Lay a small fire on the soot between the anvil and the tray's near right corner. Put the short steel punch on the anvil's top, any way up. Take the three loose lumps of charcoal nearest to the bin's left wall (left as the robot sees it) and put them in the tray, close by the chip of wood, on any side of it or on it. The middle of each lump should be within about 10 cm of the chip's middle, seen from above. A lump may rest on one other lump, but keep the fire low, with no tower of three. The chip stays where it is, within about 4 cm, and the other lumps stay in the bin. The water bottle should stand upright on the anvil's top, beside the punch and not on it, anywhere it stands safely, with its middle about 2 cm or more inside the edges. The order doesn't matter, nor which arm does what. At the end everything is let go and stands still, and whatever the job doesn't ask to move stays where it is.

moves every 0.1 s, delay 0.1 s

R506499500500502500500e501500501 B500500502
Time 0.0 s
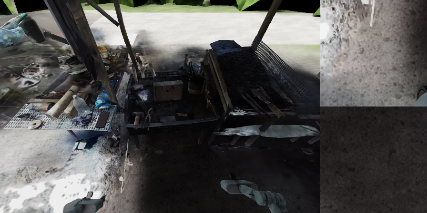C546 R606739309503590544600496500087e608648189 L401746287501591541600499499088e392643172 E500546

R522495499498507501500e505500504
R543489499496514503500e510500508
R562481499495521504500e514499511
R577472498496527504500e518498514
R586463494496532505500e522497515
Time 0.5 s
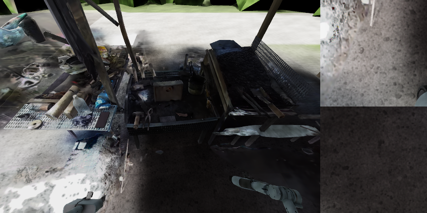C546 R627733308510592537596500474088e612647192 L401746286501591541600499499088e392643172 E500546

R590454488497535506500e525495517
R589445484498537507500e527494517
R586439478499540508500e528492519
R577435474501540509500e529490518
R567433470503539509500e528489516
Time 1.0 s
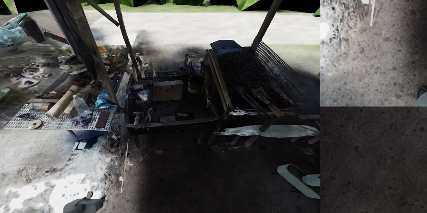C546 R673705298518596522554509417088e626644201 L401746287501591541600499499088e392643172 E500546

R556433469503537509500e527488515
R544436467504534510500e527487515
R535441470505531509500e524487512
R525450472504526509500e521488511
R517459476504521508500e517490509
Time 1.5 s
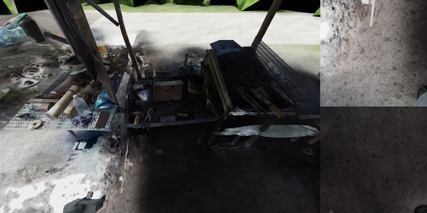C546 R698671280512598517489519402088e639638209 L401746287501591541600499499088e392643172 E500546

R510471482503515506500e512492506
R505484490501508503500e507495503
R501494497e503498501
hold
hold
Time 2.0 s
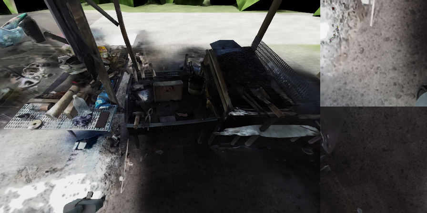C546 R703660274510598519469521407088e645635211 L401746287501591541600499499088e392644173 E500546

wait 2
L499496510501500500500e500502505
L494481540505498502500e501508521
L487461577510496503500e502514540
L482438606514494504500e503516558
L478416622518492505500e504515572
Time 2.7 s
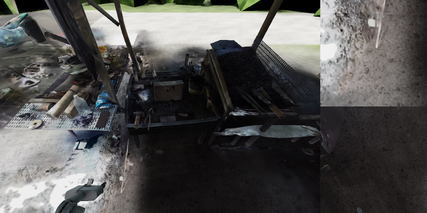C546 R702660274509598519469521407088e645635211 L397734309496587549600503503088e393647184 E500546

L476395627520492504500e504510580
L486433575512495502500e502504549
L486426568513494502500e502499549
L477392587517490502500e503494570
L476371589520490502500e504488577
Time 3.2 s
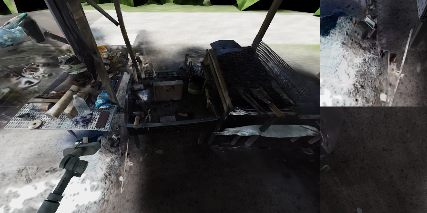C546 R702660274509598519469521407088e645635211 L386689359483569570598506519088e395650217 E500546

L480384568518491501500e503485565
L485411545514493500500e502486548
L491444526508496500500e502490530
L497478510503499500500e501496512
L500495502
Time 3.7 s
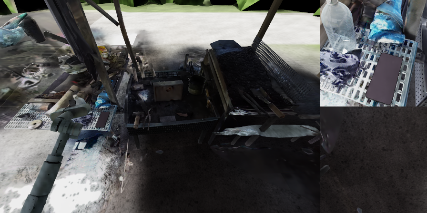C546 R702660274509598519469521407088e645635211 L378643386472550582595501532088e396644244 E500546

hold
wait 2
B505498502
B509497505
B514495506
B517494508
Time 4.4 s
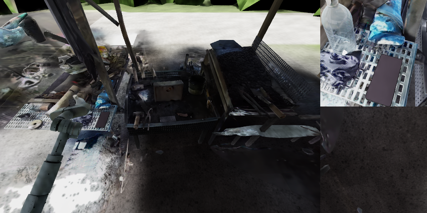C546 R705657277509598519469521407088e647632213 L380640388472550582595501532088e399642246 E500546

B518493509
B519493509
B519493509
B519493508
B518493509
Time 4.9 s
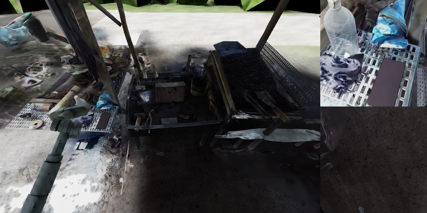C546 R707657277509598519469521407088e649632213 L382640387472550582595501532088e401641245 E500546

B518493509
B518493509
B518493509
B518493508
B518493508
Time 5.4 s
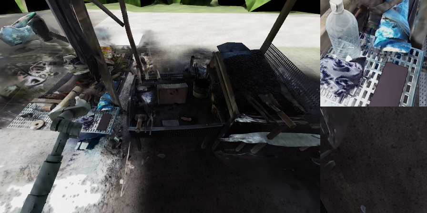C546 R704656276509598519469521407088e646631213 L379639388472550582595501532088e398641245 E500546

B519493508
B519493509
B519493509
B519493509
B518493509
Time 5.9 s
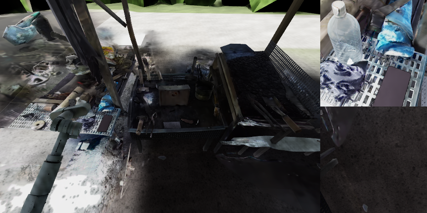C547 R704658275509598519469521407088e646632212 L379640387472550582595501532088e397642245 E500546

B518493509
B518493509
B518493509
B518493509
B518493508
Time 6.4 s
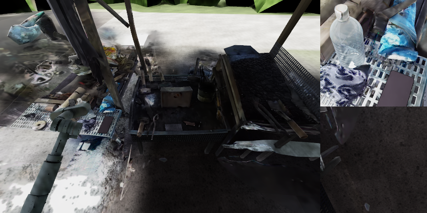C546 R704657278509598519470521407088e647631214 L378639387471550582594501533088e398641245 E500546

B518493508
B519493509
B519493509
B519493509
B518493509
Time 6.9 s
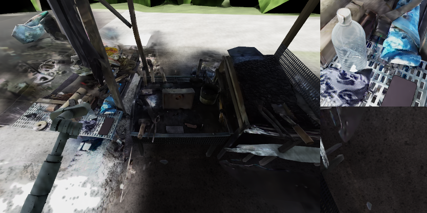C546 R703658278509598519470521407088e646633214 L377641386471550582594501533088e397643244 E500546

B518493509
B518493509
B518493508
B518493508
B518493509
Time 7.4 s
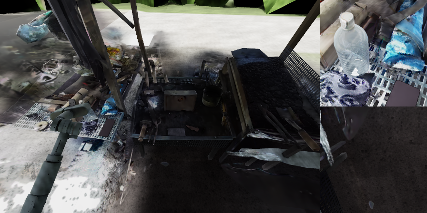C546 R705657277509598519469521407088e647632214 L380640389472550582595501532088e399642247 E500546

B518493509
B518493509
B519493509
B519493509
B519493509
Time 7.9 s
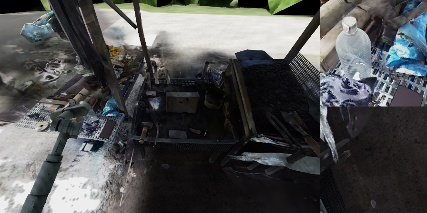C546 R705656278509598519469521407088e648631214 L380639389472550582595501532088e399640246 E500546

B518493509
B518493509
B518493508
B518493508
B518492509
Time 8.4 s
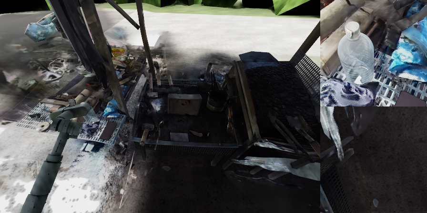C546 R703656276509598519468521407088e645631213 L379639390473550582595501531088e397640248 E500546

B518492509
B518492509
B518493509
B518493509
B518493508
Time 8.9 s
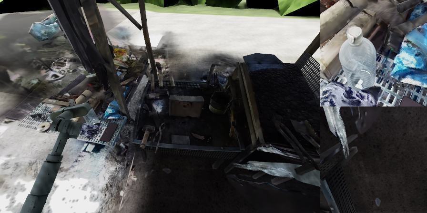C545 R706655278509598519469521407088e648630215 L381638391472550582595501532088e399639249 E500546

B519493508
B519493509
B519493509
B518493509
B518493509
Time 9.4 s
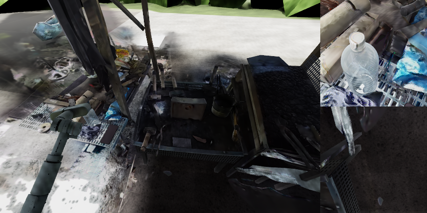C545 R706655280509598519469521407088e648630216 L381638390472550582595501532088e400639248 E500546

B518493509
B518493509
B518493509
B518493509
B518493509
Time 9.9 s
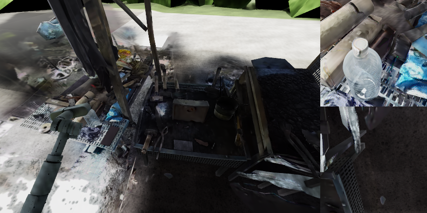C546 R706658278509598519469521407088e648633215 L382641391472550582595501532088e400643249 E500546

B518493508
B518493508
B518493509
B518493509
B518493509
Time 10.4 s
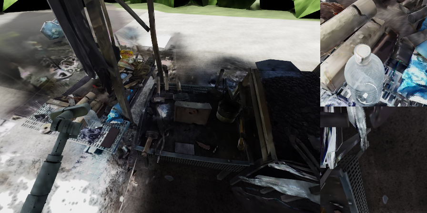C545 R704656278509598519469521407088e646631215 L379639389472550582595501532088e398640247 E500546

B514494506
B509496504
B504497502
hold
hold
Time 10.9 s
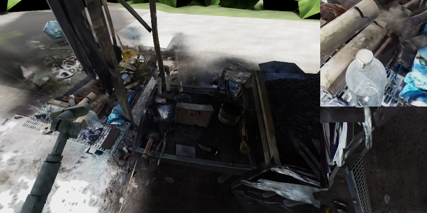C546 R702656281509598519469521407088e645630217 L377638391472550582595501532088e396640249 E500546

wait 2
L498506505e499499502
L492521516e496498505
L485538525e493496507
L480549526e492496508
L481547522e493496508
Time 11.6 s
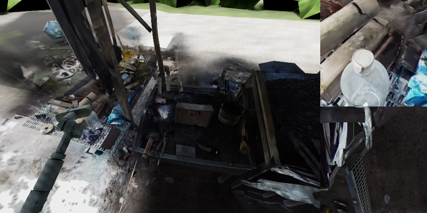C546 R702656281509598519469521407088e645630217 L374650399473550582595500532088e395639251 E500546

L487533512e495497505
L495512503e498499502
L499501501
L500499501
hold
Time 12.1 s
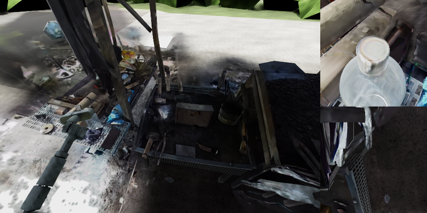C546 R702656281509598519469521407088e645630217 L369661404472550582595500532088e393638253 E500546

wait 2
L499501501
L499503502
L498506504500500500486
L497508505500500500486
L497508505500499500485
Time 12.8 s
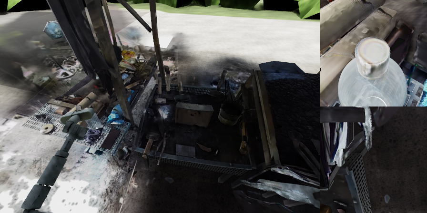C546 R702656281509598519469521407088e645630217 L369663405472550582595500532077e393638254 E500546

L498509506500499500488
L497509506500500500485
L498508506500500500488
L498506504500499500492
L499504503500499500494
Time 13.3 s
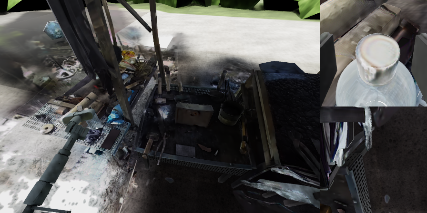C546 R702656281509598519469521407088e645630217 L367667408471550582594501533053e393636256 E500546

L500502502500500500460
L500500500500500500460
L500499500500500500468
L500499500500500500473
L499500500500500500473
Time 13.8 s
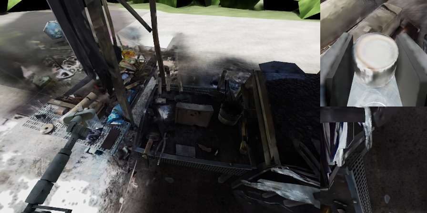C546 R702656281509598519469521407088e645630217 L367668409471550582594501533028e394636257 E500546

L500500500500500500473
L500495500
L500489500
L501479498
L501469497
L505464487
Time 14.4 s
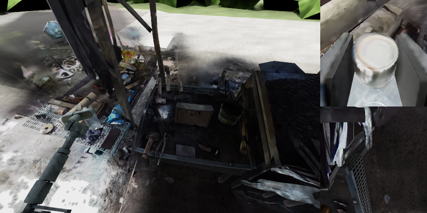C546 R702656281509598519469521407088e645630217 L367663407471551581594501534028e393636256 E500546

L508464477
L510467471
L511468467
L508478475
L506486484
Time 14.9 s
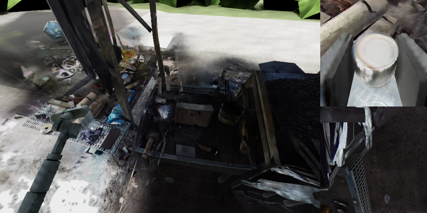C546 R702656281509598519469521407088e645630217 L371646394470551581594501534028e393639250 E500546

L503493493
L501498499
hold
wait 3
L512500504500503499490e501499502
L545503512499509499490e506499506
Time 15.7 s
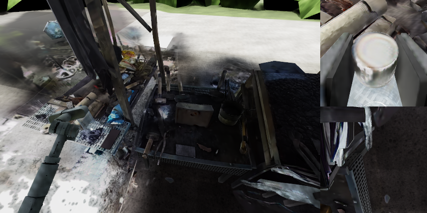C546 R702656281509598519469521407088e645630217 L373643391471551581594501533028e395640248 E500546

L588506519499517498490e512497510
L626507519499525498490e518496514
L652505511499530498490e523495516
L668500498499533498490e526493518
L673495481500534499490e527492519
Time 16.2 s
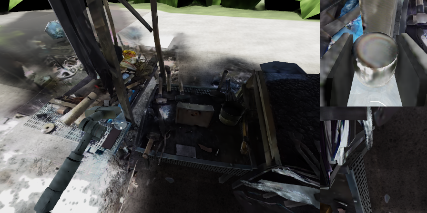C546 R706658278509598519469521407088e648632215 L438649397509553584599498490028e406640253 E500546

L665492466502533500490e527491517
L647491456503530501490e525491515
L620492453502526501490e522491513
L588493459502520501490e517493509
L549495474502511501490e510496505
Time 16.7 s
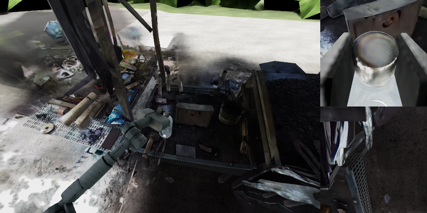C546 R702656280509598519469521407088e645630217 L511644378552552568579499439028e415634262 E500546

L517498490501504500490e504498502
L503499499
hold
hold
hold
E375546
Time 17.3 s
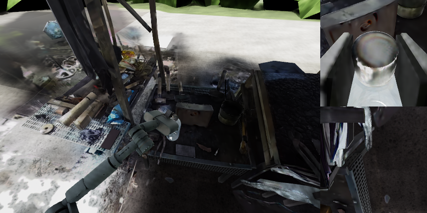C546 R702656281509598519469521407088e645630217 L519643373557551565575500434028e417633263 E498547

E375546
E421517
E479501
hold
hold
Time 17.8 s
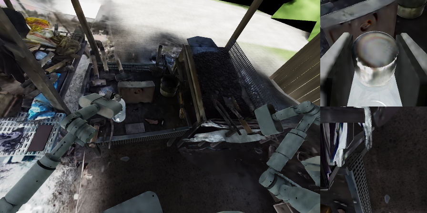C552 R673656347502598521505521402088e642631268 L469643368529551581594500466028e414633228 E475555

B506498500
B511496500
B515495501
B518494501
B518494500
B518493500
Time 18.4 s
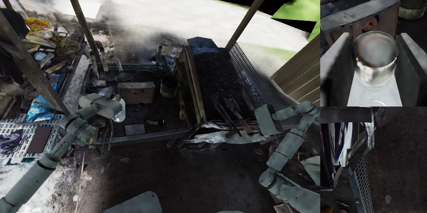C551 R670656350502598521506521402088e640631270 L466644369529551581594500467028e412634228 E475555

B518493501
B518493500
B519493500
B519493501
B519493501
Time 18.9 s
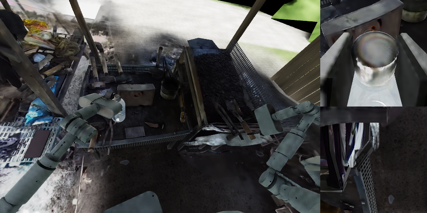C551 R677657350501598521506521402088e647632269 L473645367528551581594500467028e419635227 E475555

B518493500
B518493500
B518493500
B518494501
B518494501
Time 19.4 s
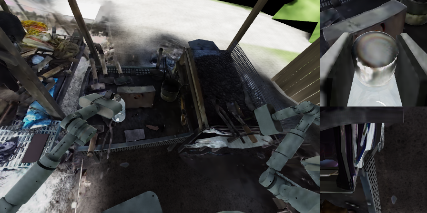C551 R676655355501598521506521402088e646630275 L472643373528551581594500467028e419633232 E475555

B518494500
B518493500
B518493500
B519493500
B519493501
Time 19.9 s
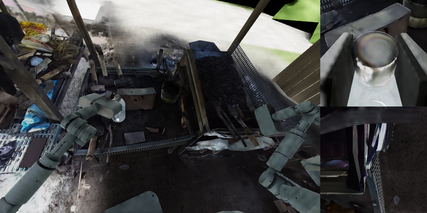C551 R678656351501598521507521402088e649631270 L474644367528551581595500468028e422634226 E475555

B519493501
B518493500
B518493500
B518493500
B518493501
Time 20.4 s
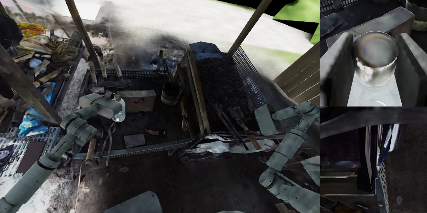C552 R672657353501598521506521402088e643632273 L468644370528551581595500467028e415635229 E475555

B518493501
B518494500
B518494500
B518494500
B519493500
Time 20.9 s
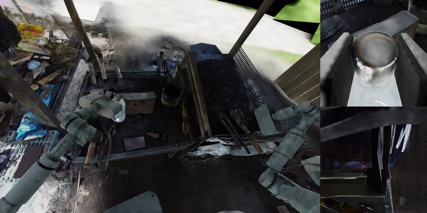C552 R677655350501598521507521402088e648630270 L473642367528551582595500468028e420633226 E475555

B519493501
B519493501
B518493500
B518493500
B518493500
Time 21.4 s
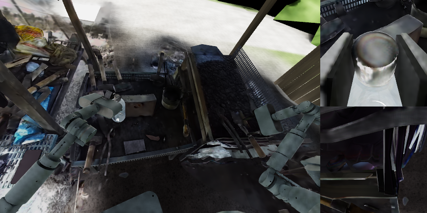C551 R674655352501598521507521402088e645630272 L470642368528551582595500468028e417633227 E475555

B518493500
B518493501
B518494501
B518494500
B518494500
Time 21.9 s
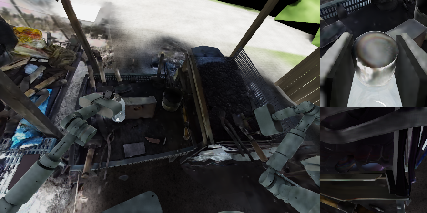C551 R674655351501598521507521402088e645629271 L470642367528551582595500468028e418632226 E475555

B519493500
B519493501
B519493501
B518493500
B518493500
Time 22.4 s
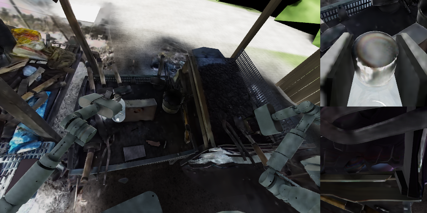C551 R675654356502598521506521402088e645629276 L471642374528551581594500467028e417632233 E475555

B518493501
B518493501
B518493500
B518493500
B518494501
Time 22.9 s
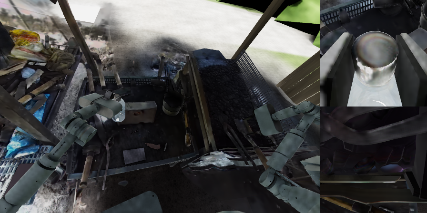C552 R672657348501598521506521402088e643632267 L468644365528551581594500467028e415635224 E475555

B518494500
B519494500
B519493501
B519493501
B518493500
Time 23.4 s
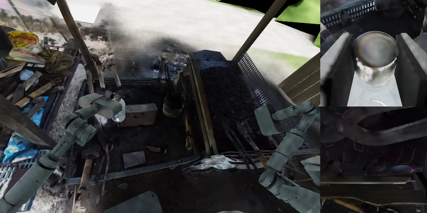C552 R679655349501598521506521402088e649630269 L474643366528551581595500467028e422633226 E475555

B518493500
B518493500
B518493500
B518493501
B514495501
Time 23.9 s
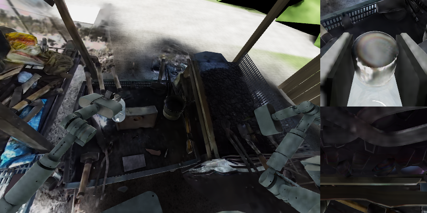C552 R673659351501598521506521402088e643634270 L468646368528551581595500467028e416636227 E475555

B509497500
hold
hold
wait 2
L503501504e500497505
L512506515e499491515
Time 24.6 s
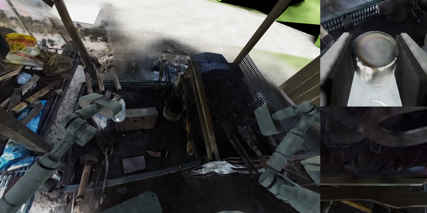C551 R674654348502598521506521402088e644629268 L469642367529551581594500467028e416631228 E475555

L520512526e497483526
L521515531e497477531
L517516531e497475531
L511513526e498478526
L504508516e498485516
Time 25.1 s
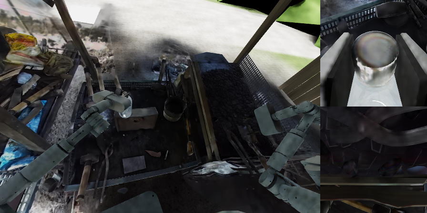C551 R674654348502598521506521402088e644629268 L479649381528551581594500467028e415622240 E475555

L500502507e499494506
hold
hold
hold
hold
R500500500500500500491 L500500500
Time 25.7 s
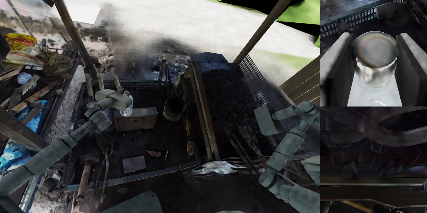C551 R674654348502598521506521402088e644629268 L479650384528551581594500467028e414619243 E475555

R500500500500500500491 L500502500
L500502500
L500502500
L500503500
L500503500
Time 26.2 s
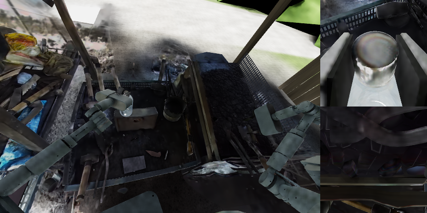C551 R674654348502598521506521402080e644629268 L479651384528551581594501467028e415619243 E475555

L500502500
L500502500
L500502500
L500502500
L500502500
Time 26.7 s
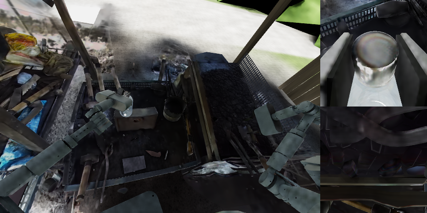C551 R674654348502598521506521402080e644629268 L479652384528551581594501467028e415619243 E475555

L500503500
L500503500
L500502500
L500503499
L500503499
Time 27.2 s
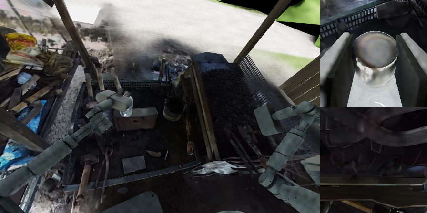C551 R674654348502598521506521402080e644629268 L479653384528550582594501467028e415619243 E475555

L500503500
L500503500
L500500500
hold
hold
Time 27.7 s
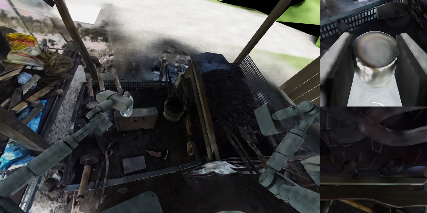C551 R674654348502598521506521402080e644629268 L480653384529550582594501467028e415620243 E475555

hold
L500500500500500500539
L500500500500500500539
L500500500500500500529
L500501500500500500508
hold
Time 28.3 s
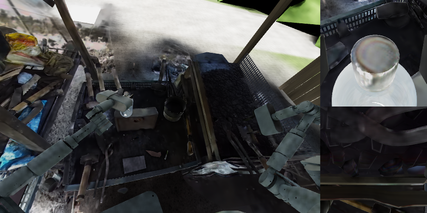C551 R674654348502598521506521402080e644629268 L480653384529550582594501467066e415620242 E475555

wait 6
L499498498e499501498
L495496492e495506493
L490492484500499500500e492511487
L487489475499498500500e489515481
L484486468e487517476
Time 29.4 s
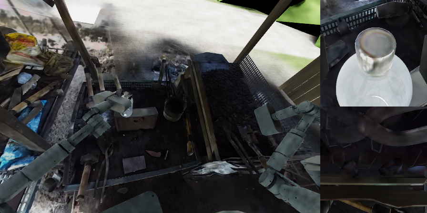C551 R674654348502598521506521402080e644629268 L477650379528550582595500468066e413623238 E475555

L480486463499498501500e485519472
L479482459e485518471
L478483458499499500500e485517470
L479483459e487514472
L482485463499499500500e489511475
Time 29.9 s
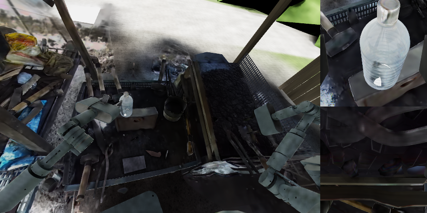C551 R673654348502598521506521402080e644629268 L466641359525552582595501470066e405632224 E475555

L486490471e492508481
L492494483e495504489
L497497494e498501496
hold
hold
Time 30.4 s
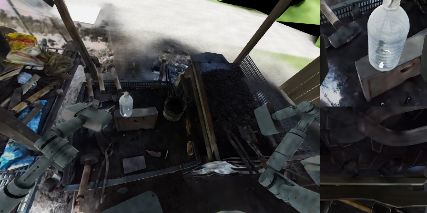C551 R673654348502598521506521402080e642629268 L461638348524553581596500471066e402635217 E475555

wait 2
R495514500500503501500e492505496
R481549500499509505500e471518487
R462585495498515509500e448528478
R446601486496517510500e436529470
R443592481496515508500e439522471
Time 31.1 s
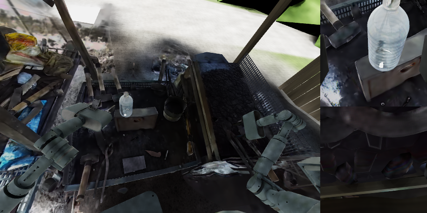C551 R664678348498598520488520403080e630636263 L461638348524553581596500471066e402635217 E475555

R456562484497510506500e457513479
R479525491498504503500e483504492
R496504498
hold
hold
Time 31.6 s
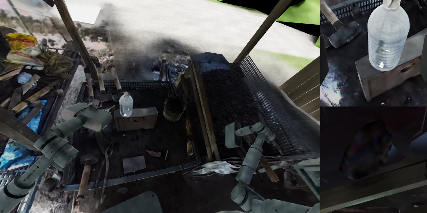C551 R649700343493598517474515404080e614642255 L461638348524553581596500471066e402635217 E475555

hold
R500501500
R500502500
R500502501
R500502501
R500502501
R500502501
R500502501
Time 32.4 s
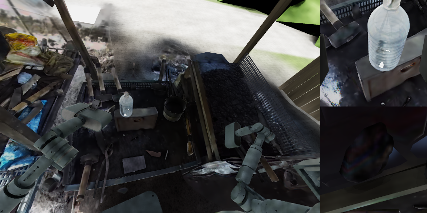C551 R649701343493598517474515405080e614642255 L461638348524553581596500471066e402635217 E475555

hold
R500502501
R500503501
R500502501
R500501501
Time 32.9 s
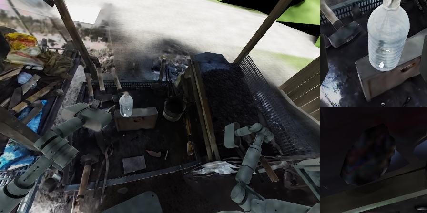C551 R649702344493598517474515405080e614642255 L461638348524553581596500471066e402635217 E475555

R499502501
R499503500
R500503500
R500502500
R500502500
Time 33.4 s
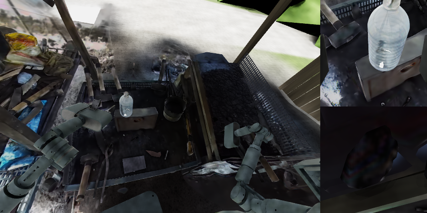C551 R650703344493598517474515405080e614642255 L461638348524553581596500471066e402635217 E475555

R500502501
R500502501
R500503500
R499503500
R499502500
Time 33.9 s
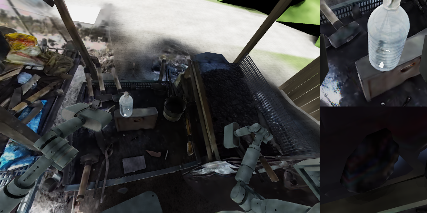C551 R650704344493598517474515405080e614642255 L461638348524553581596500471066e402635217 E475555

R500502501
R500502501
R500502500
R500503500
R500503501
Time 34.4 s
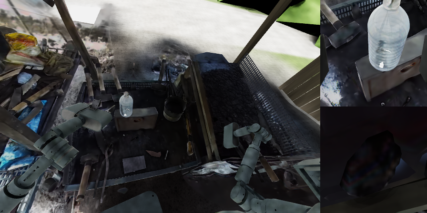C551 R650705345493598517474515405080e614642255 L461638348524553581596500471066e402635217 E475555

R499502501
R499502500
R500502500
R500503500
R500503501
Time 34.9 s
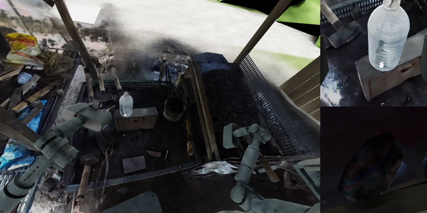C551 R650707345493598517474515405080e613642255 L461638348524553581596500471066e402635217 E475555

R499502501
R499502500
R500502500
R500502501
R500502501
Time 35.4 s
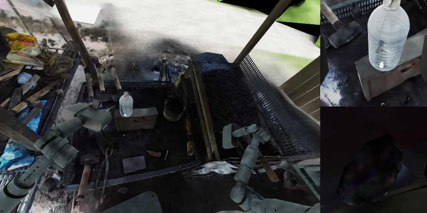C551 R650708345493598517474515405080e613642255 L461638348524553581596500471066e402635217 E475555

R500503500
R499503500
R500502501
R500502501
R500502500
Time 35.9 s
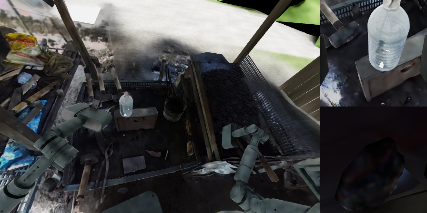C551 R650709345493598517474515405080e613642255 L461638348524553581596500471066e402635217 E475555

R500500500
R500500500
R500500500
R500499499
hold
R500500500500500500460
R499500500500500500460
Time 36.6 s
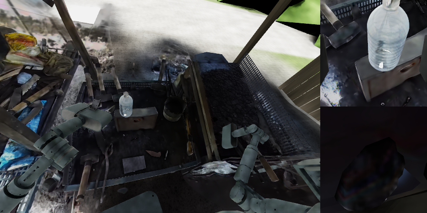C551 R650709345493598517474515405071e613642256 L461638348524553581596500471066e402635217 E475555

R499500500500500500460
R500500500500500500460
R500500500500500500460
R500500500500500500460
R500500500500500500460
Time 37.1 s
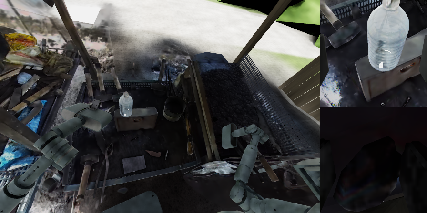C551 R649709345493598517474515405042e613642256 L461638348524553581596500471066e402635217 E475555

R500492499
R501485498
R503470495
R504456493
R506448493
R506445492
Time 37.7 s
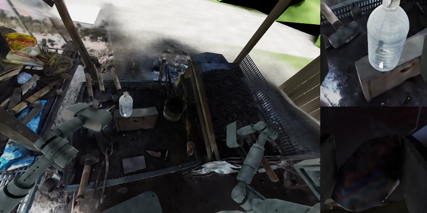C551 R649694342492598516475514404042e615641256 L461638348524553581596500471066e402635217 E475555

R496446500504493499490
R487447509508486498490
R476453515510485497490
R467459519510485496490
R462463520510485496490
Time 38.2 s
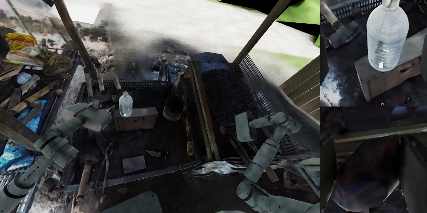C551 R643666345492596526493526404042e620640259 L461638348524553581596500471066e402635217 E475555

R459466520510485496490
R457468519509486495490
R457468519509486495490
R475481511506491498490
R495495503
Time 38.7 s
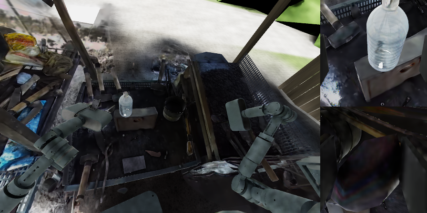C551 R621649355490591540521541411042e617640264 L461638348524553581596500471066e402635217 E475555

R500500500
hold
hold
R499504501499500499490e499500500
R493516504498497499490e494502498
R485533508496493499490e487503496
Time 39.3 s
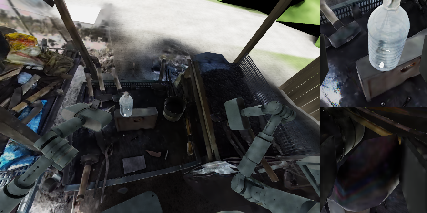C551 R620650356491591540523541412042e615640264 L461638348524553581596500471066e402635217 E475555

R476549509494490499490e482504494
R466563508493487498490e477505492
R456575504492484496490e472505490
R447585496491480495490e469505489
R438591487491476494490e467504488
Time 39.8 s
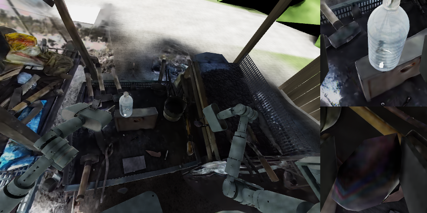C551 R604682360488596526547529416042e604642261 L461638348524553581596500471066e402635217 E475555

R432593477491473493490e466502488
R427591466492470493490e466501487
R424586457493468493490e466500486
R425578450494467494490e467498487
R430566448495467495490e470497488
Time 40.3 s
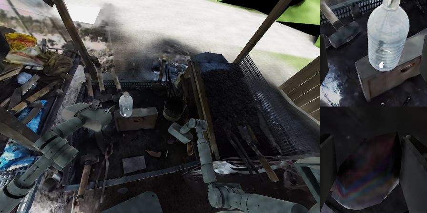C551 R567731345494600507587509452042e587643254 L461638348524553581596500471066e402635217 E475555

R437556447496468495490e474497489
R446543451498471496490e477497489
R455533457499476498490e481497490
R468522468499483499490e487497493
R482512481499490499490e492498496
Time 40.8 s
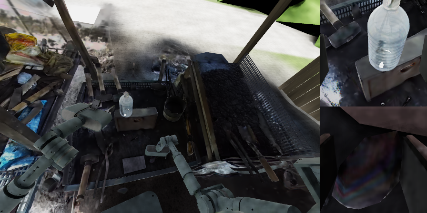C551 R537756321499600501600501503042e574642249 L461638348524553581596500471066e402635217 E475555

R492504493500496500490e497499499
R498500499
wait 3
R499501500
R500502500
R500502501
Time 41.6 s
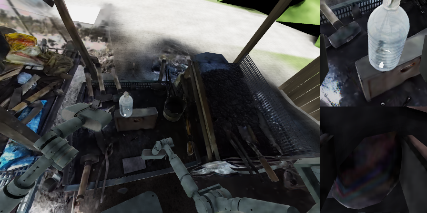C551 R534758317500600501600500510042e573641248 L461638348524553581596500471066e402635217 E475555

R500502500
R500502500
hold
R500502500e506502505
R500502501e507502506
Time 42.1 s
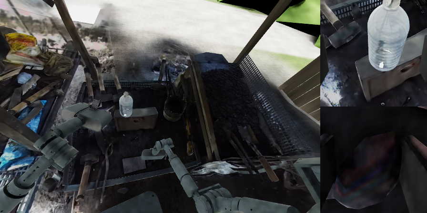C551 R533759317499600501600501510042e573641248 L461638348524553581596500471066e402635217 E475555

R501502501
R500502500
R500503500
hold
R500501500
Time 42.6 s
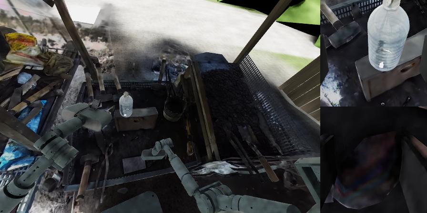C551 R534761317500600501599500510042e574642250 L461638348524553581596500471066e402635217 E475555

R500502500
R500502501
R500502501
R500502501
Re505501504
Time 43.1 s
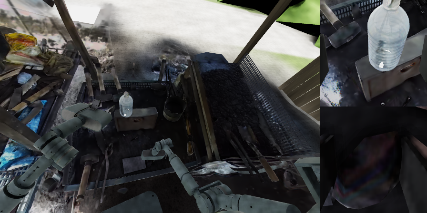C551 R533761317500600501599500510042e574642250 L461638348524553581596500471066e402635217 E475555

R500502500e506501505
R501503501
R500502500
R500502500
R500503500
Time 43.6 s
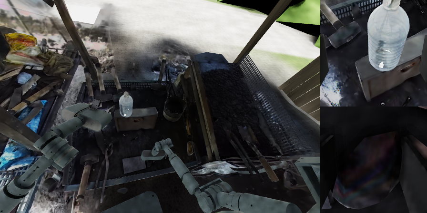C551 R533763317499600501599500510042e576642252 L461638348524553581596500471066e402635217 E475555

hold
hold
R500502501
R500503501
R500500500
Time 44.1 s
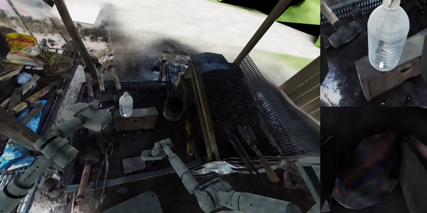C551 R533763317499600501599500510042e576642252 L461638348524553581596500471066e402635217 E475555

R500500500
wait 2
R500500500500500500515
R500500500500500500515
R500500500500500500511
hold
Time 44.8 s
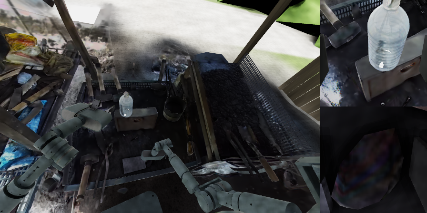C551 R533764317499600501599501510058e576642252 L461638348524553581596500471066e402635217 E475555

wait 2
R500485500
R500470501
R501456503501500500516
R503447501500500500516
R506444502501507501505
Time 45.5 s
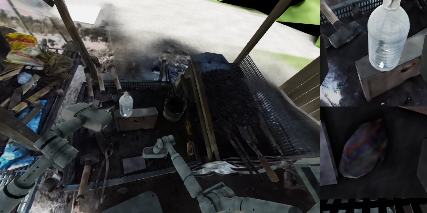C551 R535749318500600500600500509072e577643246 L461638348524553581596500471066e402635217 E475555

R509445502502514502500
R512445502502515502500
R515445501502515502500e508500486
R517446501502516502500e510501489
R520448499502515501500
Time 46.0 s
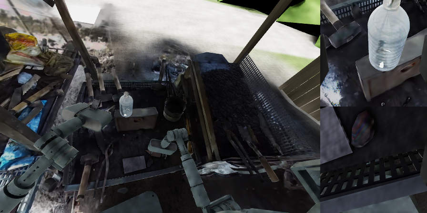C551 R540719317497600502599503484074e579642236 L461638348524553581596500471066e402635217 E475555

R523449498502515501500
R525450498501516502500
R527450499502516502500
R528451499502516502500e508501501
R516473499501509501500e509502504
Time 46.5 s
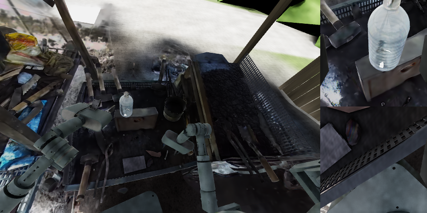C551 R554691316496600506589506456074e580642232 L461638348524553581596500471066e402635217 E475555

R505494503
hold
hold
R512501507500503499500e505501505
R544502529501513496500e518504523
R584499554502525494500e534506544
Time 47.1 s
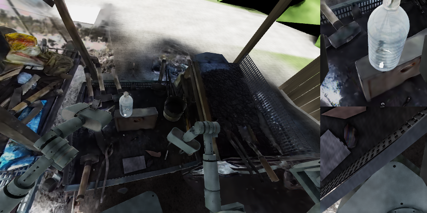C551 R562687318497600507584506447074e585643237 L461638348524553581596500471066e402635217 E475555

R615487571504534494500e547503560
R633470577507540495500e556496568
R634455571510541498500e558487567
R620446558511538501500e553481559
R595449541509530502500e544480547
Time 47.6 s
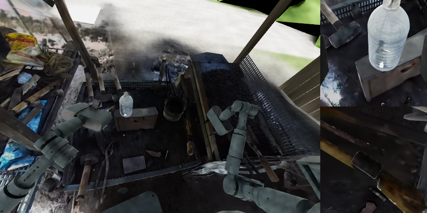C551 R624674353511598514532510406074e608641265 L461638348524553581596500471066e402635217 E475555

R558465524507518502500e527485528
R523485509503507501500e510494510
R504497501
hold
hold
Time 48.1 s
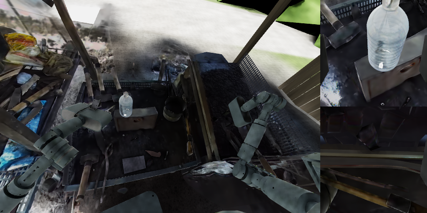C551 R646662361512597519510518402074e619636277 L461638348524553581596500471066e402635217 E475555

hold
R502509504e497501500
R507534513500499504500e490502499
R507562517499499508500e484503500
R503578513498499509500e480504499
R496576506499498508500e481503498
R493553501499499505500e487502498
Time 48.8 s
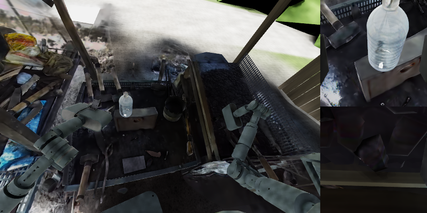C551 R648689368502598519510518402074e614637277 L461638348524553581596500471066e402635217 E475555

R495522499e495501500
R498504500
hold
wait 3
R499501501
R499501502
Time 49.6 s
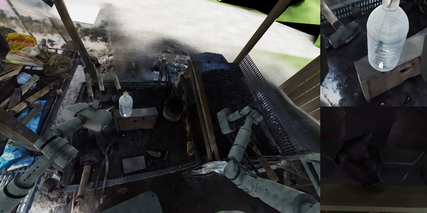C551 R646699368499598518510518402074e610638277 L461638348524553581596500471066e402635217 E475555

R499501502
R499502501
R499502501
R499502502
R499501502
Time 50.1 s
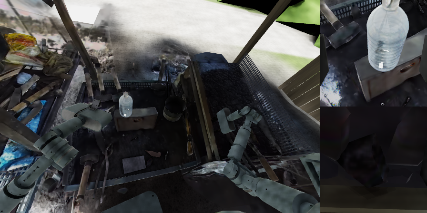C551 R646700369499598518510518402074e610638277 L461638348524553581596500471066e402635217 E475555

R499501501
R499502502
R499502502
hold
R499501501
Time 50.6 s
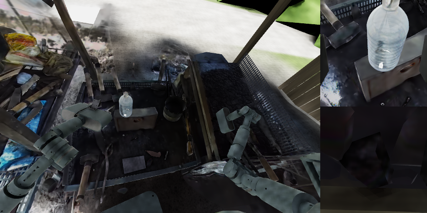C551 R646700369499598518510518402074e610638278 L461638348524553581596500471066e402635217 E475555

R498502501
R499503500
R499503500
R499502500
R499502500
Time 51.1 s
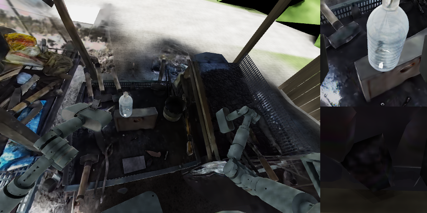C551 R646701370499598518510518402074e610637278 L461638348524553581596500471066e402635217 E475555

R499502500
R498502500
R499502501
R499502501
R499502500
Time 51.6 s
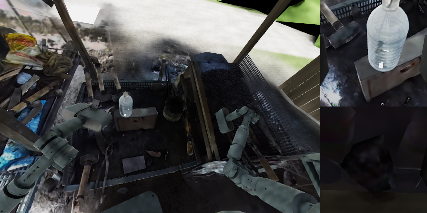C551 R645702370499598518510518402074e609638278 L461638348524553581596500471066e402635217 E475555

R499502500
R498503500
R498503500
R499502500
R500502500
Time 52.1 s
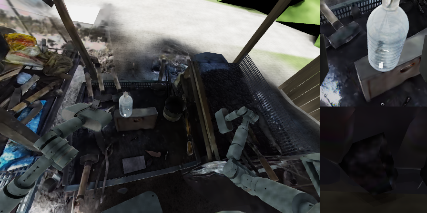C551 R645703370499598518510518402074e609638278 L461638348524553581596500471066e402635217 E475555

R499503500
R498502500
R498502500
R499502501
R499502500
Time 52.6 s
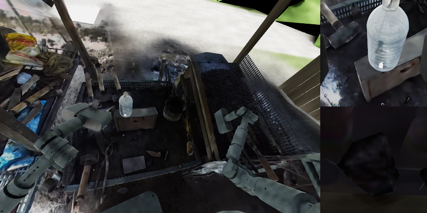C551 R645704370499598518510518402074e609638278 L461638348524553581596500471066e402635217 E475555

R499503500
R499503500
R499502500
R499502500
R499502500
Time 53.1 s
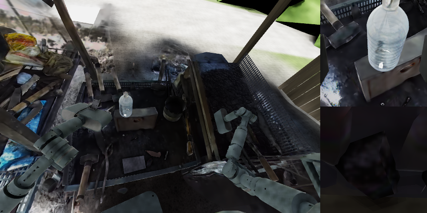C551 R644705371499598518510518402074e609638278 L461638348524553581596500471066e402635217 E475555

R499502501
R498502501
R498503500
R499502500
hold
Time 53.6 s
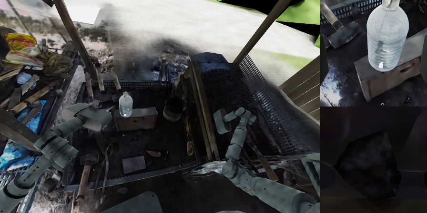C551 R644706371499598518510518402074e608638277 L461638348524553581596500471066e402635217 E475555

R500500500
R500499500
hold
R500500500500500500460
R500500500500500500460
R500500500500500500460
R500500499500500500460
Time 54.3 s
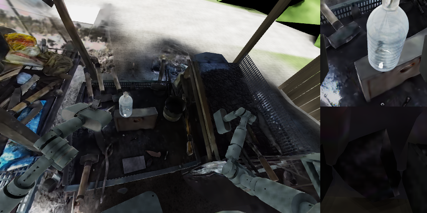C551 R644706371499598518510518402045e608638278 L461638348524553581596500471066e402635217 E475555

R500500500500500500460
R500499500500500500460
R501492499
R504485498
R505469496
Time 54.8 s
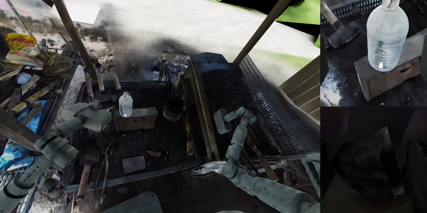C551 R643704370499598517510517402045e609638278 L461638348524553581596500471066e402635217 E475555

R505456493
R505448493
R503445492
R495445495505493498490
R488446498508486497490
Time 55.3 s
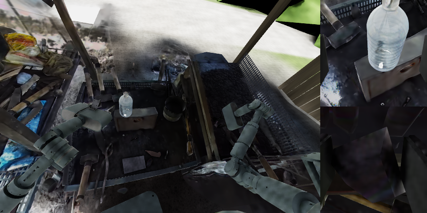C551 R644679366498598518512519402045e611637279 L461638348524553581596500471066e402635217 E475555

R475453494508485497490
R465458492509485497490
R458464491509485496490
R456467490509486495490
R454468489508485495490
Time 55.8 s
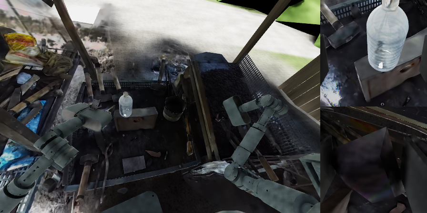C551 R628655362498594533540532414045e610639275 L461638348524553581596500471066e402635217 E475555

R454468490508485495490
R475482495505492498490
R494497499
hold
hold
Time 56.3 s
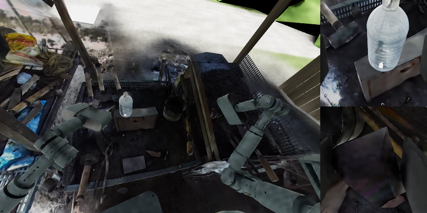C551 R613645359496591541554537425045e606640272 L461638348524553581596500471066e402635217 E475555

hold
R500502501e499500499
R498510506499499500490e496501499
R496520512498499500490e492501500
R492530517497499500490e488501500
R488541520495497500490e484501500
R483551521494496500490e480501500
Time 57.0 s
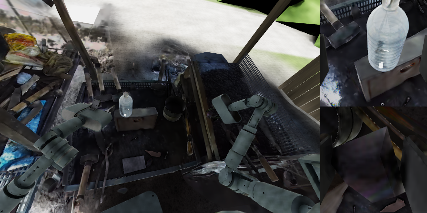C551 R612656365496592538556534424045e602640271 L461638348524553581596500471066e402635217 E475555

R477560520494495499490e478501499
R470569516493493498490e476500498
R463575512493491497490e474499498
R456579505493489497490e472499498
R449579498493486496490e472498498
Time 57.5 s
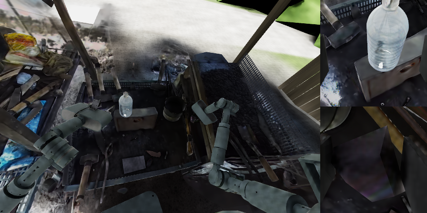C551 R597692375496596527567522429045e590640271 L461638348524553581596500471066e402635217 E475555

R443579490494484495490e472497498
R438576483494483495490e472496497
R435570476495481496490e473495498
R433564470496480497490e474495497
R435556468497480497490e476494498
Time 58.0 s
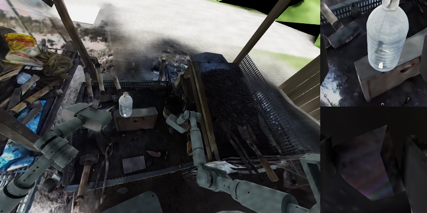C551 R566732368499599516588509453045e576638270 L461638348524553581596500471066e402635217 E475555

R437549464497480497490e478494499
R443539466498482498490e481494498
R450531466498484500490e484495498
R460523471499486500490e487496497
R471516479500490500490e490497498
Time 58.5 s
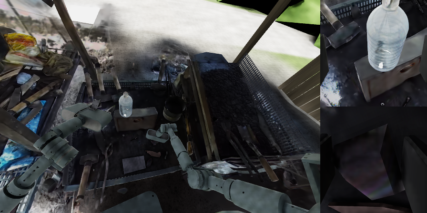C551 R536755351498599513599504485045e565636269 L461638348524553581596500471066e402635217 E475555

R483509488500495500490e495498499
R493502495e498499499
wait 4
R500501500
R500502500
R500502501
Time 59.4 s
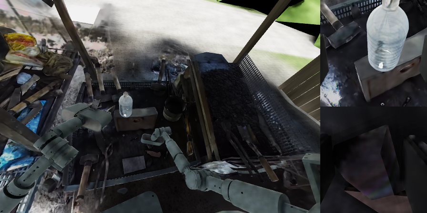C551 R530758347497599512600504492045e563635269 L461638348524553581596500471066e402635217 E475555

R500502500
R500502500
hold
R500502500
R500503500
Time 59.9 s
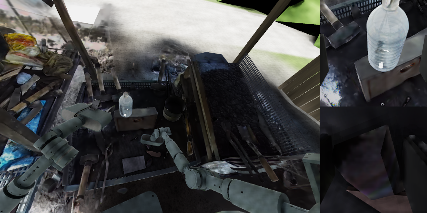C551 R529759346497599512600504492045e563635269 L461638348524553581596500471066e402635217 E475555

R500502500
R500502501e506502504
R500502501e507502504
hold
R500502500
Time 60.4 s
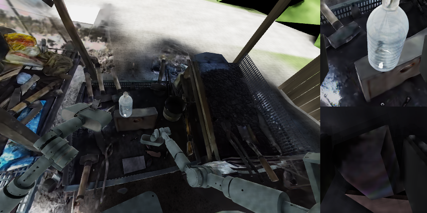C551 R529761347497599512600504492045e565635271 L461638348524553581596500471066e402635217 E475555

R500502500
R500502500
R500503500
R500502500
hold
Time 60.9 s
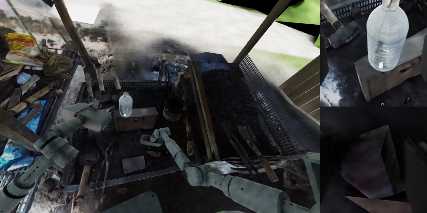C551 R529762346496599512600505492045e565635272 L461638348524553581596500471066e402635217 E475555

R500502500
R500503500
R500502500
R500502500
R500502500
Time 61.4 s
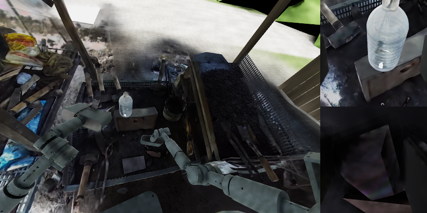C551 R529763346496599512600504492045e565635273 L461638348524553581596500471066e402635217 E475555

hold
R500502500
R500502500
R500500500
hold
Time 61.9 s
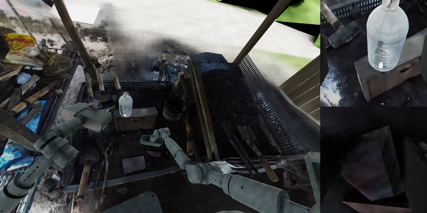C551 R529763347497599512600504492044e565634274 L461638348524553581596500471066e402635217 E475555

hold
hold
R500500500500500500516
R500500500500500500516
R500500500500500500511
hold
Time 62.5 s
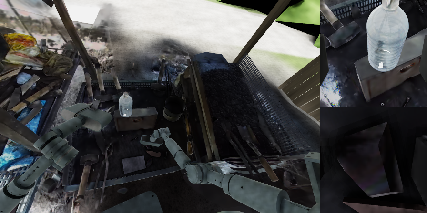C551 R529763347497599512600504492061e565635273 L461638348524553581596500471066e402635217 E475555

hold
hold
R501485501
R500470500
R501455503501500500516
R503447500500499500516
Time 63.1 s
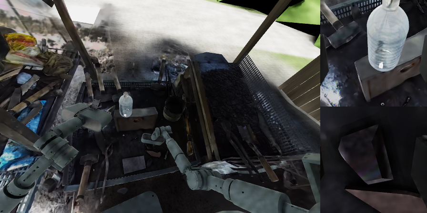C551 R530754347497599512600504492067e564636267 L461638348524553581596500471066e402635217 E475555

R506443504501507502500
R509444504501514503500e503504478
R512444503501515502500e507505483
R515446500501515502500
R519448499501516502500
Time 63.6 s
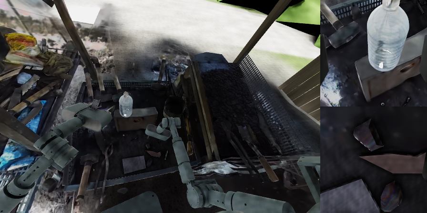C551 R535724347496599512596507473077e564638255 L461638348524553581596500471066e402635217 E475555

R520447500501516502500
R522448500501515502500e511504499
R525449498500515503500e516506503
R528450499501515502500
R530451499501516502500
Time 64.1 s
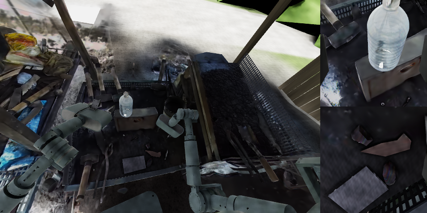C551 R547696345496599514584511446077e566639251 L461638348524553581596500471066e402635217 E475555

R516472500500509501500e507502506
R503494501e509503504
hold
hold
hold
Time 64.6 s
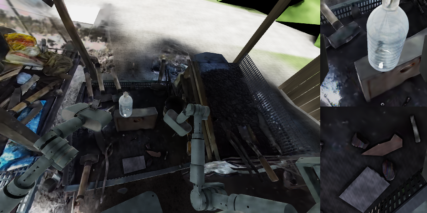C551 R553686345496599514577512437077e569639255 L461638348524553581596500471066e402635217 E475555

R515501507500504499500e506501507
R553499527500515497500e519503526
R600492548500530495500e536501550
R636479559501541495500e551496567
R653463558503547497500e561486574
R651449549505548500500e564477572
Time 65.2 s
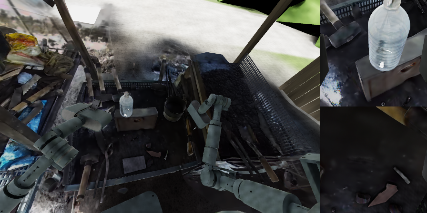C551 R599681364509599513538508408077e584638274 L461638348524553581596500471066e402635217 E475555

R634442534506545503500e561471562
R603448520506536504500e550471546
R563466510505521503500e531481525
R523486504503508501500e512492509
R504498501
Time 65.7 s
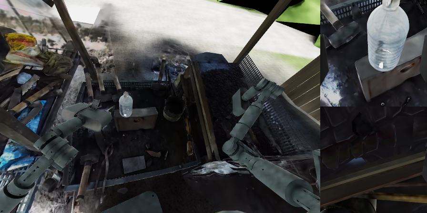C551 R653658376513598514475517405077e609627299 L461638348524553581596500471066e402635217 E475555

hold
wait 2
R501507503500499501500e502500500
R504527510500498503500e504501498
R506550516500498505500e507502495
R504566516501498507500e509503492
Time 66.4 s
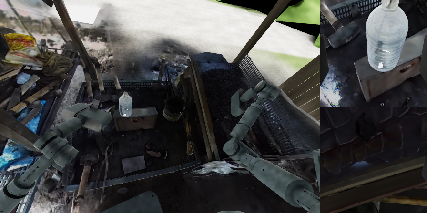C551 R653667380509598515476517404077e610627298 L461638348524553581596500471066e402635217 E475555

R501569512501499508500e509504491
R499559507501500507500e508503493
R498539502500501504500e505502495
R499514499e502501498
R500502499
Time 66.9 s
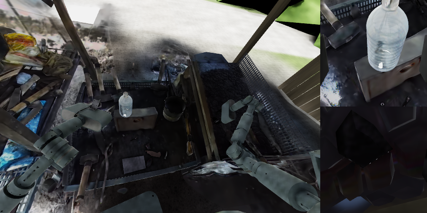C551 R654695385499599517475516405077e614629295 L461638348524553581596500471066e402635217 E475555

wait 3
R500501501
R500502501
R500502501
R500502502
R500502501
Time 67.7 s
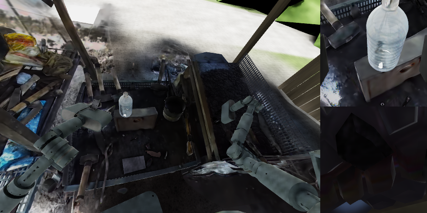C551 R654695385499599517475516405077e615629295 L461638348524553581596500471066e402635217 E475555

R500502501e507501497
R499502501e508501496
R501502500
R501503501
R500502501
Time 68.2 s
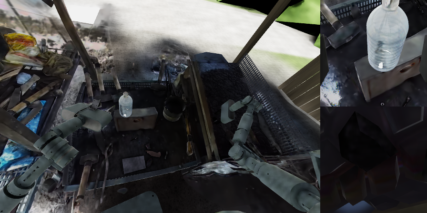C551 R654696386499598517475517405077e617628294 L461638348524553581596500471066e402635217 E475555

R500501501
R500502501
R499503500
R500503500
R500503500e506501497
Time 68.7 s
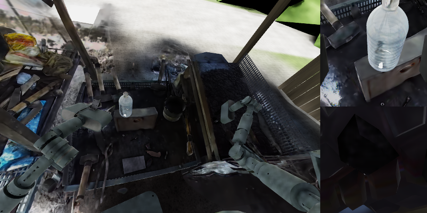C551 R654697386499598517475517405077e617628294 L461638348524553581596500471066e402635217 E475555

R499502501e507501497
R501502500
R501503500
R500503500
R499503500
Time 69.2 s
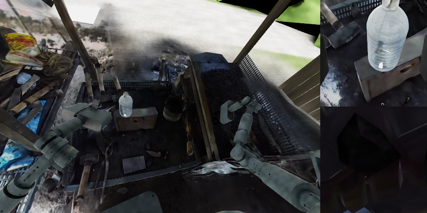C551 R654698387499598517475517405077e619628294 L461638348524553581596500471066e402635217 E475555

R500503500
R500503500
R500502501
R500502501
R500503500e505500497
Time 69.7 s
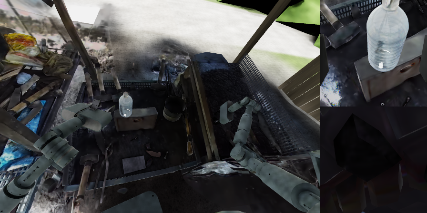C551 R654699387499598517475516405077e619628294 L461638348524553581596500471066e402635217 E475555

R500503500e506500497
R501503500
R500502500
R500502500
R500503501
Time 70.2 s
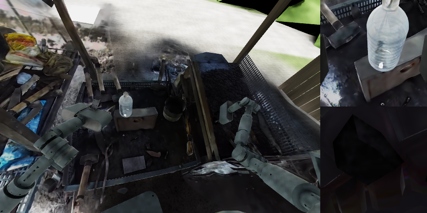C551 R654700387499598517475517405077e620628293 L461638348524553581596500471066e402635217 E475555

R500500500
R500500500
R499499499
R499499498
R500500499
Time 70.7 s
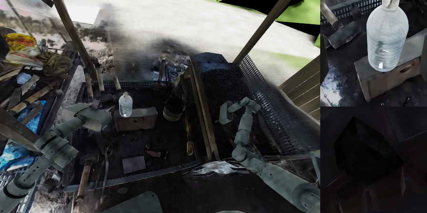C551 R654700387499598518475517405077e620628293 L461638348524553581596500471066e402635217 E475555

R500500500500500500460
R500501500500500500460
R500501500500500500460
R500501500500500500460
R500500500500500500460
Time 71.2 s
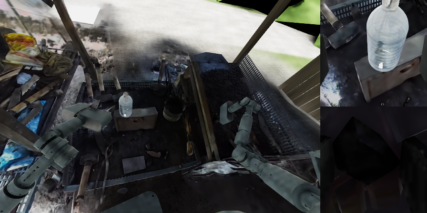C551 R654700387499598518475517405043e620628293 L461638348524553581596500471066e402635217 E475555

R500500500500500500460
hold
R500494499
R501486498
R502470495
R501456492
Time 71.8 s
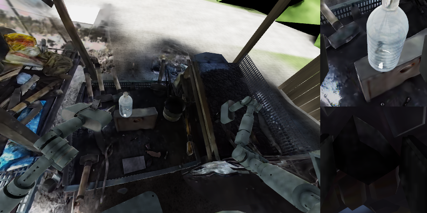C551 R654695386499599517475516405043e621628293 L461638348524553581596500471066e402635217 E475555

R502448492
R502446492
R495445495504493499490
R488447497508486498490
R475453495509485497490
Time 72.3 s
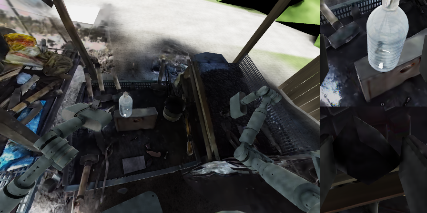C551 R652667382498598521482520404043e622628293 L461638348524553581596500471066e402635217 E475555

R464461491508485496490
R459464490509485496490e496509486
R456467490509486496490e494509487
R455470490508486495490
R454469490508485495490
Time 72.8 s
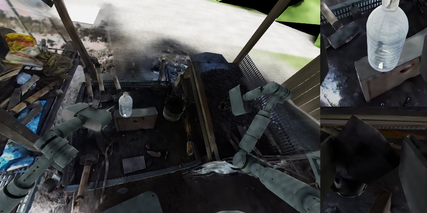C551 R632645377497593536511536407043e621632287 L461638348524553581596500471066e402635217 E475555

R475483494505491497490
R495496499
hold
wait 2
R498506503499499499490e498501499
R491522508498495498490e492504496
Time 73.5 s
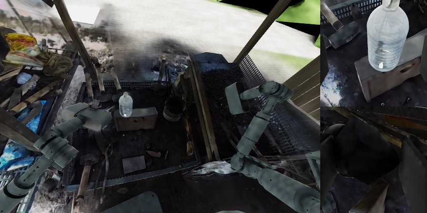C551 R622640375496591541523540411043e617633285 L461638348524553581596500471066e402635217 E475555

R480543512496490498490e486507491
R469563515495485496490e480509488
R459583512493481494490e474511484
R448599503492477493490e471511482
R438608492492473493490e469511479
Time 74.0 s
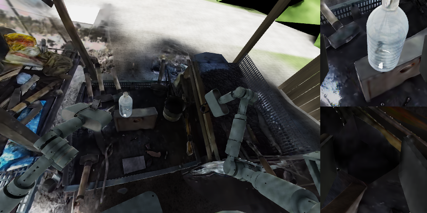C551 R608671383495595532549530418043e608637280 L461638348524553581596500471066e402635217 E475555

R432613477492471492490e467510477
R428612464493469492490e467508476
R427606452493467492490e468506477
R429593444495468493490e470504478
R437579441495471495490e474503479
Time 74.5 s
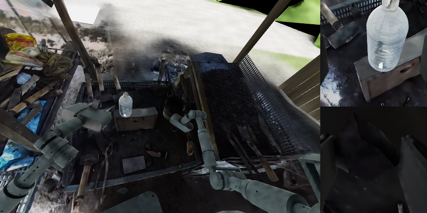C551 R571729367497598518590511458042e591642269 L461638348524553581596500471066e402635217 E475555

R448563444496475496490e478501483
R461543456498481498490e484501486
R477524473499489499490e491500492
R492509489499496499490e497500498
R498502498
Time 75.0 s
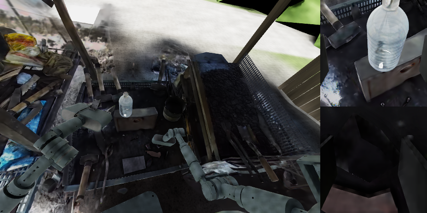C551 R549755346496599512600505492042e582642261 L461638348524553581596500471066e402635217 E475555

hold
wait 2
R500501500
R500502500
R500502500
R500503499
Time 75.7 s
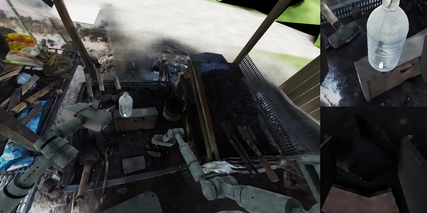C551 R549755345497599512600504493042e582642261 L461638348524553581596500471066e402635217 E475555

R500503500
hold
R500501500
R500502500
R501503500
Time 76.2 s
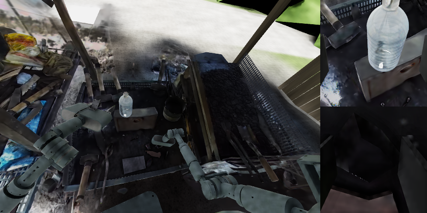C551 R549756345497599512600504493042e582642262 L461638348524553581596500471066e402635217 E475555

R500502500
R500502500
hold
R500502500
R500503500
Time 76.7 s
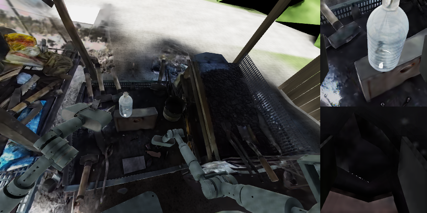C551 R549757345497599512600504493042e582642262 L461638348524553581596500471066e402635217 E475555

R500502500
R500502500
R500503500
hold
R500501500
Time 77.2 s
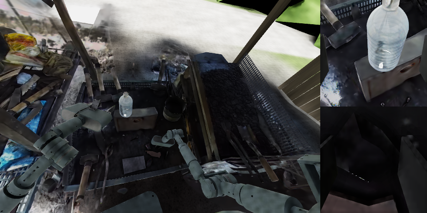C551 R549758345497599512600504493042e582642263 L461638348524553581596500471066e402635217 E475555

R501502500
R500500500
R500500500
hold
R500500500
R500499499
hold
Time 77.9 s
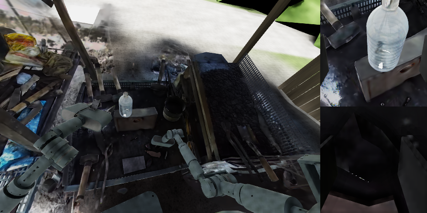C551 R549758345497599512600504492042e582642263 L461638348524553581596500471066e402635217 E475555

R500500500500500500515
R501500500500500500515
R501500500500500500511
hold
hold
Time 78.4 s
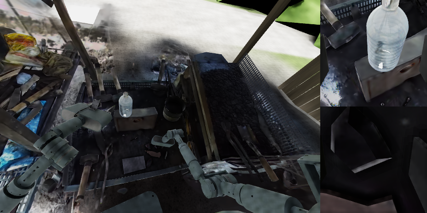C551 R549758345497599512600504492058e582642262 L461638348524553581596500471066e402635217 E475555

hold
R500487500
R500475500
R502471501
R505468502
R512473501500500500487
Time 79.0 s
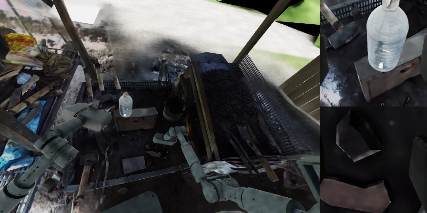C551 R551748346497599512600504492058e583643259 L461638348524553581596500471066e402635217 E475555

R519477502500500500487
R512488501500500500495
R503498501
hold
hold
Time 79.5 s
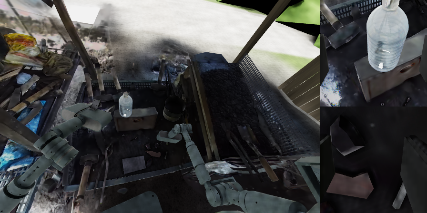C551 R556740347497599512600504492046e586643255 L461638348524553581596500471066e402635217 E475555

hold
R505505492500504497500e496500493
R516516474499513491500e487500482
R522522461498519487500e481498476
R517517467499514490500e484498481
R506507485500505496500e493499491
R500501496
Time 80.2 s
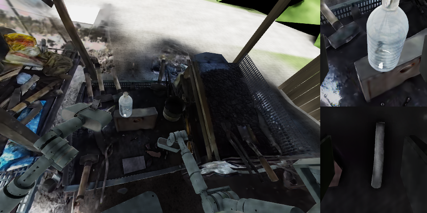C551 R563747333515598509595489471046e580643248 L461638348524553581596500471066e402635217 E475555

hold
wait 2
R501510496e501500500
R505528488e504501499
R506530485e504501498
R504515490e502500499
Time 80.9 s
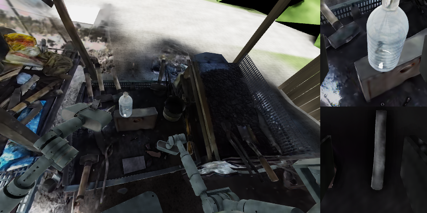C551 R564754330514598510595489471046e580643247 L461638348524553581596500471066e402635217 E475555

R501503497
hold
hold
hold
R500501500500501500482
R500502500500501500482
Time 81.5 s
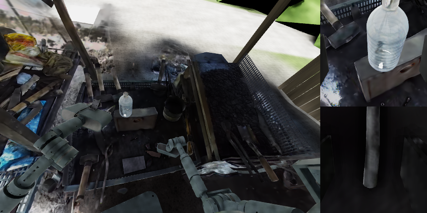C551 R564757328515598509595489471040e581643246 L461638348524553581596500471066e402635217 E475555

R500502501500500500493
R501503500
R501503500
hold
hold
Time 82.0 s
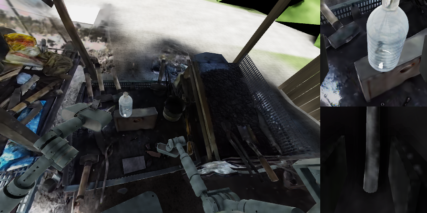C551 R565758329515598509595489470028e581643247 L461638348524553581596500471066e402635217 E475555

R500502500
R500503500
R500503500
R500503500
hold
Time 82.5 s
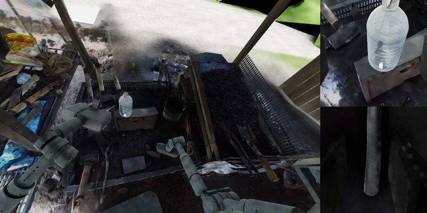C551 R565759329515598509595489470028e581643248 L461638348524553581596500471066e402635217 E475555

R500501500
R501502500
R501503500
R500503500
R500502500
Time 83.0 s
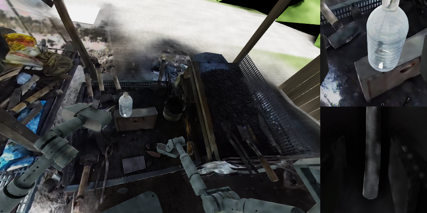C551 R565760329515598509595489470028e581643248 L461638348524553581596500471066e402635217 E475555

hold
R500502500
R500503500
R501503500
R501503500
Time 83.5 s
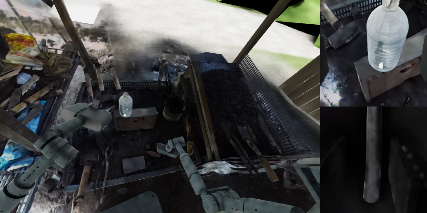C551 R565761329515598509595489470028e581643249 L461638348524553581596500471066e402635217 E475555

R500503500
hold
R500501500
R500500500
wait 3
R500501500500500500472
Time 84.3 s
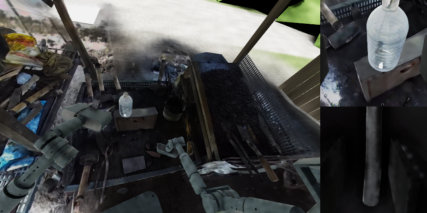C551 R565762329515598509595489470028e581643249 L461638348524553581596500471066e402635217 E475555

R500501500500500500472
R500500500500500501489
R501498499500500500490
R497486498500500500491
R492473497500500500491
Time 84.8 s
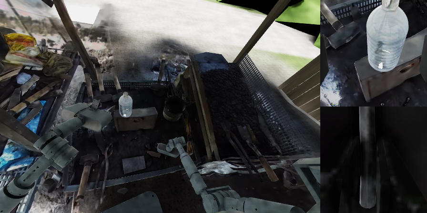C551 R566760329515598509595488470010e581643248 L461638348524553581596500471066e402635217 E475555

R487460496
R483450494
R482446497
R483447498
R484445502e497500498
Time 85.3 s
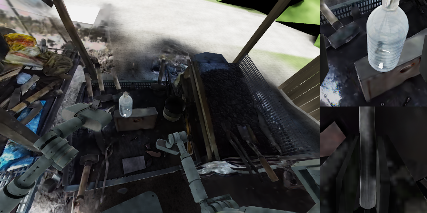C551 R559735327515598509595488470010e577642240 L461638348524553581596500471066e402635217 E475555

R484445503e499500503
R484445505
R484445507
R485445509
R486444511e495499525
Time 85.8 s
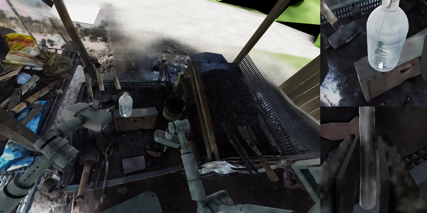C551 R551706328515598508595488470010e573641242 L461638348524553581596500471066e402635217 E475555

R491469507e502501518
R498493505
hold
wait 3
R498501501500499500491e500500501
R494501506500495500491e500500504
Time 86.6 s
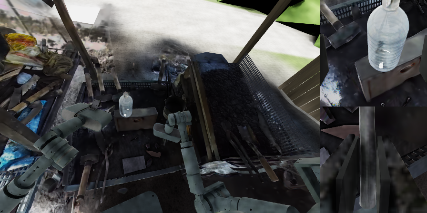C551 R548695331515598510595489470010e572641248 L461638348524553581596500471066e402635217 E475555

R490501512501489500491e500500509
R485501518502483500491e501500512
R481501523502479499491e501500517
R478501527502476499491e501499521
R476502530503473498491e502499523
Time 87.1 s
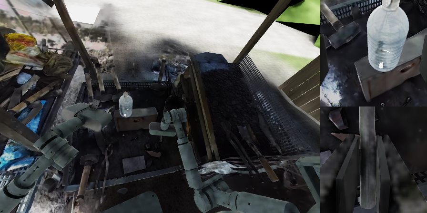C551 R540695340512598516599488499010e572641254 L461638348524553581596500471066e402635217 E475555

R475502532504471497491e502498525
R474501533503469496491e502497527
R475501534503468495491e502496529
R477502535504468495491e503495528
R479502535505469494491e503494528
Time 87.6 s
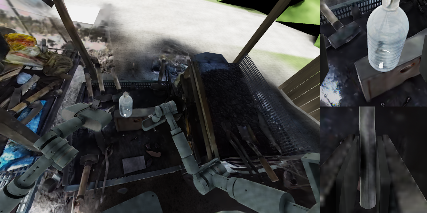C551 R526697357505596527582480554010e573639268 L461638348524553581596500471066e402635217 E475555

R482501534505470492491e503493528
R485501533504471492491e502492528
R487501533504473492491e503491527
R490501531504475492491e503491526
R494500529504478492491e503491523
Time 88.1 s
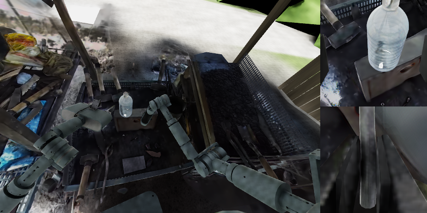C551 R516698375500593537536465587010e575636282 L461638348524553581596500471066e402635217 E475555

R497500526503481493491e503492520
R498500523503484494491e502492517
R499500519503487494491e502494514
R500500513501491496491e501495510
R501499507501495498491e501497506
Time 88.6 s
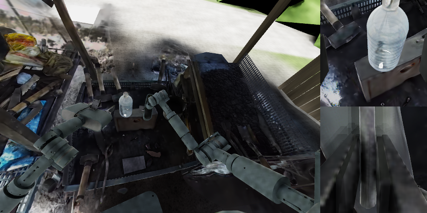C551 R514698387499591542502458591010e576632291 L461638348524553581596500471066e402635217 E475555

R501500503e501499502
hold
hold
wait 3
R500502500
R500503500
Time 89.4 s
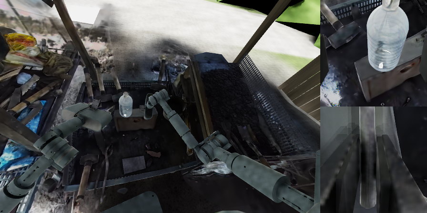C551 R515698389499590543499457590010e577631292 L461638348524553581596500471066e402635217 E475555

R500503500e491501492
R500503500e489502491
R499503498
R500503498
R500503499
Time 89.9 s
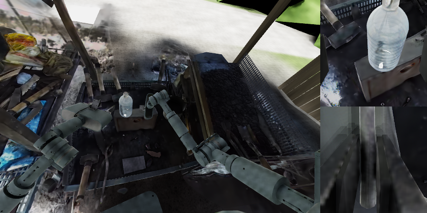C551 R515699390499590543499457590010e574632290 L461638348524553581596500471066e402635217 E475555

R500503500e491500494
R500503500e490500493
R499503498
R500503499
R500503500
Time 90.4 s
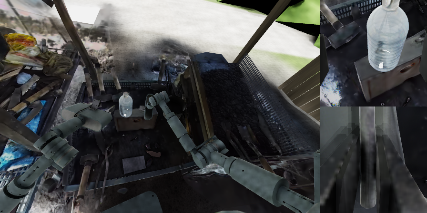C551 R515700390499590543499457590010e572632288 L461638348524553581596500471066e402635217 E475555

R500503500e492500495
R500503500e491500494
R499503498
R500503499
R501503499
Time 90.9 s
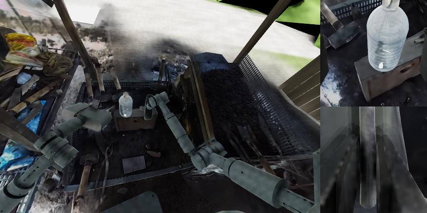C551 R515701390499590543499457590010e570632287 L461638348524553581596500471066e402635217 E475555

R500502499
R500503500e492499495
R500503500e491499495
R499503498
R500500500
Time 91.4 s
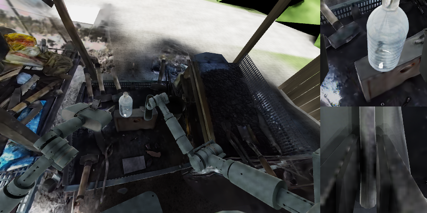C551 R516702390499590544499456590010e568632285 L461638348524553581596500471066e402635217 E475555

R500500500
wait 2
R500500500
R500499500
R500499499500500500514
R500499499500500500513
R500490496500500500505
R500482491e494503488
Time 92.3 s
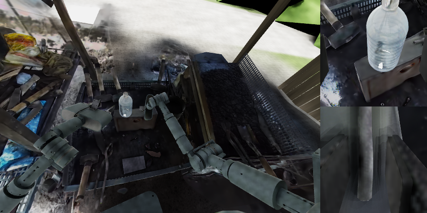C551 R515701389499590544499456590024e568632285 L461638348524553581596500471066e402635217 E475555

R501469485e493505483
R499458479
R499453480
R500453479
R500474488
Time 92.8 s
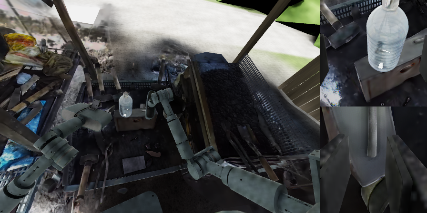C551 R516681380499590543499457590024e566634278 L461638348524553581596500471066e402635217 E475555

R499494498
hold
hold
hold
hold
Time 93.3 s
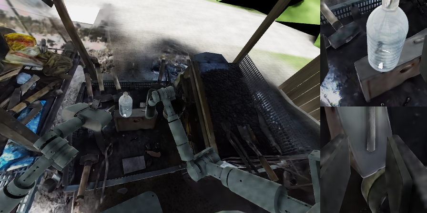C551 R515677378499590543499457590024e565634277 L461638348524553581596500471066e402635217 E475555

hold
hold
hold
hold
hold
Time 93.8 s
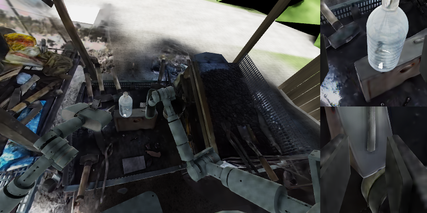C551 R515677378499590543499457590024e565634277 L461638348524553581596500471066e402635217 E475555

hold
hold
hold
hold
hold
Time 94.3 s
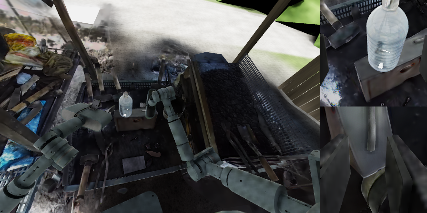C551 R515677378499590543499457590024e565634277 L461638348524553581596500471066e402635217 E475555

done
